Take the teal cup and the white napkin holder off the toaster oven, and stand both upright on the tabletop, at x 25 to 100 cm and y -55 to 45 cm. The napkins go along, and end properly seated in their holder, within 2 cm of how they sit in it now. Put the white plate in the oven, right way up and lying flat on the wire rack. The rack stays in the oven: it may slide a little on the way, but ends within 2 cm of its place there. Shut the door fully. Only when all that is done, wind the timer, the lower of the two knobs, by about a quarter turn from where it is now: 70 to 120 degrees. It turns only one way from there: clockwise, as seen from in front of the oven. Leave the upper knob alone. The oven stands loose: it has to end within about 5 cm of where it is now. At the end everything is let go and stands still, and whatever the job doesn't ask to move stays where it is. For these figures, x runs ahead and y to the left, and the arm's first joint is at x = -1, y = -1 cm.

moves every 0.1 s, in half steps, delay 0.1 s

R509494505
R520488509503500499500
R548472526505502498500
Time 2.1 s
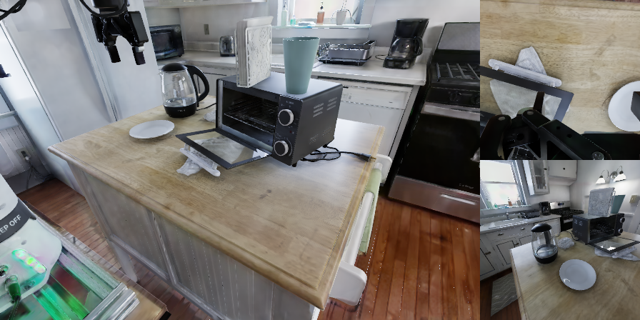C532 R433527403501600501414500551088e369446301

R577456539508502496500
R614434556509502493500
R642422566510502491500
R659416577510502491500
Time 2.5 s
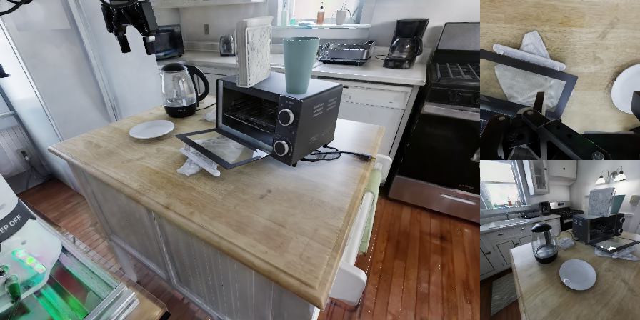C532 R442520408503600507415499553088e372444304

R666414582510502491500
R672418584508502490500
R675424587508500490500
R678440590510500491500
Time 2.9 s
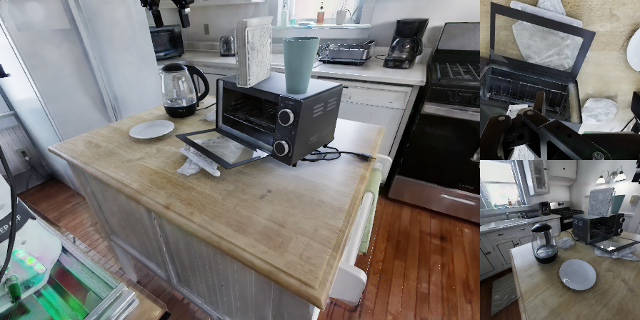C532 R464508418508599514416499555088e381441316

R680454595510500491500
R674472595511500493500
R666486594510500495500
R642494584510500495500
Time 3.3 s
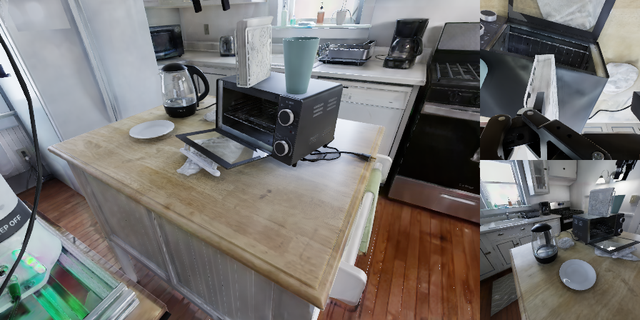C532 R488501430514597519417501556088e394442331

R623496572510500497500
R590494556508498496500
R566490541507498498500
R541488528
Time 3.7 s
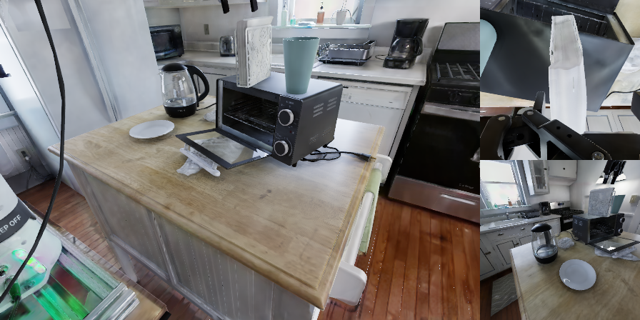C532 R504502438516596522418501558088e404445343

R524488517
R515488512
R510490508
R509492505
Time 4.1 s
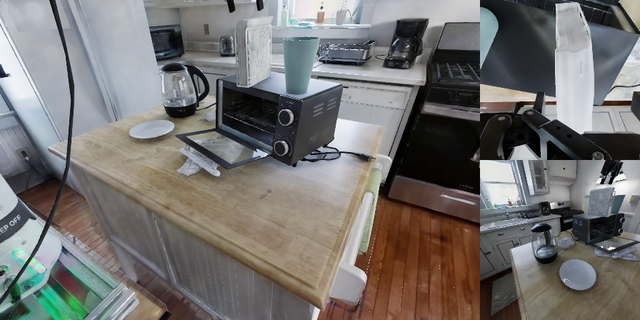C532 R507502441517596523418501558088e406446345

R507494505
R508496503
R506498502
hold
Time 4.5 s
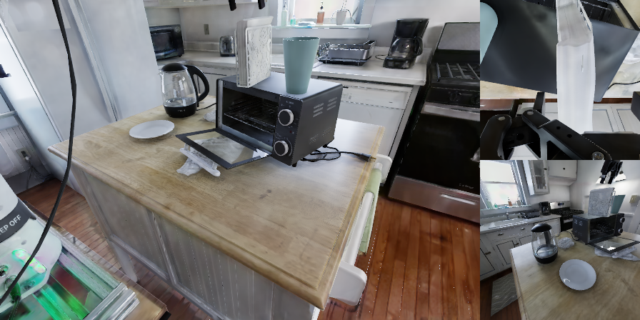C532 R508501441517596524418500557088e406446346

hold
R496500499
R496500499
R496500499
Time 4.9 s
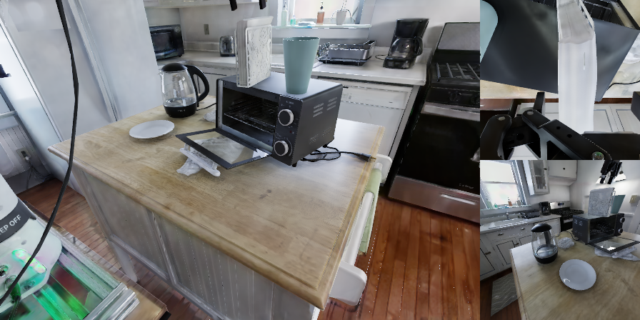C532 R508501442516596524418500557088e407447346

hold
hold
R506506500500496500500
R514512503500492500500
R521534508500490500500
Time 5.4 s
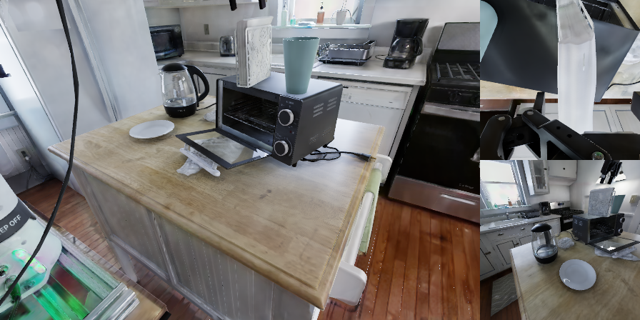C532 R508501442516596524417500556088e407447347

R527554514500492500500
R529570519
R529576525
R522564523
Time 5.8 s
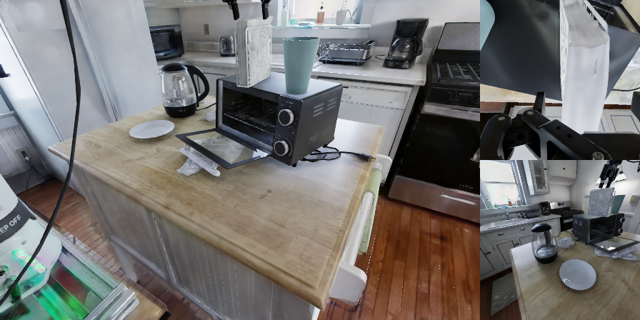C532 R511508443513596524415499552088e410448349

R515550516
R507528509
R502510505
R501502503504500495460
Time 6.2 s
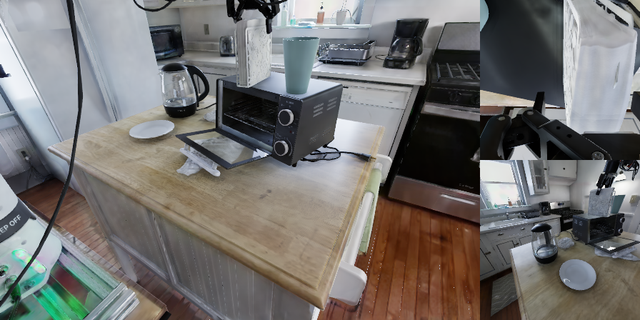C532 R513516445513596523415499552088e412450352

R499500502504500495460
R499502502503498497460
R497502501503498497460
R496502499501500496460
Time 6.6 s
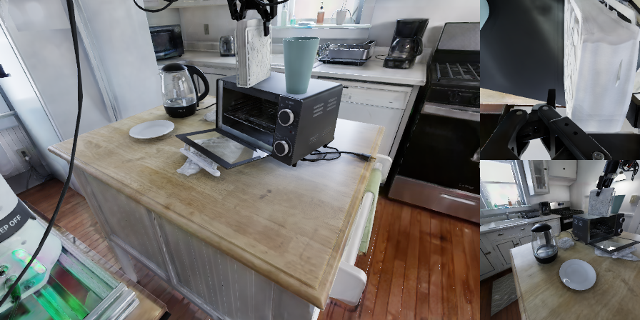C532 R514516445514596524415499552063e412450352

R494502498501500498460
R492500497500500500460
R493498495500500500460
R495484496500500500461
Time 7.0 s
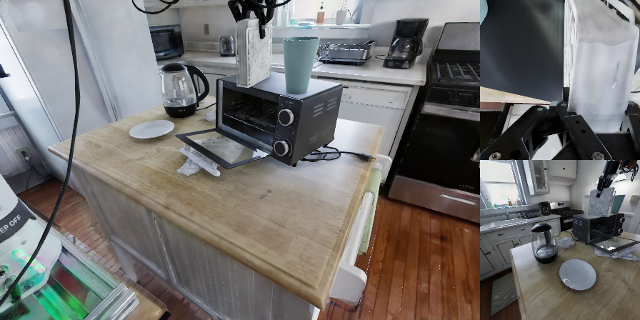C532 R514516446515596525414500552040e412450351

R497468497500500500461
R497458497500500500461
R499446497
R501450498
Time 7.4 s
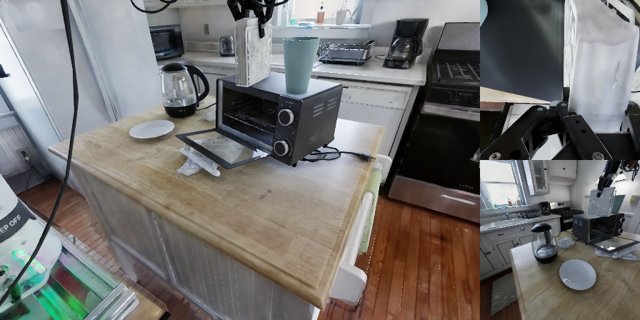C532 R513515445515596525414500552040e411450351

R502458501
R506466502
R508474503
R507476505
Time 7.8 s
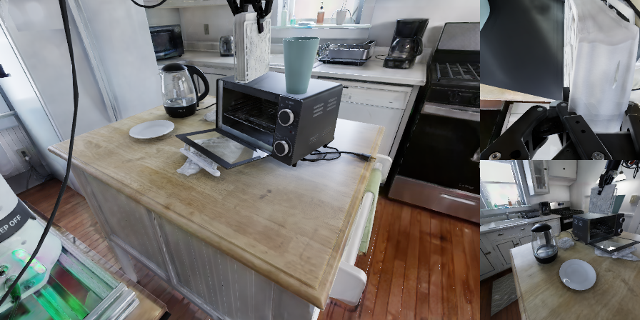C532 R512513445515596526414499552040e411449350

R507476505
R509476505
R511482506
R511492504
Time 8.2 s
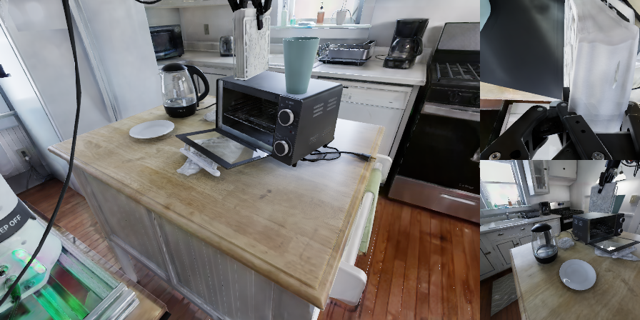C532 R512510445514596525414499551040e411449350

R509502503
R508508503
R504508501
hold
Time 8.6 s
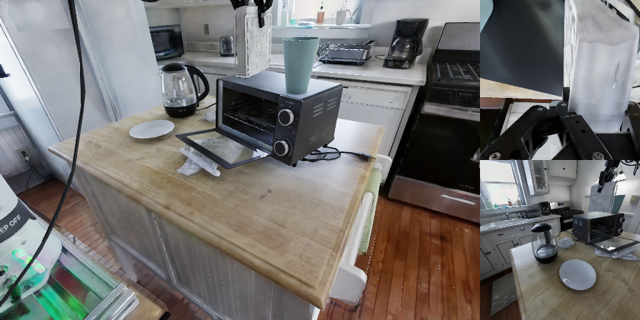C532 R513509445514596525414499551040e411450351

hold
R501496498
R499496497
R499496497
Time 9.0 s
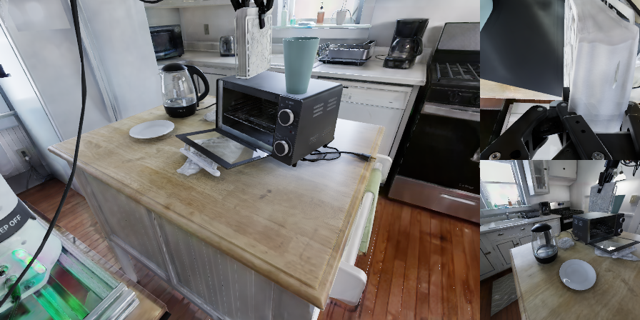C532 R513510446514596525414499551040e412450351

hold
hold
hold
hold
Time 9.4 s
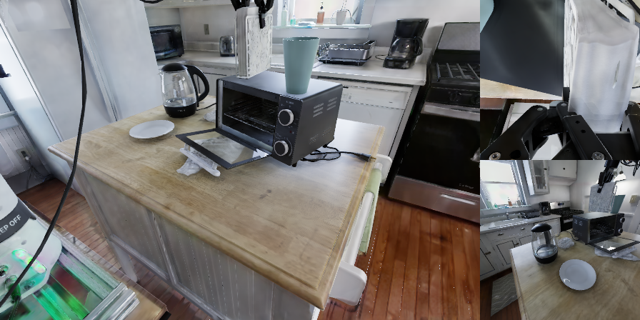C532 R513510445515596525414500552040e411450351

hold
R492498487
R486498474
R470500436
R453502402
R434502361
R418502332503500499490
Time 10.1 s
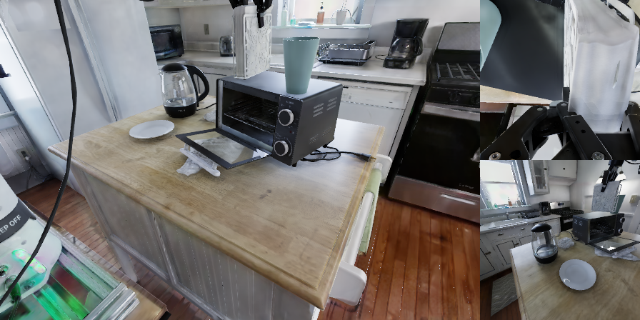C532 R511509438515596524415500553040e408447346

R410506310
R406510302
R424526300505496498490
R445538306505496498490
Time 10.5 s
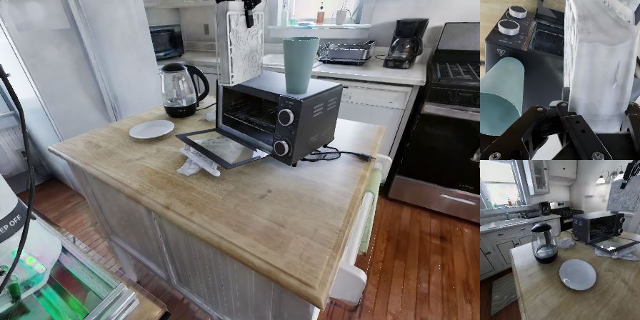C532 R502508412515596522417500555040e395442329

R490560318505496498490
R525574332505496498490
R566590354505496498490
R594598370503496497490
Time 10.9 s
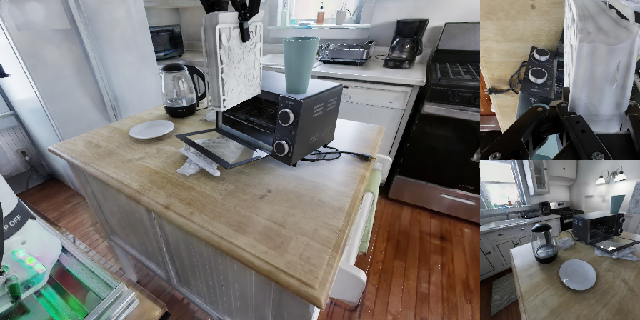C532 R501514383515596522418499557040e385441316

R614600384503496497490
R626602395505496498490
R634602402504496499490
R641598400
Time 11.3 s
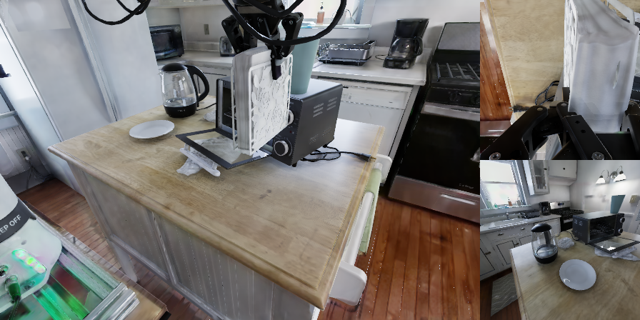C532 R515528363516596523418500557040e392442318

R635600411501498498490
R626606422
R601614445
R578618462
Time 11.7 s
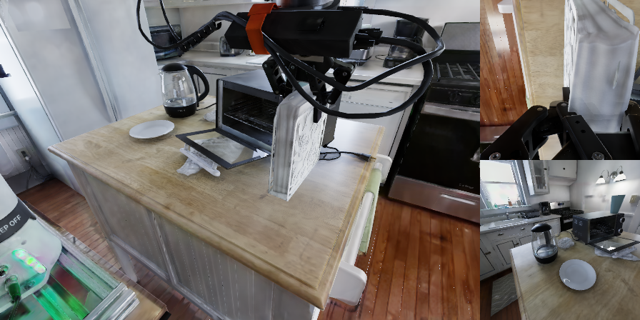C532 R531543348515596524418498558040e407444327

R554610479
R538598490
R529572498502498494490
R523552500505498493490
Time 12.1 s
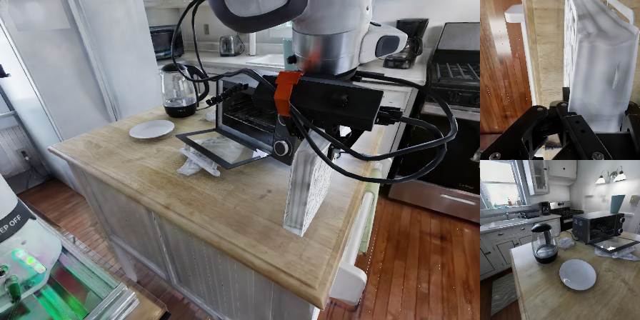C532 R537560345514597522418498557040e418449335

R520534499505498493490
R517524495505498493490
R515514495505498493490
R513506494504498495490
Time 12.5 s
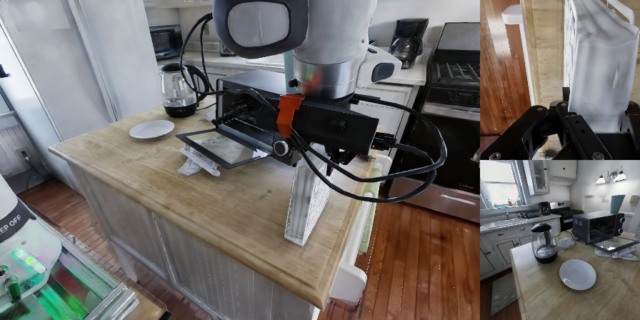C532 R538567345514596522418498557040e422451337

R512502496504498495490
R512500496504498495490
R512500496504498495490
R512500496504498495490
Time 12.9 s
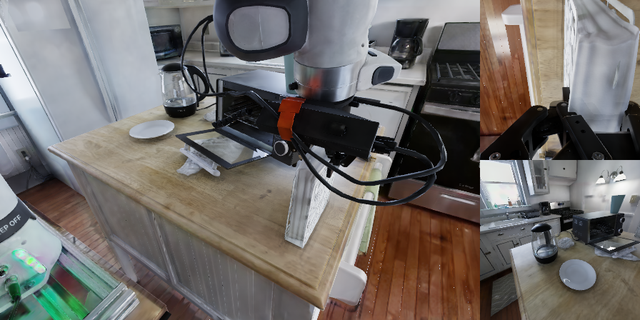C532 R538567345514596523418498557040e423451337

R512500496
R510500497
R505502498
R502502501
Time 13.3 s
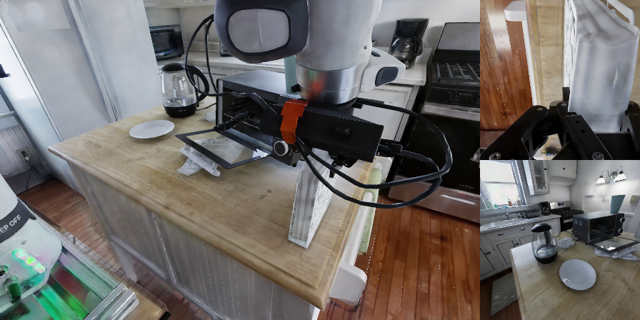C532 R539567344515596524417499556040e423451337

hold
hold
hold
R499498502500502500536
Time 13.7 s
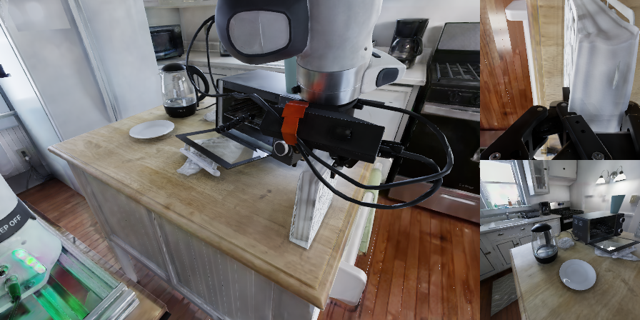C532 R539568344516596524417499556040e423451337

R499498502500502500536
R499498502500502500536
R496500501500502500529
R489494496499502502521
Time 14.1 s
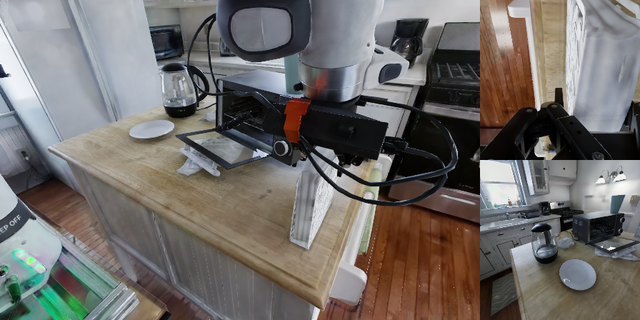C532 R540566345517595524417500556058e423451337

R483484494499502502512
R478450485
R472420477
R465402490499502504471
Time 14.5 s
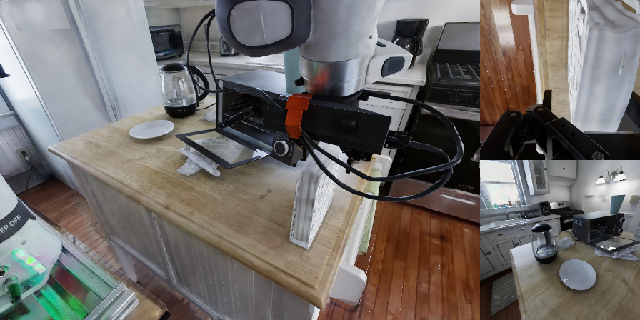C532 R541563344518595525417501556075e421450336

R460396505498504506471
R458396544498510506473
R462400576496514505483
R462396605495518502492
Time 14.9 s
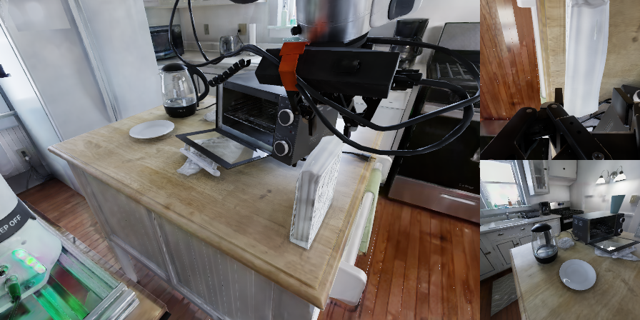C532 R539547346520595524419502559050e413446331

R464392621493520502500
R466386628491522501500
R468384624491524501500
R471392626491526501500
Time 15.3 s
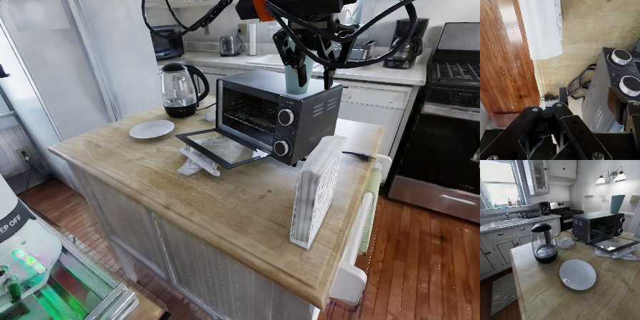C532 R536529367524595522425504566046e406444330

R475400627489526500500
R479422635489528500500
R482440643487528500500
R487468642485528499500
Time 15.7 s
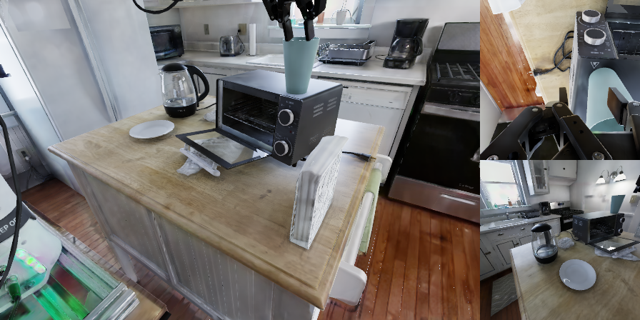C532 R532512390528594519432505574046e403443332

R496490641485526499500
R504510618485524499500
R509518599485522499500
R514520562485518501500
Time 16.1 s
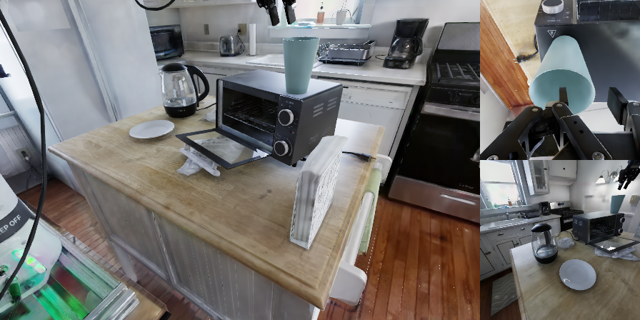C532 R528507414531594515440507580046e406445339

R514516537487514500500
R515510512487512500500
R513508494487510500500
R509508486489508500500
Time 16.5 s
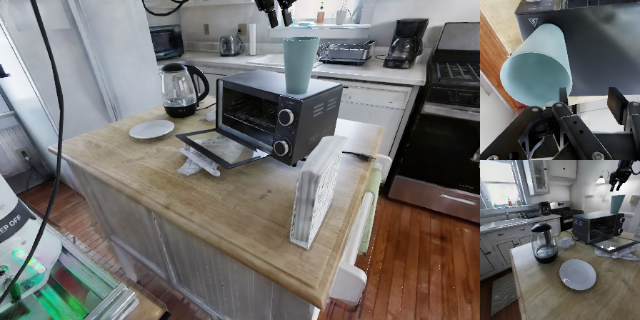C532 R529508422532594512444508582046e409447345

R507510486489506500500
R505512485489506500500
R505512485489506500500
R506510489491504501500
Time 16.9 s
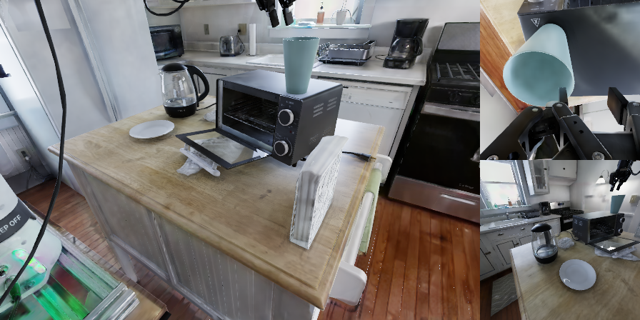C532 R529508422532594510445510583046e409447346

R504508495
R503504499
hold
hold
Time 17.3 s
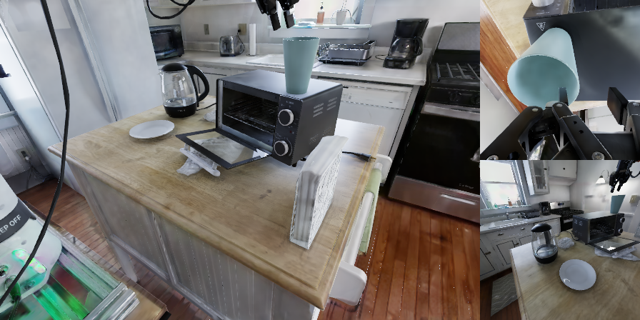C532 R530510421532595507446512583046e410448347

hold
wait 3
R503512499
R509524499
R520552499
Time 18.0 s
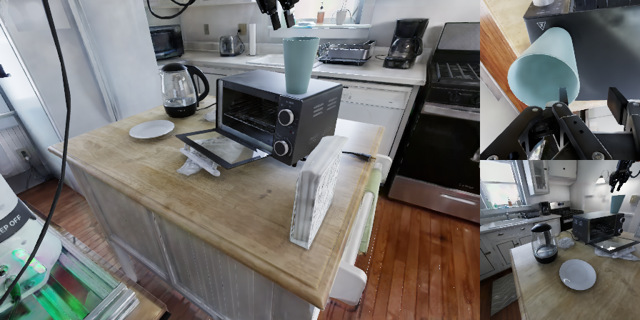C532 R530510421532595506446513583046e410448348

R530574500
R531574503
R528564504
R517540506
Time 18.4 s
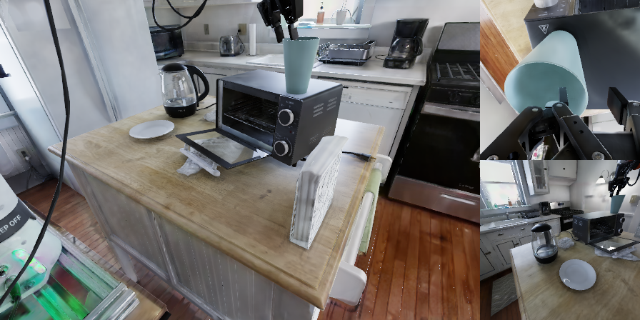C532 R533518420532595504447514583046e413450350

R508518507507498498500
R502506507509498499460
R500502506509498499460
R498502506508498501460
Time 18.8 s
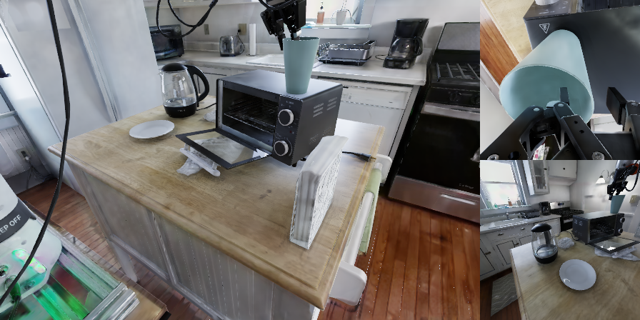C532 R535521420532595503447515584040e414451351

R498504506508498501465
R497504503506498500474
R496504501504498501483
R494502498502496501492
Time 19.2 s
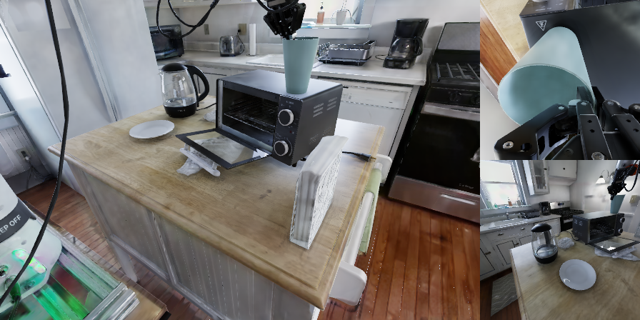C532 R536522421532594506448513584007e414451351

R494500498502496501495
R494484498500498500495
R496468499500500500495
R496456499
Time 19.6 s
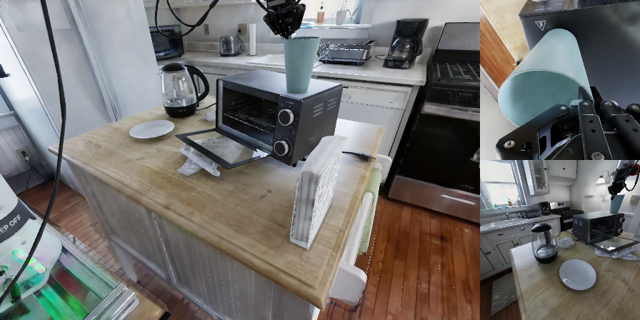C532 R535521421532594507447512584005e414450350

R496450499
R497460501
R499472502
R499486502
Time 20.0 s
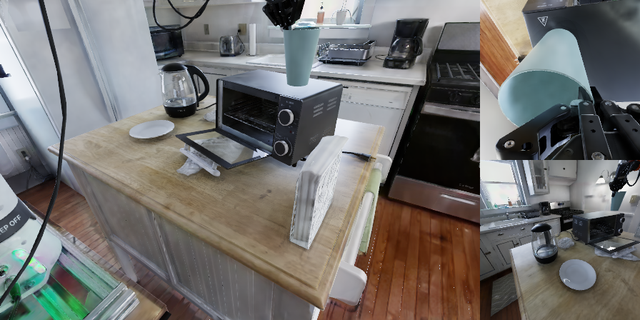C532 R535516420533594509447511584005e413449349

R501492503
R501494503
R502494505
R504496506
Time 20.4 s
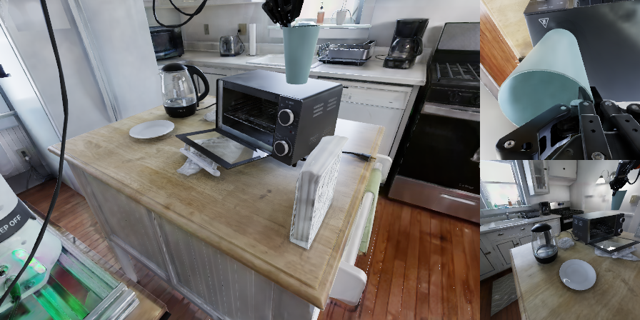C532 R534515420532594508447511584005e412449349

R506500506
R507504505
R506504502
R504502499
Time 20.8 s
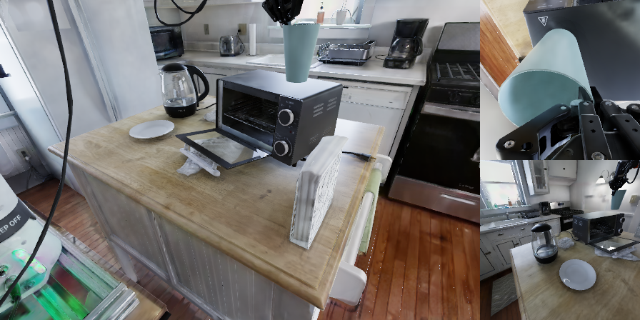C532 R534515421532594507447512584005e413450350

hold
R501498496
R499498496
R499498496
R499498496
R499498496
R499498496
R499498496
R499498496
R499498497
hold
R484498503500498500495
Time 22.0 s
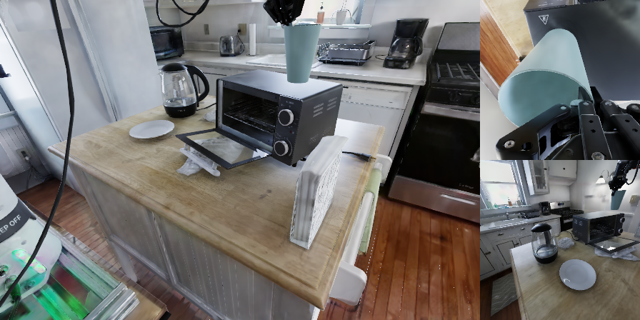C532 R535515421532594507447512584005e413450350

R472498507500496500495
R436500519500490500495
R399502531500484500495
R354502545500478500495
R324502551500476500495
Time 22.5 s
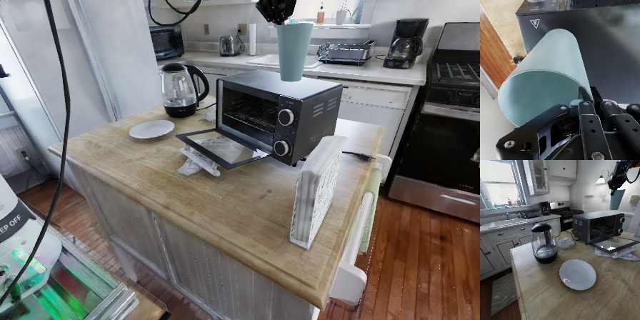C532 R528514424531595507443513581005e410448348

R307502556503474499495
R302504553504472499495
R304512554505472498495
R308518554505472498495
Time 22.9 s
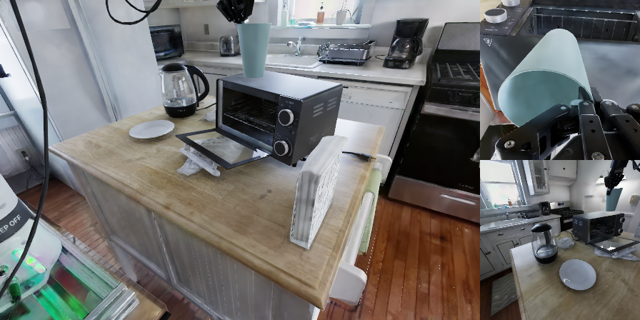C532 R502513435529595511432513572005e400444341

R313528558505474498495
R318534562505474498495
R324542568506474496495
R331548573504472495495
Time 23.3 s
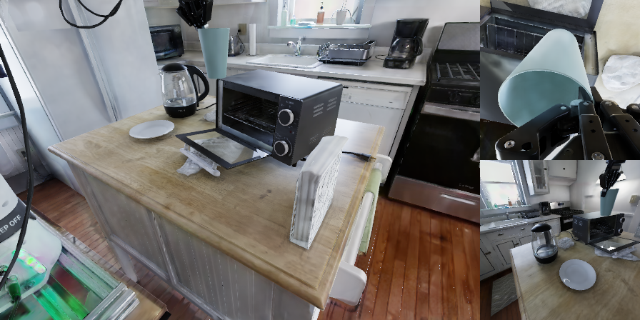C532 R473516445526595515422512561005e393442334

R336554577504472495495
R339558580505474498495
R343560581505474498495
R345562586505474498495
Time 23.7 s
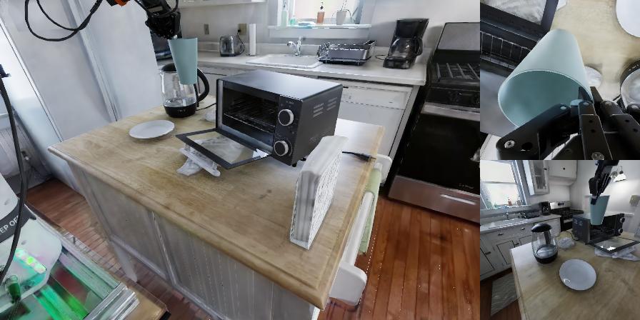C532 R447523457524595519413512548005e389441334

R348566591505474498495
R348568596504474499495
R349570598503474499495
R350568601503474499495
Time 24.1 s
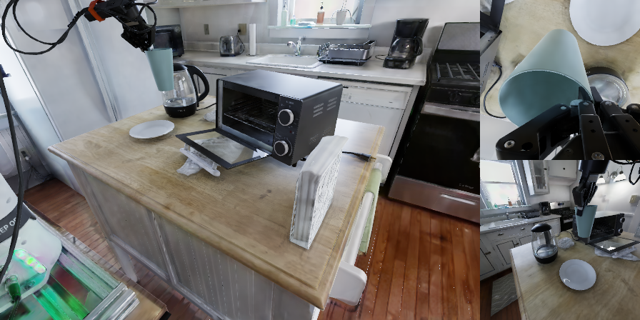C532 R422531469521595523407512535005e388442340

R351564605504476499495
R349564611504476499495
R349564611504474501495
R348564613504474501495
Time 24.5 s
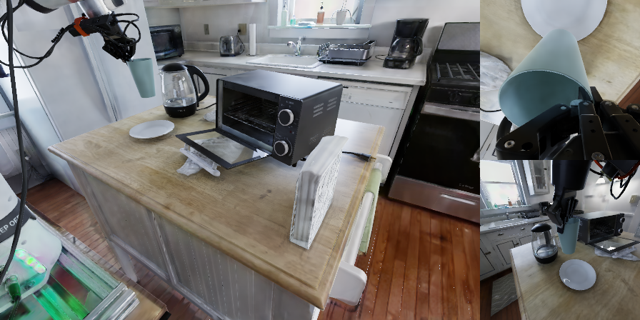C532 R399540482518595526403513521005e387445350

R364574606504478501495
R380584597504482501495
R412602579504486501495
R437612562504490501495
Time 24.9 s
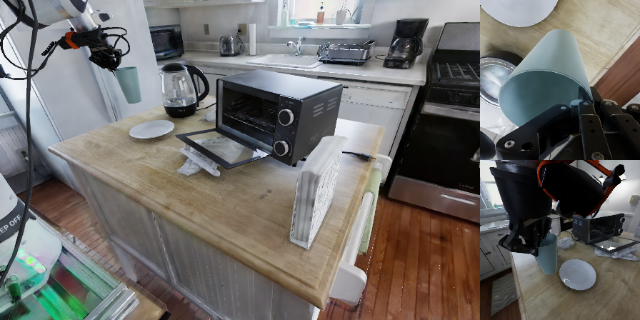C532 R378550493515595528401513508005e385450363

R463610544504496501495
R478602532
R487578523
R491558520
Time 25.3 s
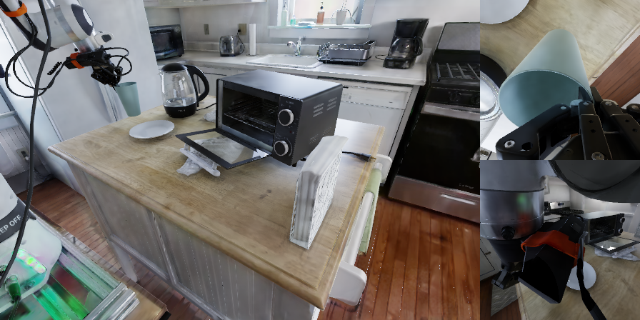C532 R373566498514595528401513505005e385456373

R492540516
R492532516
R491522514
R491516514
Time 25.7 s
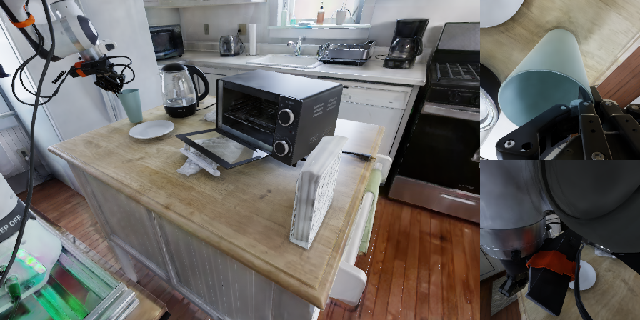C532 R373572499514595528401513505005e385459376

R491510512
R491508512
R491508512
R491508512
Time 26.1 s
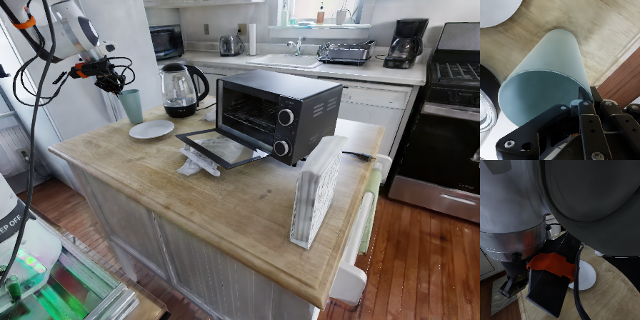C532 R373573499514595528401513505005e385459377

R493508508
R494508506
R497506503
R497506501
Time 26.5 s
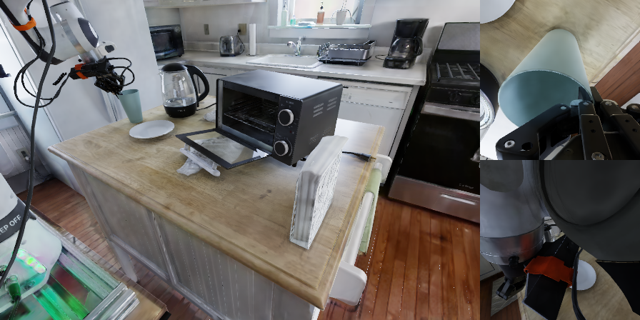C532 R372573500514594530401513506005e384460377

R498506499
R498506499
R498506499
R500506500
R500506500
R500506500
R500506500
R500506500
R500506500
R500504500499500502523
R499504497499500502523
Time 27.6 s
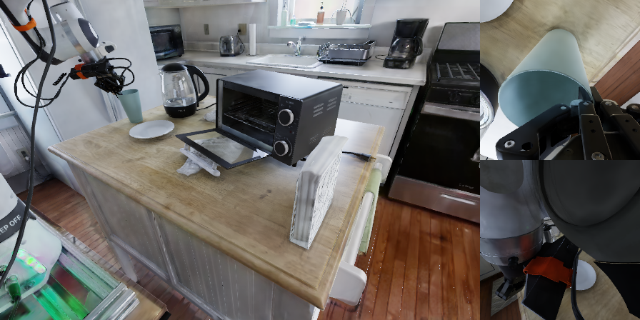C532 R372573500514594530401513506005e384460378

R501504498499500502522
R501496498500500500514
R501470496500500500506
R501450492
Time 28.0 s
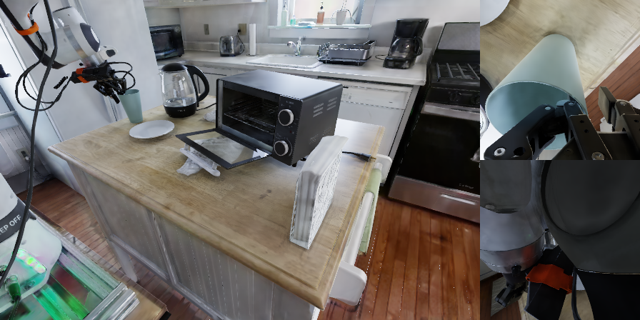C532 R371577500513595529401512505028e384461379

R497420480
R495398462
R501402432497498497500
R509416405496496494500
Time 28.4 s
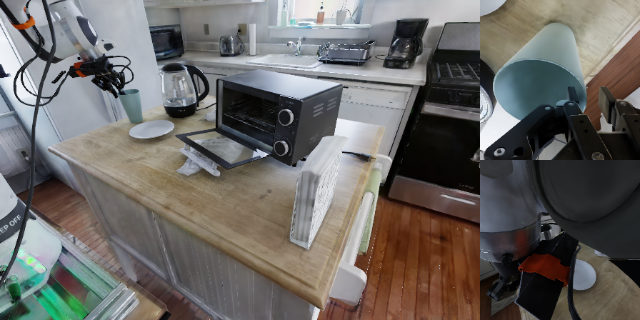C532 R371569501514594532401512506028e384459376

R526444358496492488500
R543464324495488483500
R557474295496486477500
R567476280499484474500
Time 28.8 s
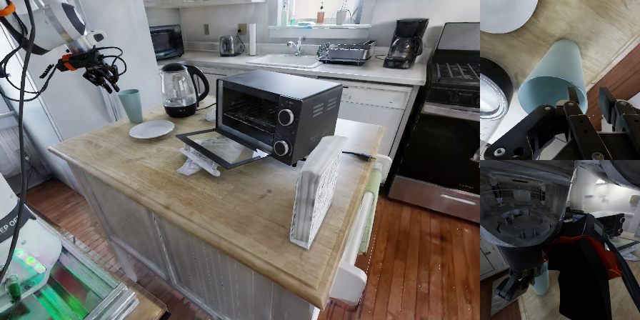C532 R373563488517593531402517503028e384451364

R570492291502478465500
R569508306504474455500
R558538340505468444500
R541534387504474455500
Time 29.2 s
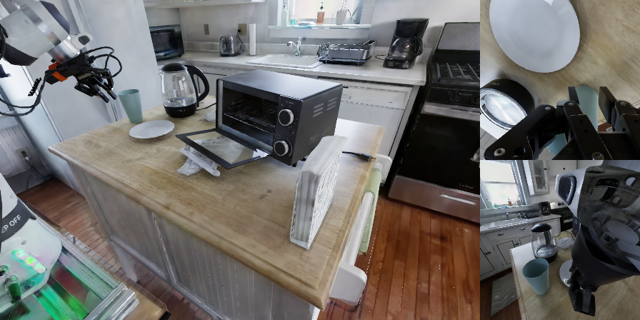C532 R381565463531589534407536491028e383444347

R534552412504468448500
R535568440504462436500
R538586454507456422500
R531594467506458424500
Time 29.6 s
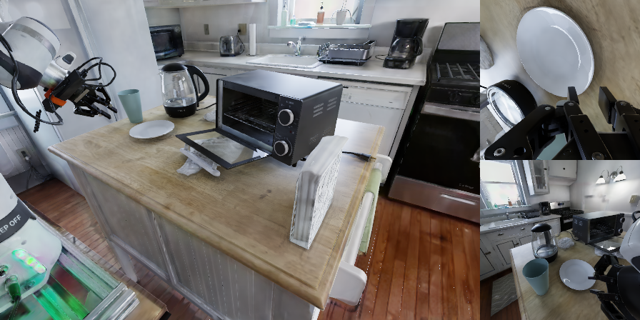C532 R386575451549576544425562476028e382444346

R520590480506460432500
R512564491504470448500
R509540499505480462500
R508512503504488476500
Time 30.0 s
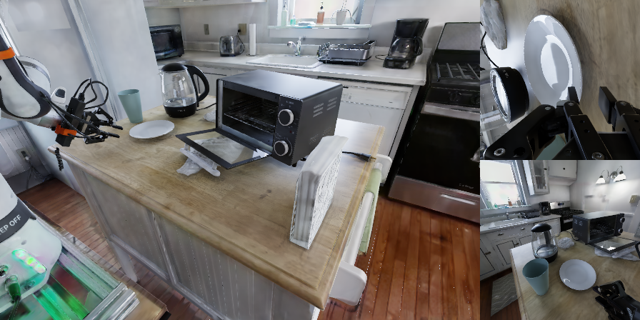C532 R389590446560557555455582465028e380449360

R505492508505494487500
R507480509505498491500
R507474509505498493500
R507476505505498493500
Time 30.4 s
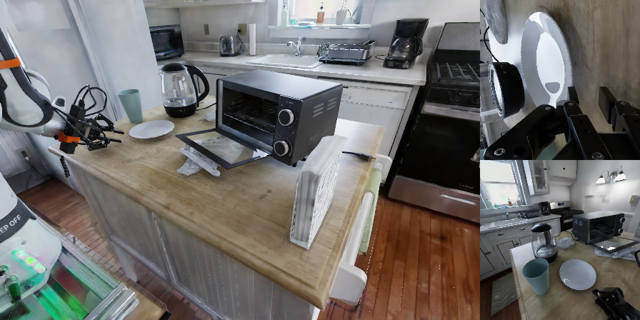C532 R389593446562554558461584463028e379452365

R508478503505498493500
R506480500504500495500
R505484498
R506488496
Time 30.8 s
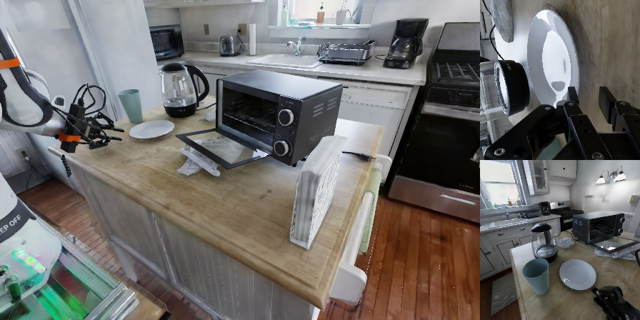C532 R389591447562551559463586465028e379451365

R506490496
R505494493
R505496493
R504500495
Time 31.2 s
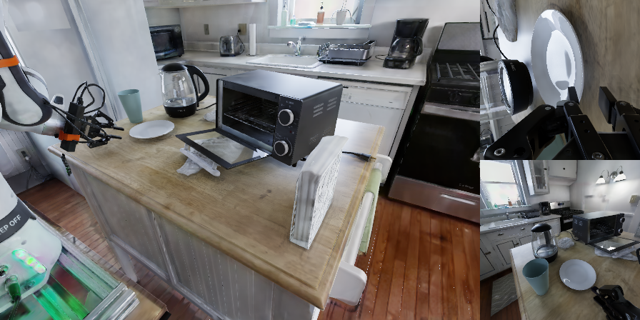C532 R390590447563550559463586465028e379451364

R503502497
R501502498
hold
hold
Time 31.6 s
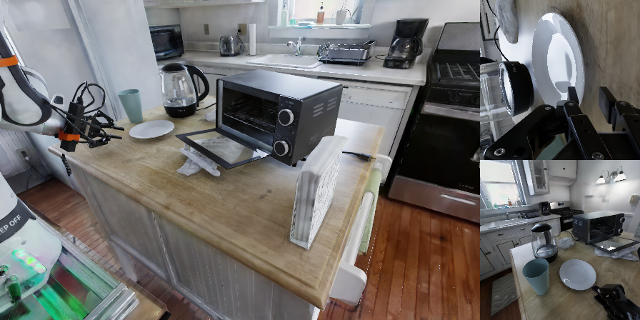C532 R390590447563550559463586465028e379451364

hold
R505510504
R510518508
R514526514
R518534519
R519538524
R519540528
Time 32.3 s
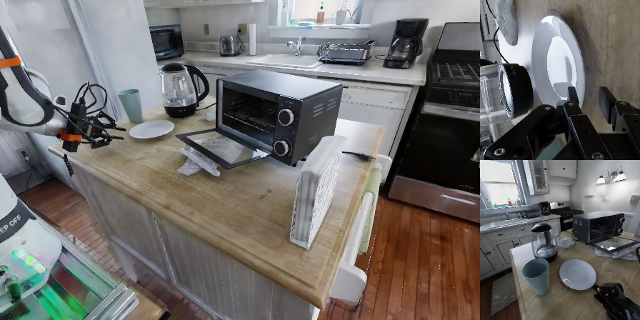C532 R392591447563551559464586465028e380451365

R520538533
R519534535
R519530535
R521526535
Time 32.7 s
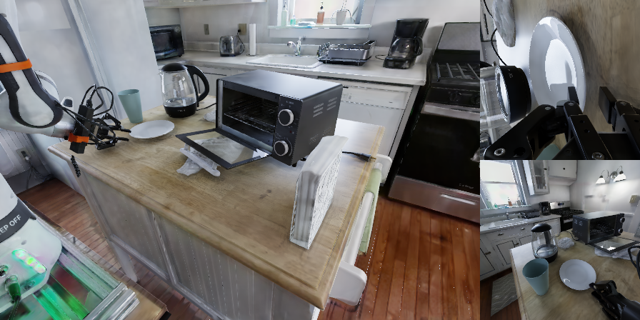C532 R395593449563551559464586465028e381453368

R519524535
R520524533
R518524532
R517524530
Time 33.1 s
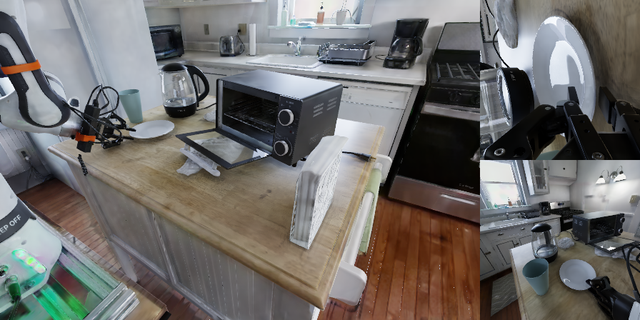C532 R398594452564550559464587466028e382454370

R510524525
R505524521
R500524517499498504472
R499524515499498504472
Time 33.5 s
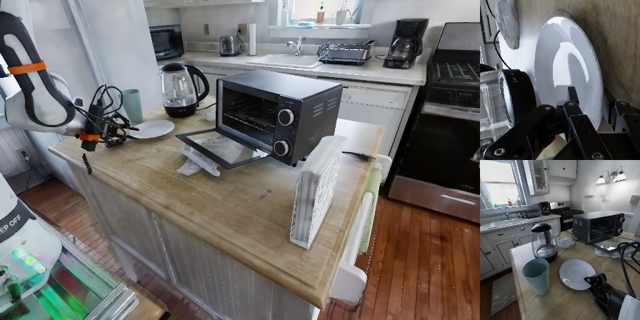C532 R400594454564549559464587466027e383455371

R499520515499498504474
R501516515499498504483
R502510513499500502492
R500506511
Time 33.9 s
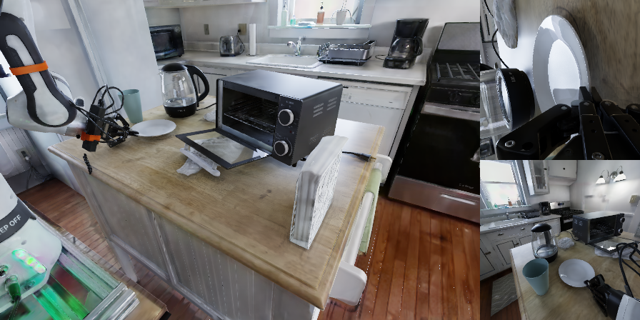C532 R400595455564550559464587466004e383455371

R499498508500500500500
R499490508503500499500
R499470508506500494496
R500450506510500489496
R500444506513500488496
R497444503511500487496
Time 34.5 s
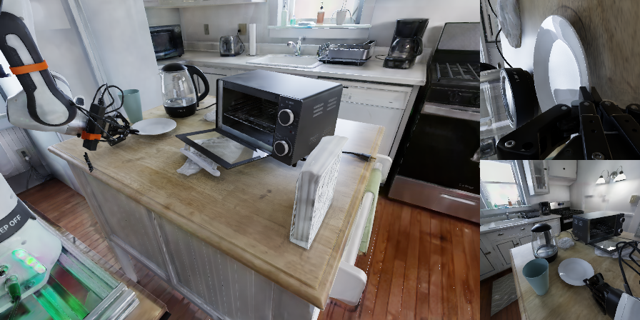C532 R401593456564548560465588467004e383455371

R497458497508500490496
R498468493505500493497
R499476491505500493496
R499480491504502495496
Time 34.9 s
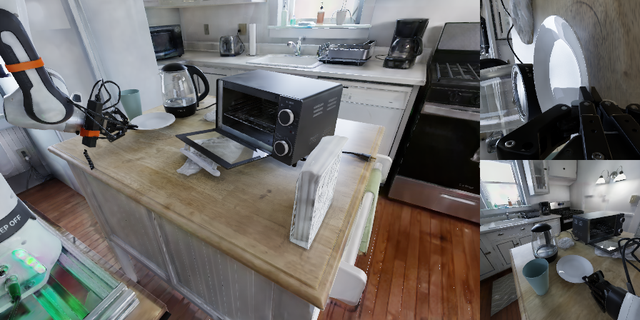C532 R400589457565545561467589469004e382454369

R498480493504502495497
R498482493504502495496
R498484493
R498488493
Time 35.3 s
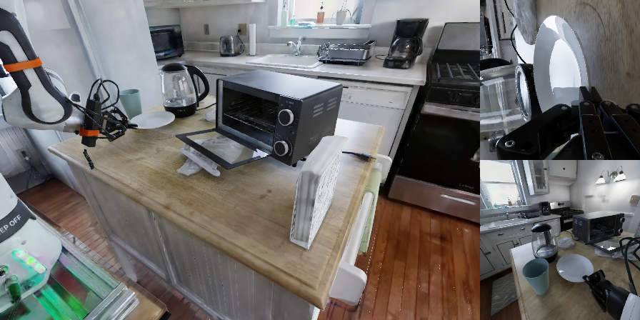C532 R400588457566543562469590470004e382453368

R499492496
hold
hold
hold
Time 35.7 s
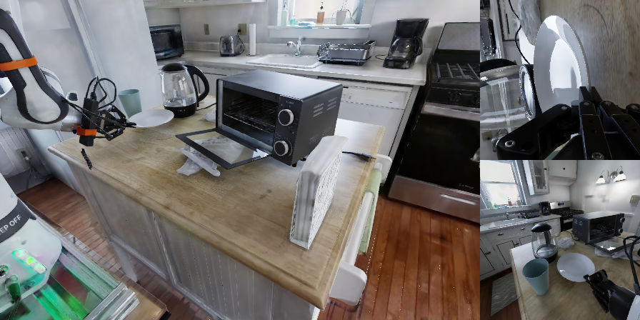C532 R400586456567542562469591471004e381453367

R502504501
R502504501
R502504501
R501504503
R501504503
R501504503
R501504503
R505500491
R509494480
R520480450
R532462424
R545442395
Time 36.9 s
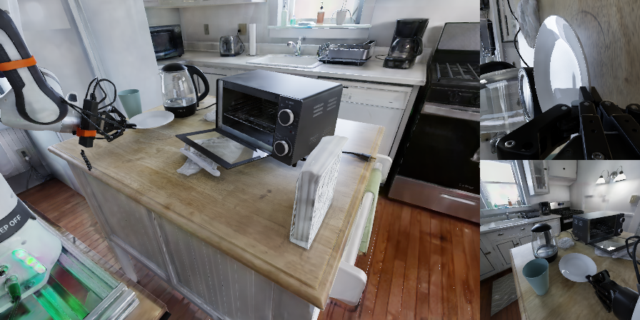C532 R401586453567542561470591471004e381451365

R552426374
R565424373503506503497
R579426382503514503497
R604440406503530503497
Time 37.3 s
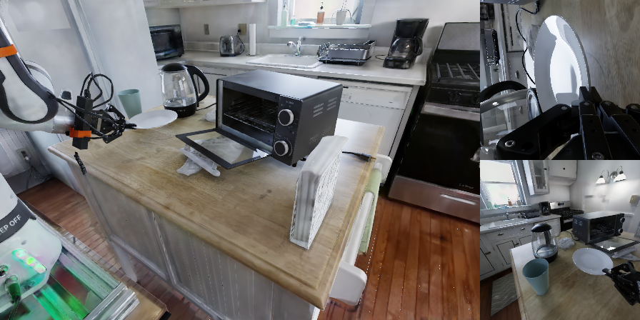C532 R410579437569541559470591471004e382445351

R622454427502544505497
R637470450501552504497
R645482465498556506497
R646490468497552503497
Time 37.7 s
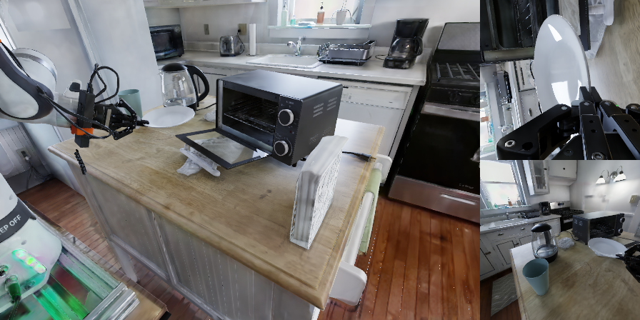C532 R428572425581540543464591482004e383442340

R645494470495546502497
R639500463496534501497
R632504454496526501497
R612506456496514501497
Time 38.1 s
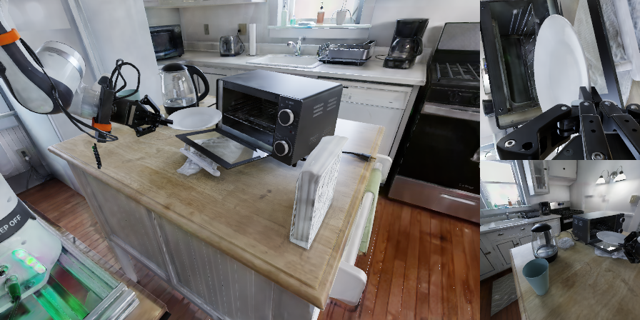C532 R450570417589541522460591492004e387442340

R595504460
R568506476
R547506483497494503497
R523506496499494504497
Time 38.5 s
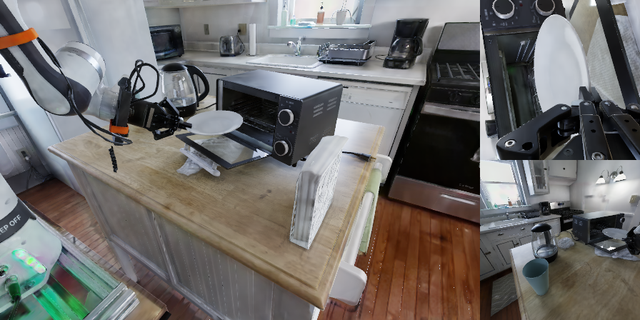C532 R464571410590541515460591493004e391442340

R509504503499492504497
R502502507499492504497
R502502507499492502497
R502500507499494502497
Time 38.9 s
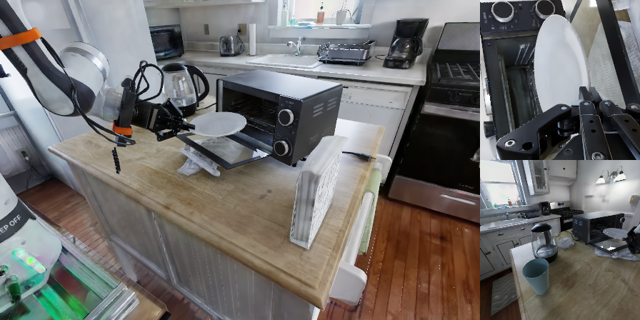C532 R466571409590541515459591493004e391442340

R504500508499494502497
R504500506
R503500503
R503498503
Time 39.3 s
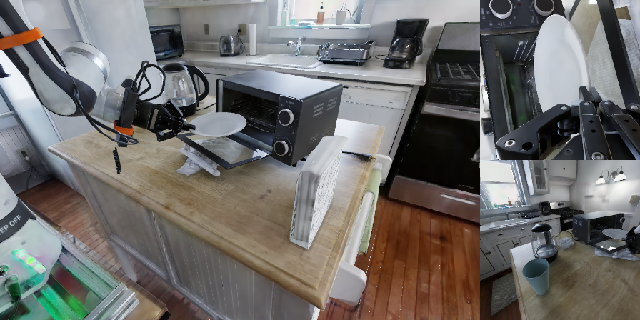C532 R466572409589542517459591491004e392442340

R501496503
R501496503
R499496502
hold
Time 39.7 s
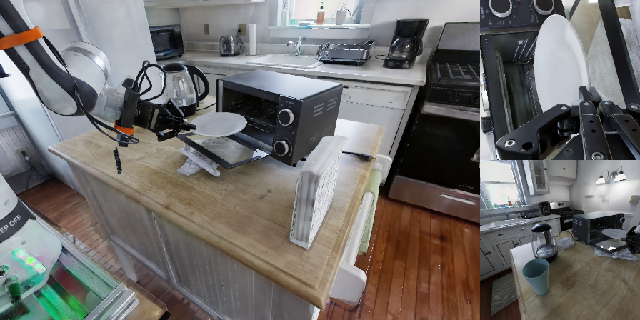C532 R466571409589542517459591491004e392442339

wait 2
R507500505
R513500511
R531500526
R547500540
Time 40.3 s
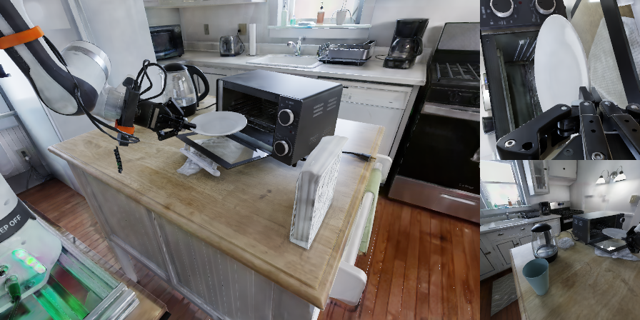C532 R467571410589542518459591492004e392442339

R570504559
R585510576494500500497
R594516585493500502497
R600522594493500502497
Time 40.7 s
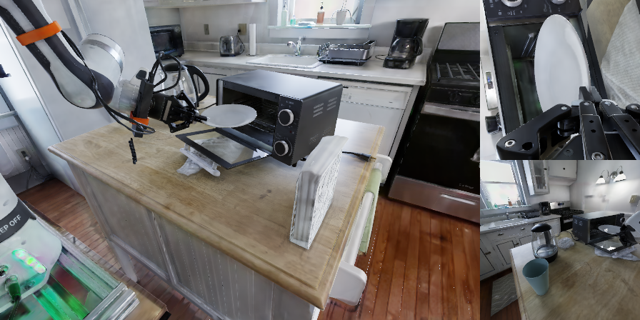C532 R476567417589541518459591493004e395443342

R601526596493500502497
R601528596491500501497
R594530594493500502497
R586532591493498502497
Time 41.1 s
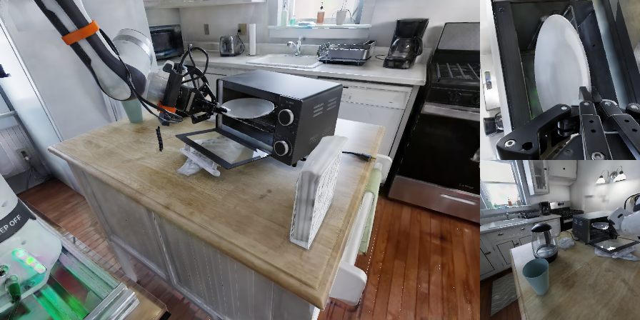C532 R490566428589542517459591491004e401447351

R571540579495500502497
R558546568
R539550550
R524550539
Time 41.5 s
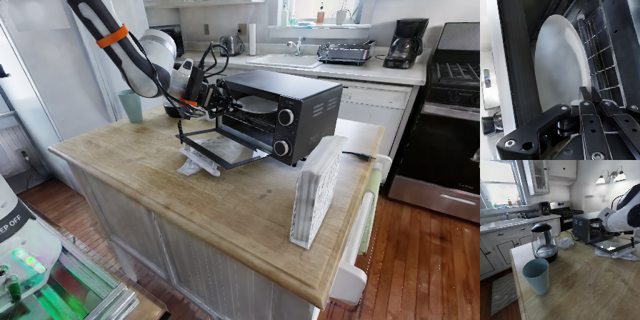C532 R502567438589541517460591490004e406452359

R509544527
R501536520
R496530516
R495526513
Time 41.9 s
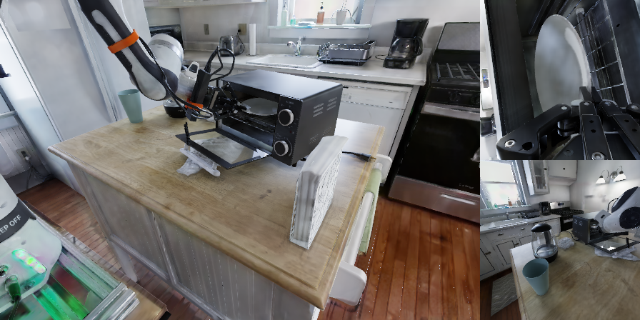C532 R504569440589542517460591489004e409454363

R495524513497500501514
R494522511497500501514
R495518509497500501514
R494512506497500501506
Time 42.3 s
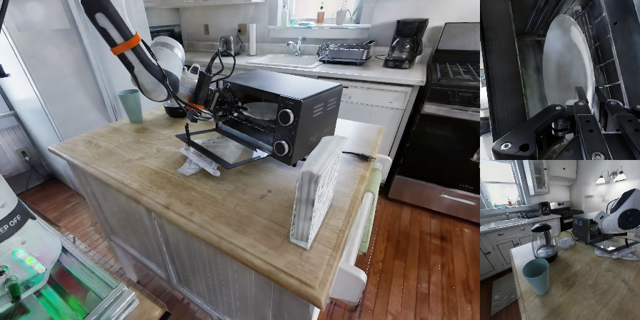C532 R504571441589542517459591489015e409455364

R495506502
R496502501
R497498497
R498498495
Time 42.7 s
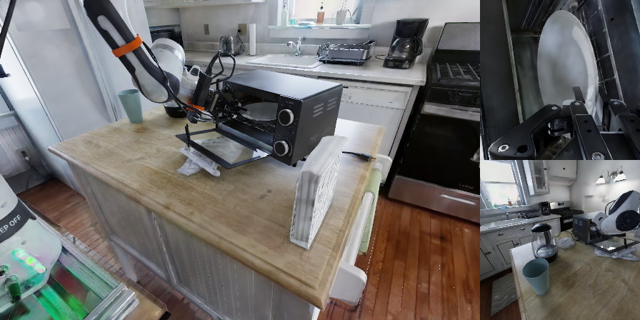C532 R504573442589543516459590488018e410456365

R498498495
R498498495
R499498496
R499498496
R499498496
R499498496
R499498496
R491496495
R483496494
R473492492
R465488491
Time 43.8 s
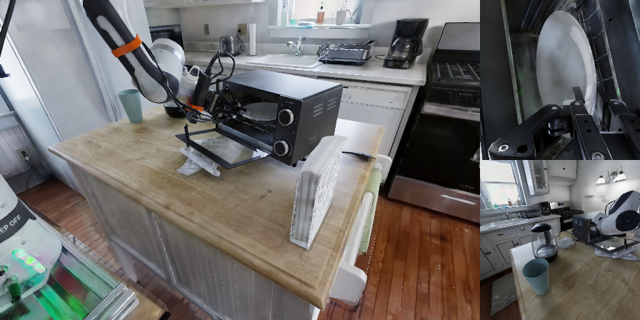C532 R503573442589543516458590488018e409456365

R443480486
R426472482
R391474471502502501500
R363476461501504503500
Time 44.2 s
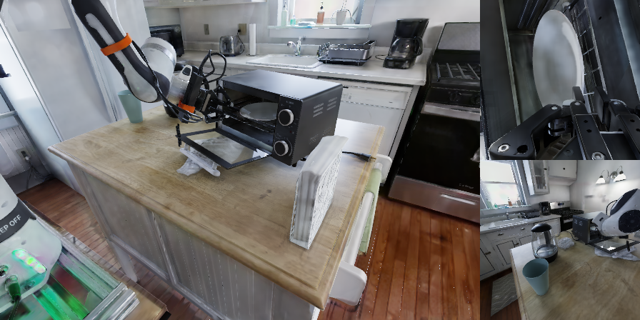C532 R496572442588544516458590488018e406454363

R337484451502506505500
R324488445502506505500
R322490440502506505500
R326492439502506505500
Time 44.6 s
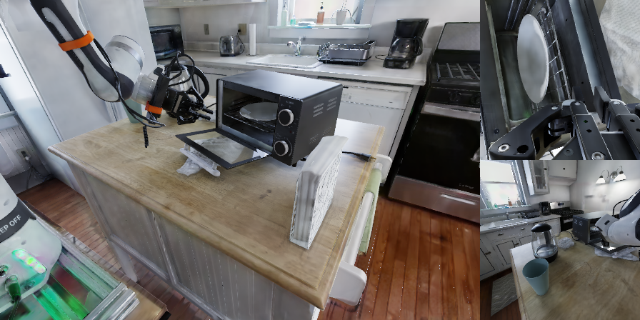C532 R472573437587548513454588489018e398449357

R348502445504506506500
R368512452506506506500
R405536463507508505482
R434560472509510505482
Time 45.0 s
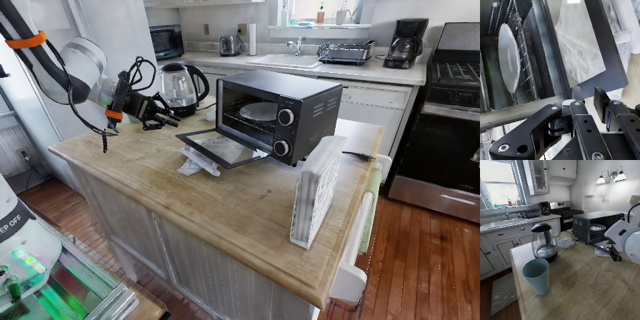C532 R447575430585552511449585488017e390446353

R468578484507510505484
R489592494507508505493
R501580503506508502500
R507564515508504501500
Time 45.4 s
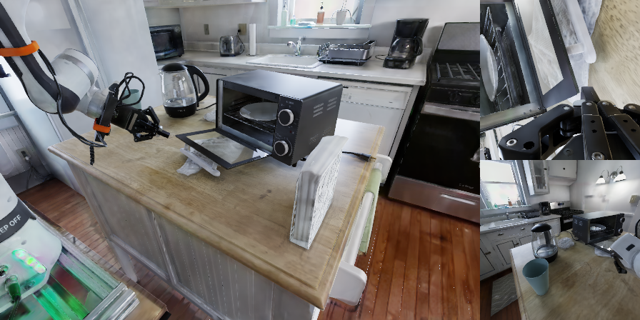C532 R440585424583555508446584491000e390447357

R510538525509502499500
R512520526509500499500
R513508524507500498500
R513502522508500496500
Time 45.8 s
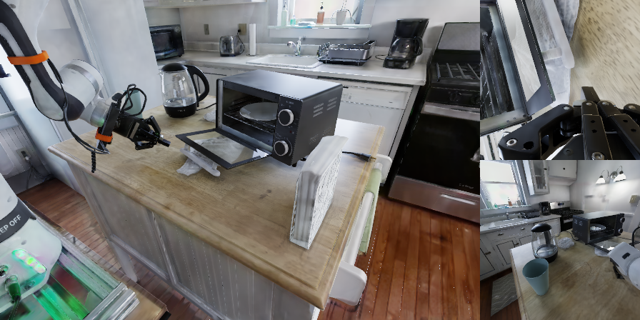C532 R440591424583556506445583491000e391450363

R514502520508498496500
R512502519508498496500
R509504516507500498500
R507504511
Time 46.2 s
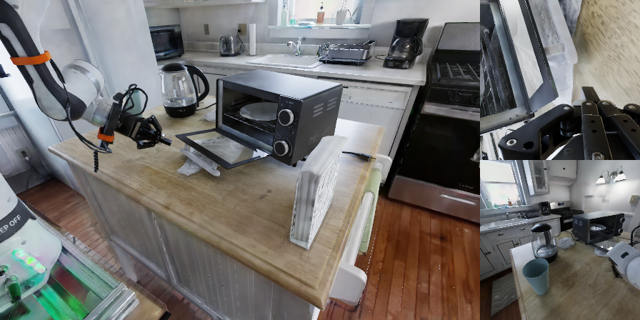C532 R441591426583555508446584493000e392451364

R504504506
hold
hold
hold
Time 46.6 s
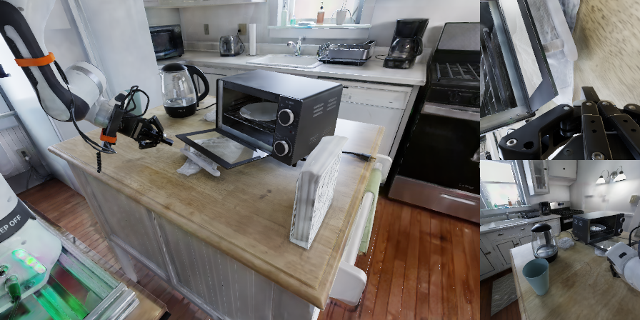C532 R441592427583555508446584494000e392451365

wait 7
R513498500
R525500501
R549500501
R565502502
R554488503
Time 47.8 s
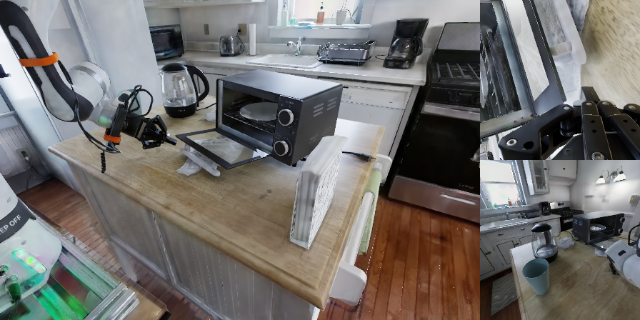C532 R446591427584553508447585494000e393452365

R537474505
R526440511
R522410516
R533380525
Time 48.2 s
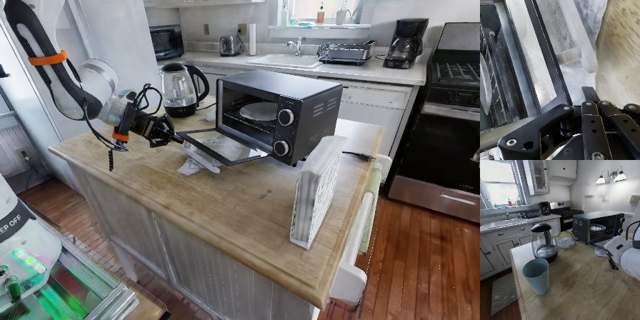C532 R451589427584554508446584495000e395451362

R545362529
R560358539
R572362547
R583382560
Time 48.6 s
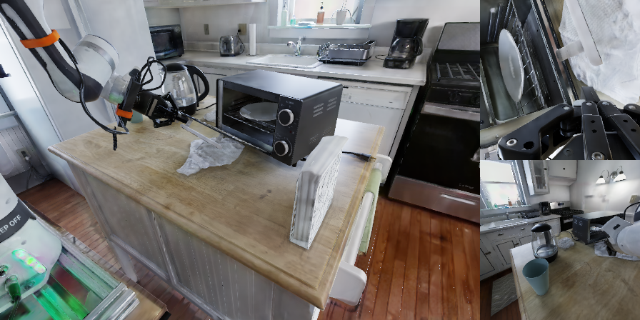C532 R457572433584553509447585495000e393446353

R589400573
R591426582496500505500
R589448588496500505500
R575476580495500507500
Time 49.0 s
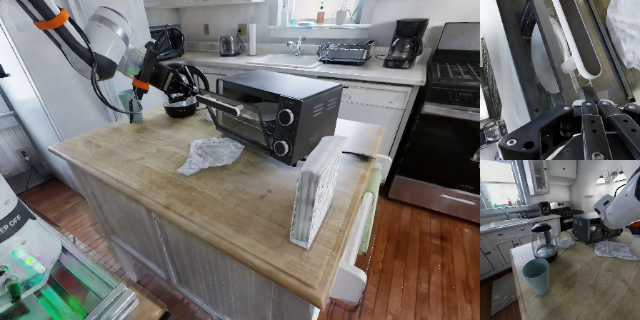C532 R471556442585552509448585496000e394445349

R561500571495498507500
R539516557495498509500
R524520545495498509500
R515520535497498508500
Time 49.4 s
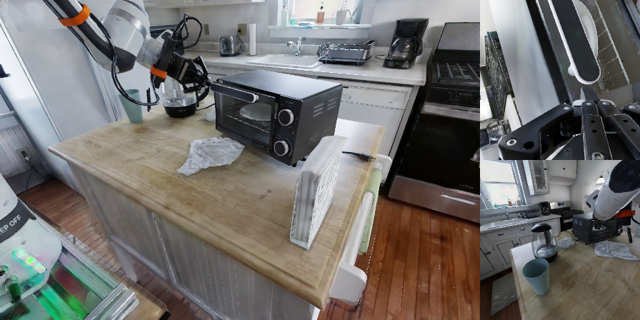C532 R481552449585552508449586496000e398447354

R508518531497498508500
R508516526497498508500
R508514526497498508500
R503514522497498508500
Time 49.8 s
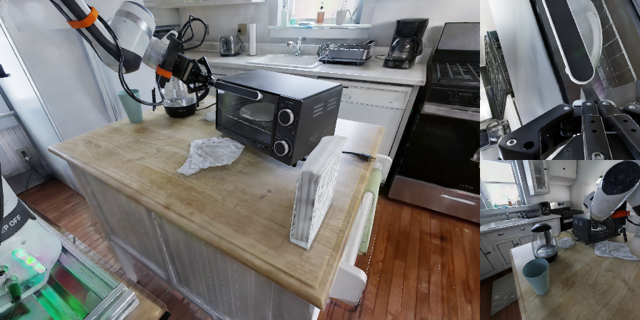C532 R483553452585552508449586496000e399448356

R499514519497498508500
R498514518495498507500
R498514518495498507500
R498514518495498507500
R500512517497498508500
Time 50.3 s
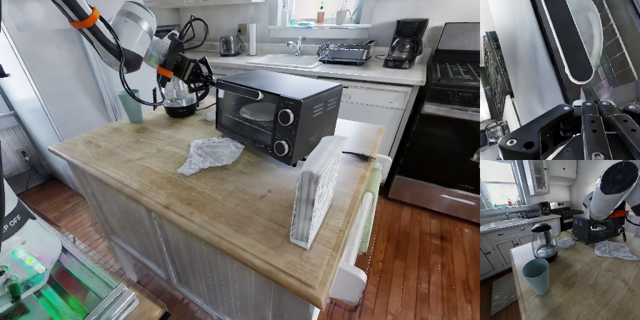C532 R484553452585552507448585496000e399449357

R500512517
R500510517
R500510517
R501510515
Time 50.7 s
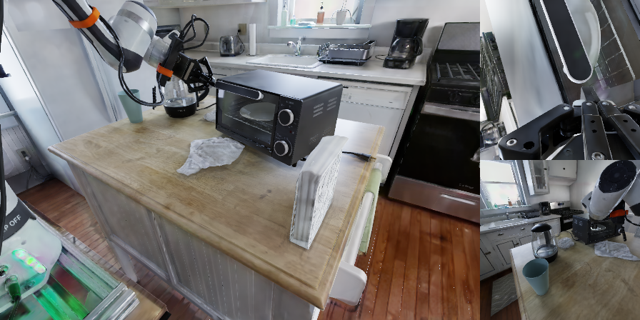C532 R484553453584554507447584495000e400449357

R501510515
R501510515
R501510515
R501510515
R501510515
R501510515
R501508515
R494506511506502506500
R488504504513506511500
R466496488530520524500
R446486468547534534500
R434474442560548545500
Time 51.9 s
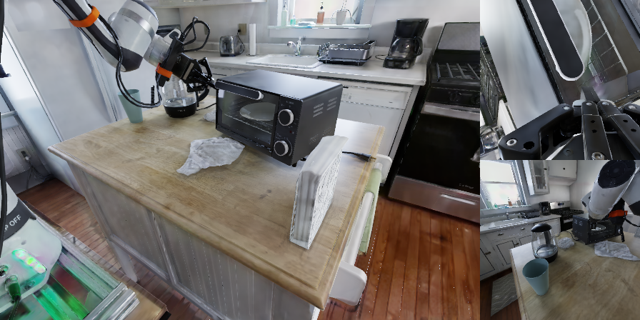C532 R482555453580559507441580504000e399448356

R428464418567556550500
R443466392567562556540
R462474376566566558540
R499488361558570562540
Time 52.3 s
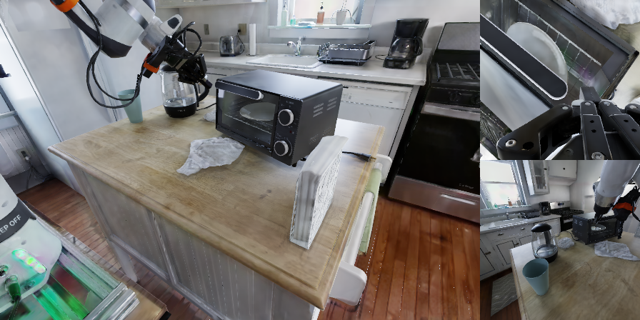C532 R475551446564576508429555545007e396444346

R525500354553572564540
R542514356553570566540
R551520361555568565535
R551530372560566558526
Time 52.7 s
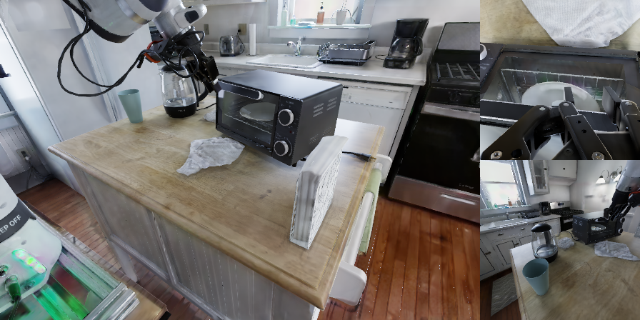C532 R483550427539591513443513581040e395442333

R547536381563566555518
R534542400562560546509
R510534431548544532500
R502534448547540530500
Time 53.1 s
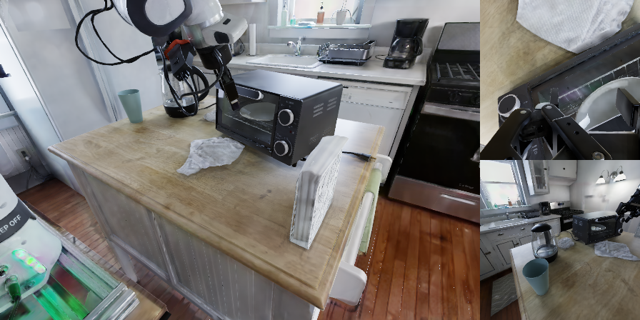C532 R497554408523592532476473593062e397442328

R492528469537530522500
R498532471542534524500
R498530476536530519500
R506538470540536523500
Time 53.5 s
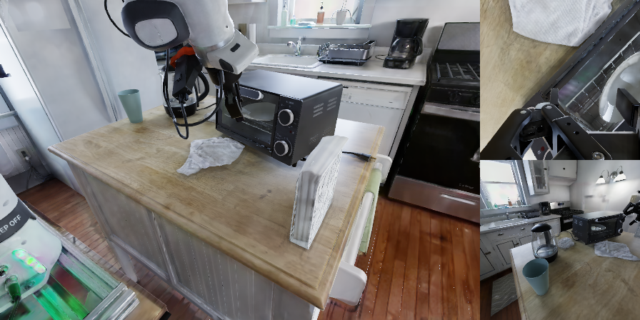C532 R500557401521585548498452587062e399442327

R504532478533530521500
R512536479544538525500
R522538480558550528500
R532542482569560532500
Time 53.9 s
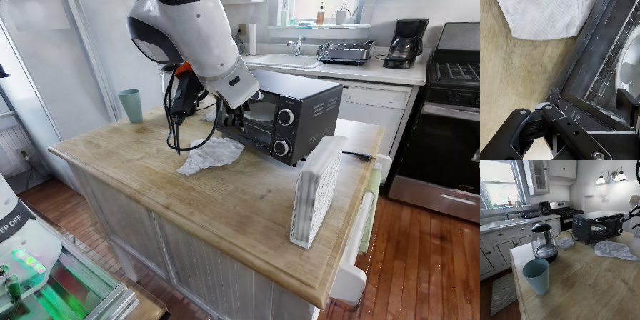C532 R504562395525577559521436574062e402443329

R542548477574566531500
R548548479574570531500
R550550480574572531500
R542554485574572531500
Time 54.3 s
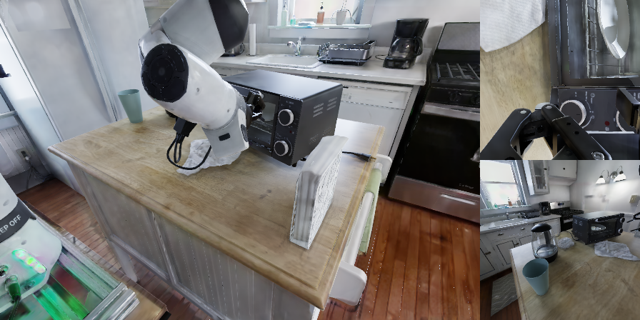C532 R511567391539555574552421532062e408445338

R535558487576572532500
R528558489571568532500
R524554492569564533500
R514542497556548529500
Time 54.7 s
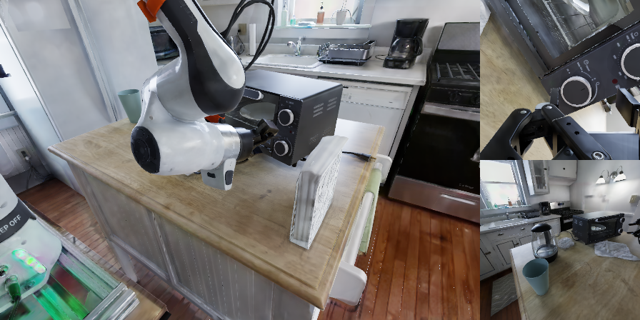C532 R519574387562535570564425481062e416451350

R506528500545536523500
R499512502531520515500
R494500504522512510500
R492494505517506506500
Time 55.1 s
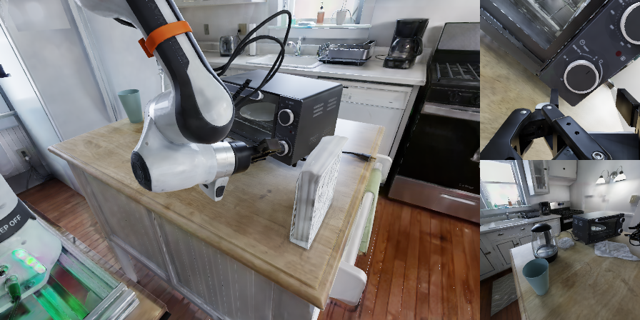C532 R522580386571529564564436458062e420456356

R489492507515504505500
R489494507513502505500
R487494508512502507500
R487496506509502503500
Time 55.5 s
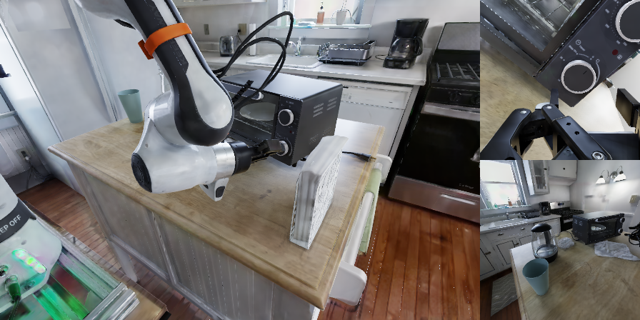C532 R522580386572528564564438455062e421456356

R488496504508500503500
R489496500
R494494498
R496494499
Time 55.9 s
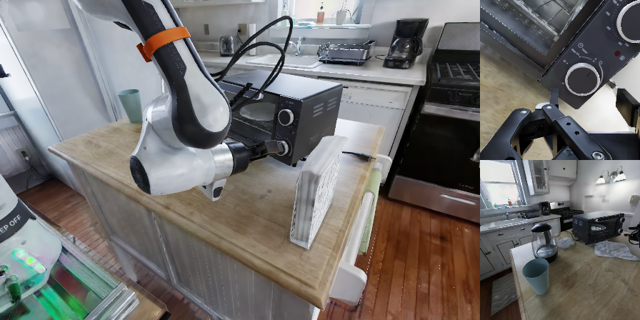C532 R521580387572527564565441452062e421456356

R497494501
R497494501
R497496501
hold
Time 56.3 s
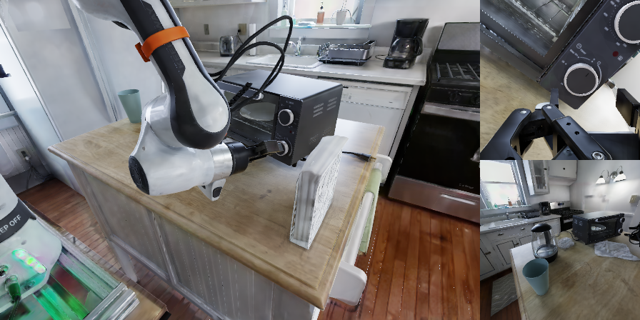C532 R521579387572526564565441452062e421456356

hold
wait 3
R509504510
R520508520
R538512537
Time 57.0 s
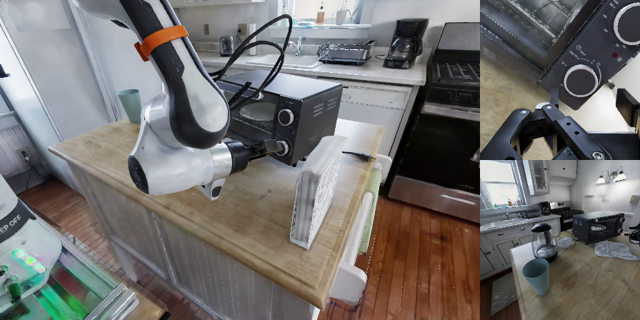C532 R521579387572526565565441452062e420456355

R554520550
R558528546
R556534539
R542536524497504503500e527534531
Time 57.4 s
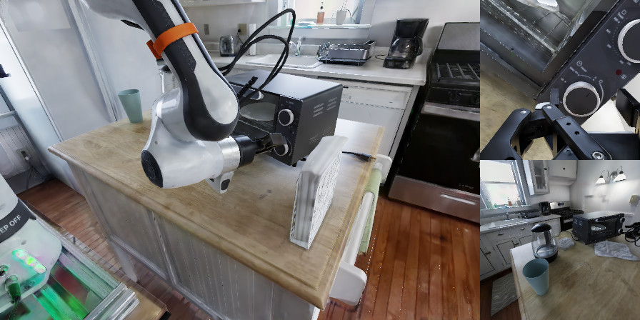C532 R525578393571524566565440453062e422457357

R531532513496504505500e523526523
R525528503499504504500
R522522499499506504500
R516520502
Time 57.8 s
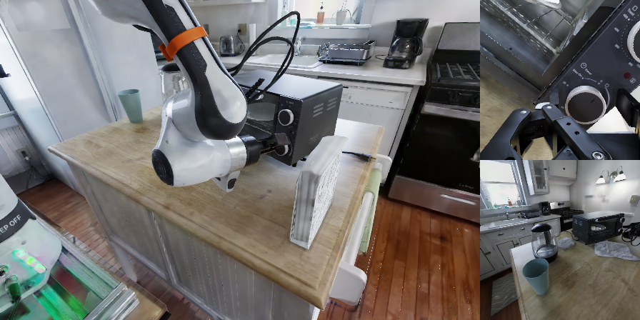C532 R528579395570525566565440454062e424459359

R514520503
R513520505499504504460
R511516504499502502460
R508510503499502502460
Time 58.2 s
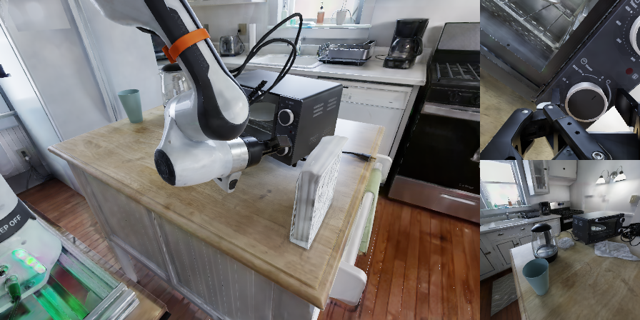C532 R529581396571526565565441453056e424460360

R504504501500500500460
R500498500500500500460
R500498500500500500460
R500498500511502510460
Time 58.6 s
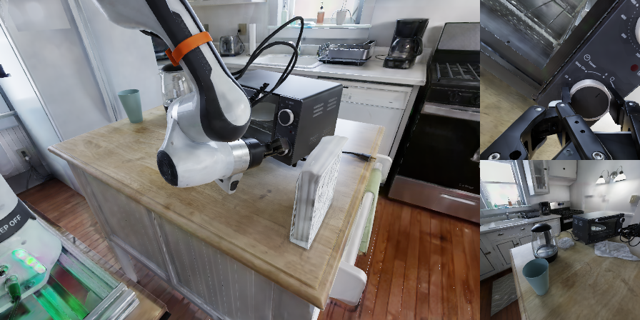C532 R529582396571527565565441453042e425461361

R500498500524504522490
R500498500543508539490
R500498500560508552490
R497498501570508559490e533500457
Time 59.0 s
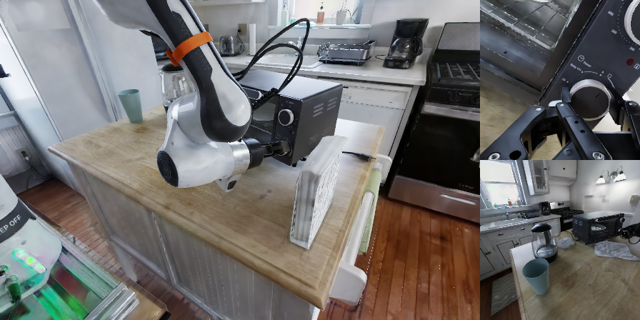C532 R530582396571526566570457442041e426461360

R497498501575508563490e536502454
R497498501576510566490
R497498501578510567490
R497498501578510567490
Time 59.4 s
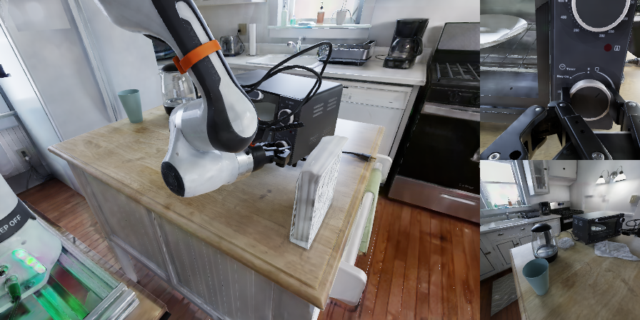C532 R529582396568523570571506430041e430461355

R497498501580508567490
R497498501578508567490
R497498501579508565490
R497498501564506553490
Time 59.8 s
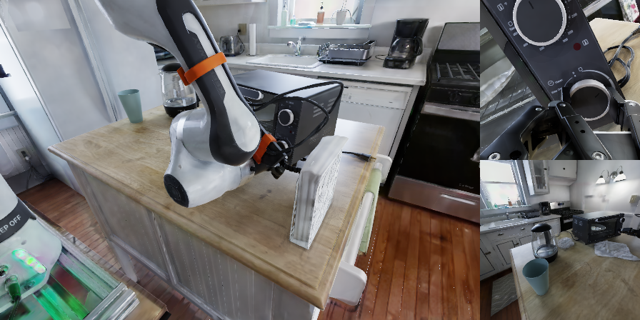C532 R530582396566517573554556437041e434463351

R497498501551504540490
R497498501532500524490
R497498501519496511490e514506484
R497498501509496503490e511504487
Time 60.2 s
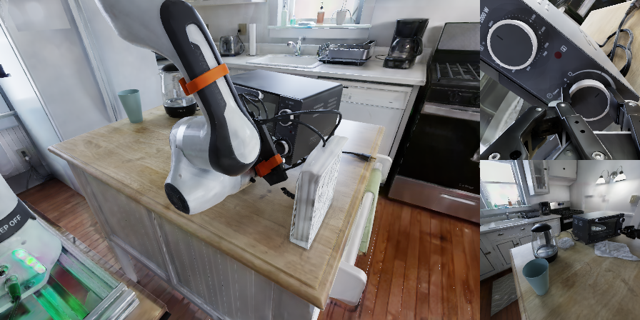C532 R530582396567513573537579452041e436464349

R497498501504494499490
R497498501503494499490
R497498501503494499490
R497498501501494498490
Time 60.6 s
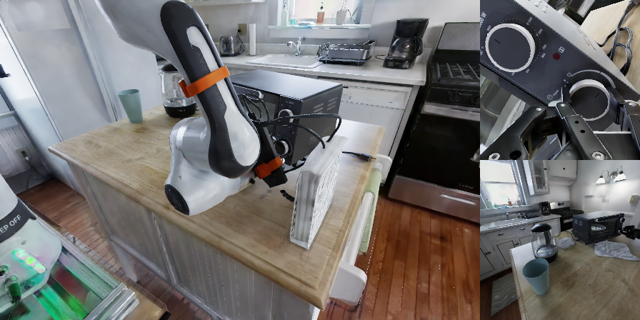C532 R530582396567512573536581454041e437464348

R497498501501494498490
R497498501501494498490
hold
hold
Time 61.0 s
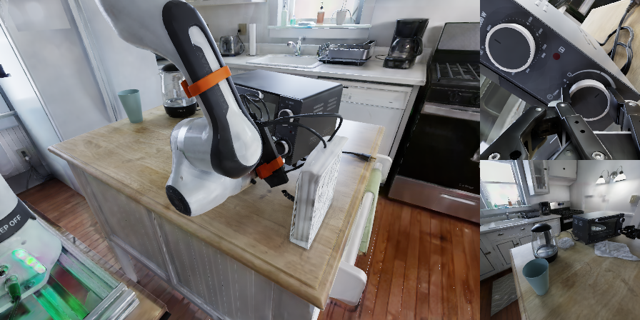C532 R530582396566512574537581454041e437464348

hold
hold
R497498501501500498519
R497498501501500498519
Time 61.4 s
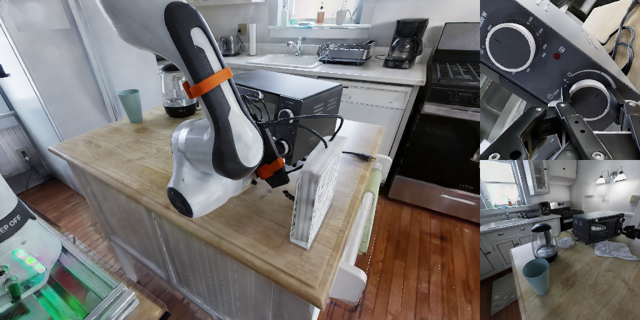C532 R530582396565512575537581455042e438464348

R497498501500500500519
R496500501500500500513
R484492490500500500505
R473486480
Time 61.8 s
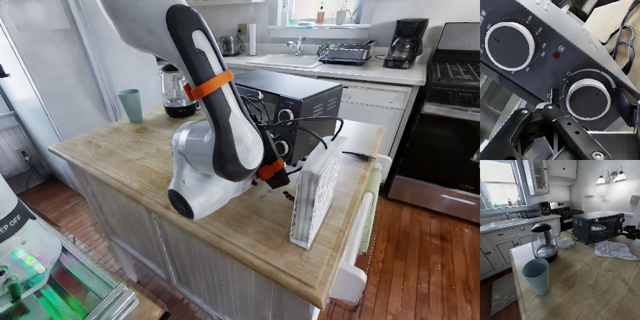C532 R529582396565511575538581456060e438465348

R452476457
R429466438
R430460436
R437456445
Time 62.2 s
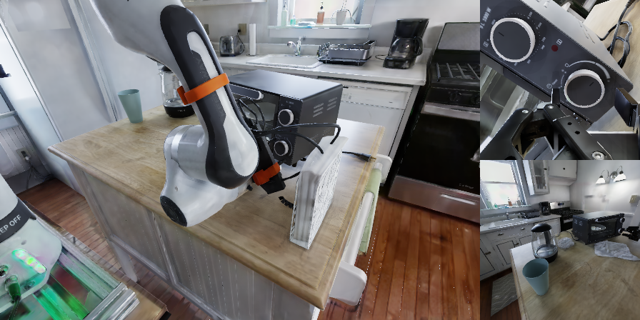C532 R525582392564511576538582457060e437464346

R453460466
R468466482
R477474492
R481480493
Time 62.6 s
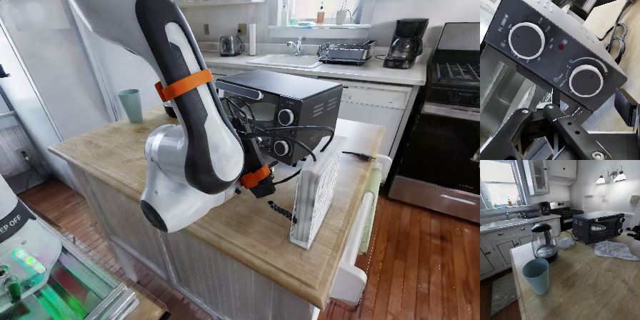C532 R520579387564511576537582457060e434460343

R483482494
R483484494
R487484495
R491486495
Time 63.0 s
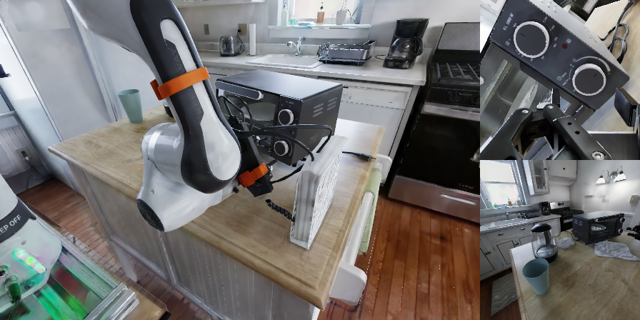C532 R519578387564511576538582457060e433459342

R494492498
hold
R499504502
R503508503
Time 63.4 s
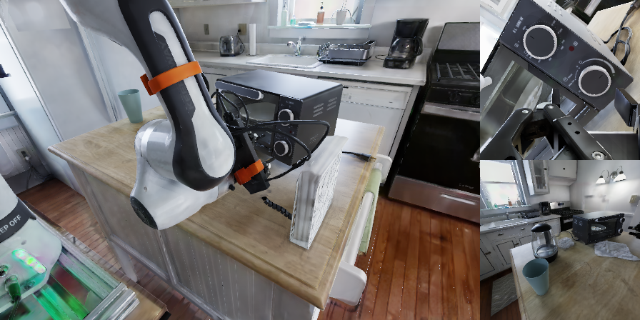C532 R518576386565510575538581456060e431457341

R504508501
R504508499
R504506499
R506506500
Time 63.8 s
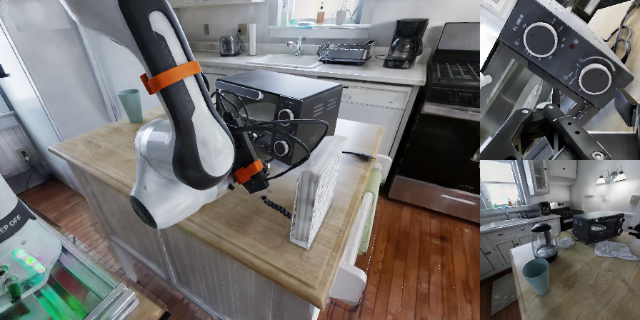C532 R517576386565510575538581456060e431457341

R506504500
R506504500
R506504502
R506504502
R504504501
R502504501
R502504501
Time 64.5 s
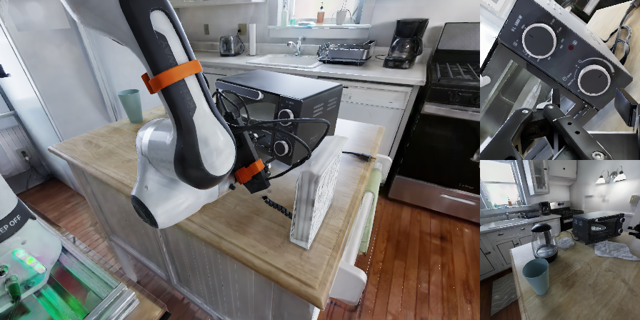C532 R518576386565511575538581456060e431457341

hold
hold
hold
hold
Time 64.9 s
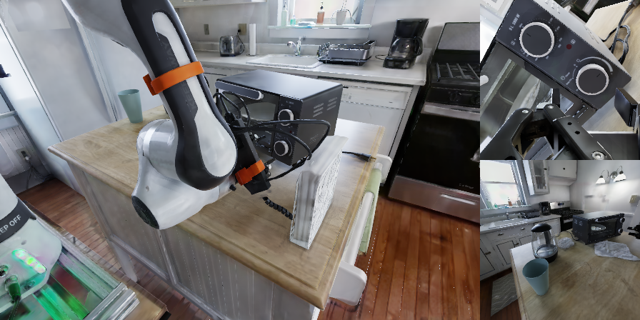C532 R518577386565511575538581455060e432458342

hold
hold
hold
hold
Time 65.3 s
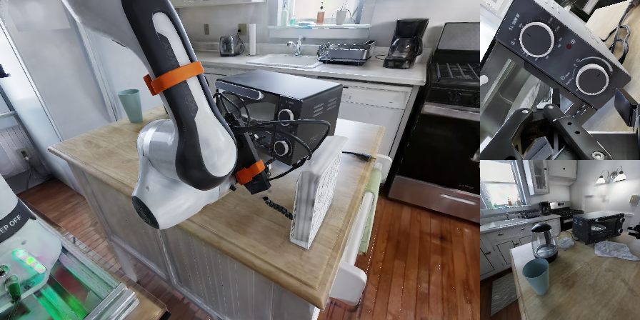C532 R518577386565511575538581455060e432458342

hold
hold
hold
hold
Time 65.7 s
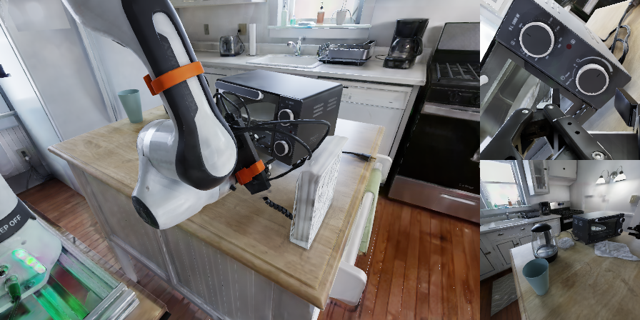C532 R518577386565511575538581455060e432458342

hold
hold
hold
hold
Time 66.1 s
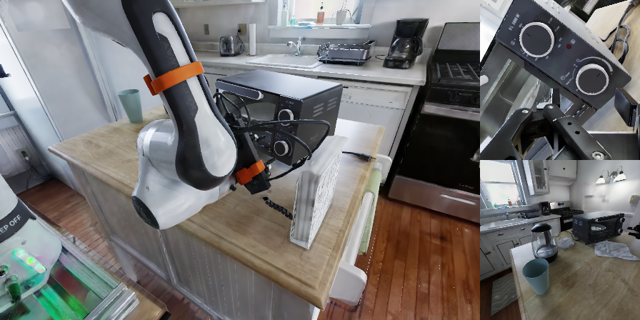C532 R518577386565511575538581456060e432458342

done
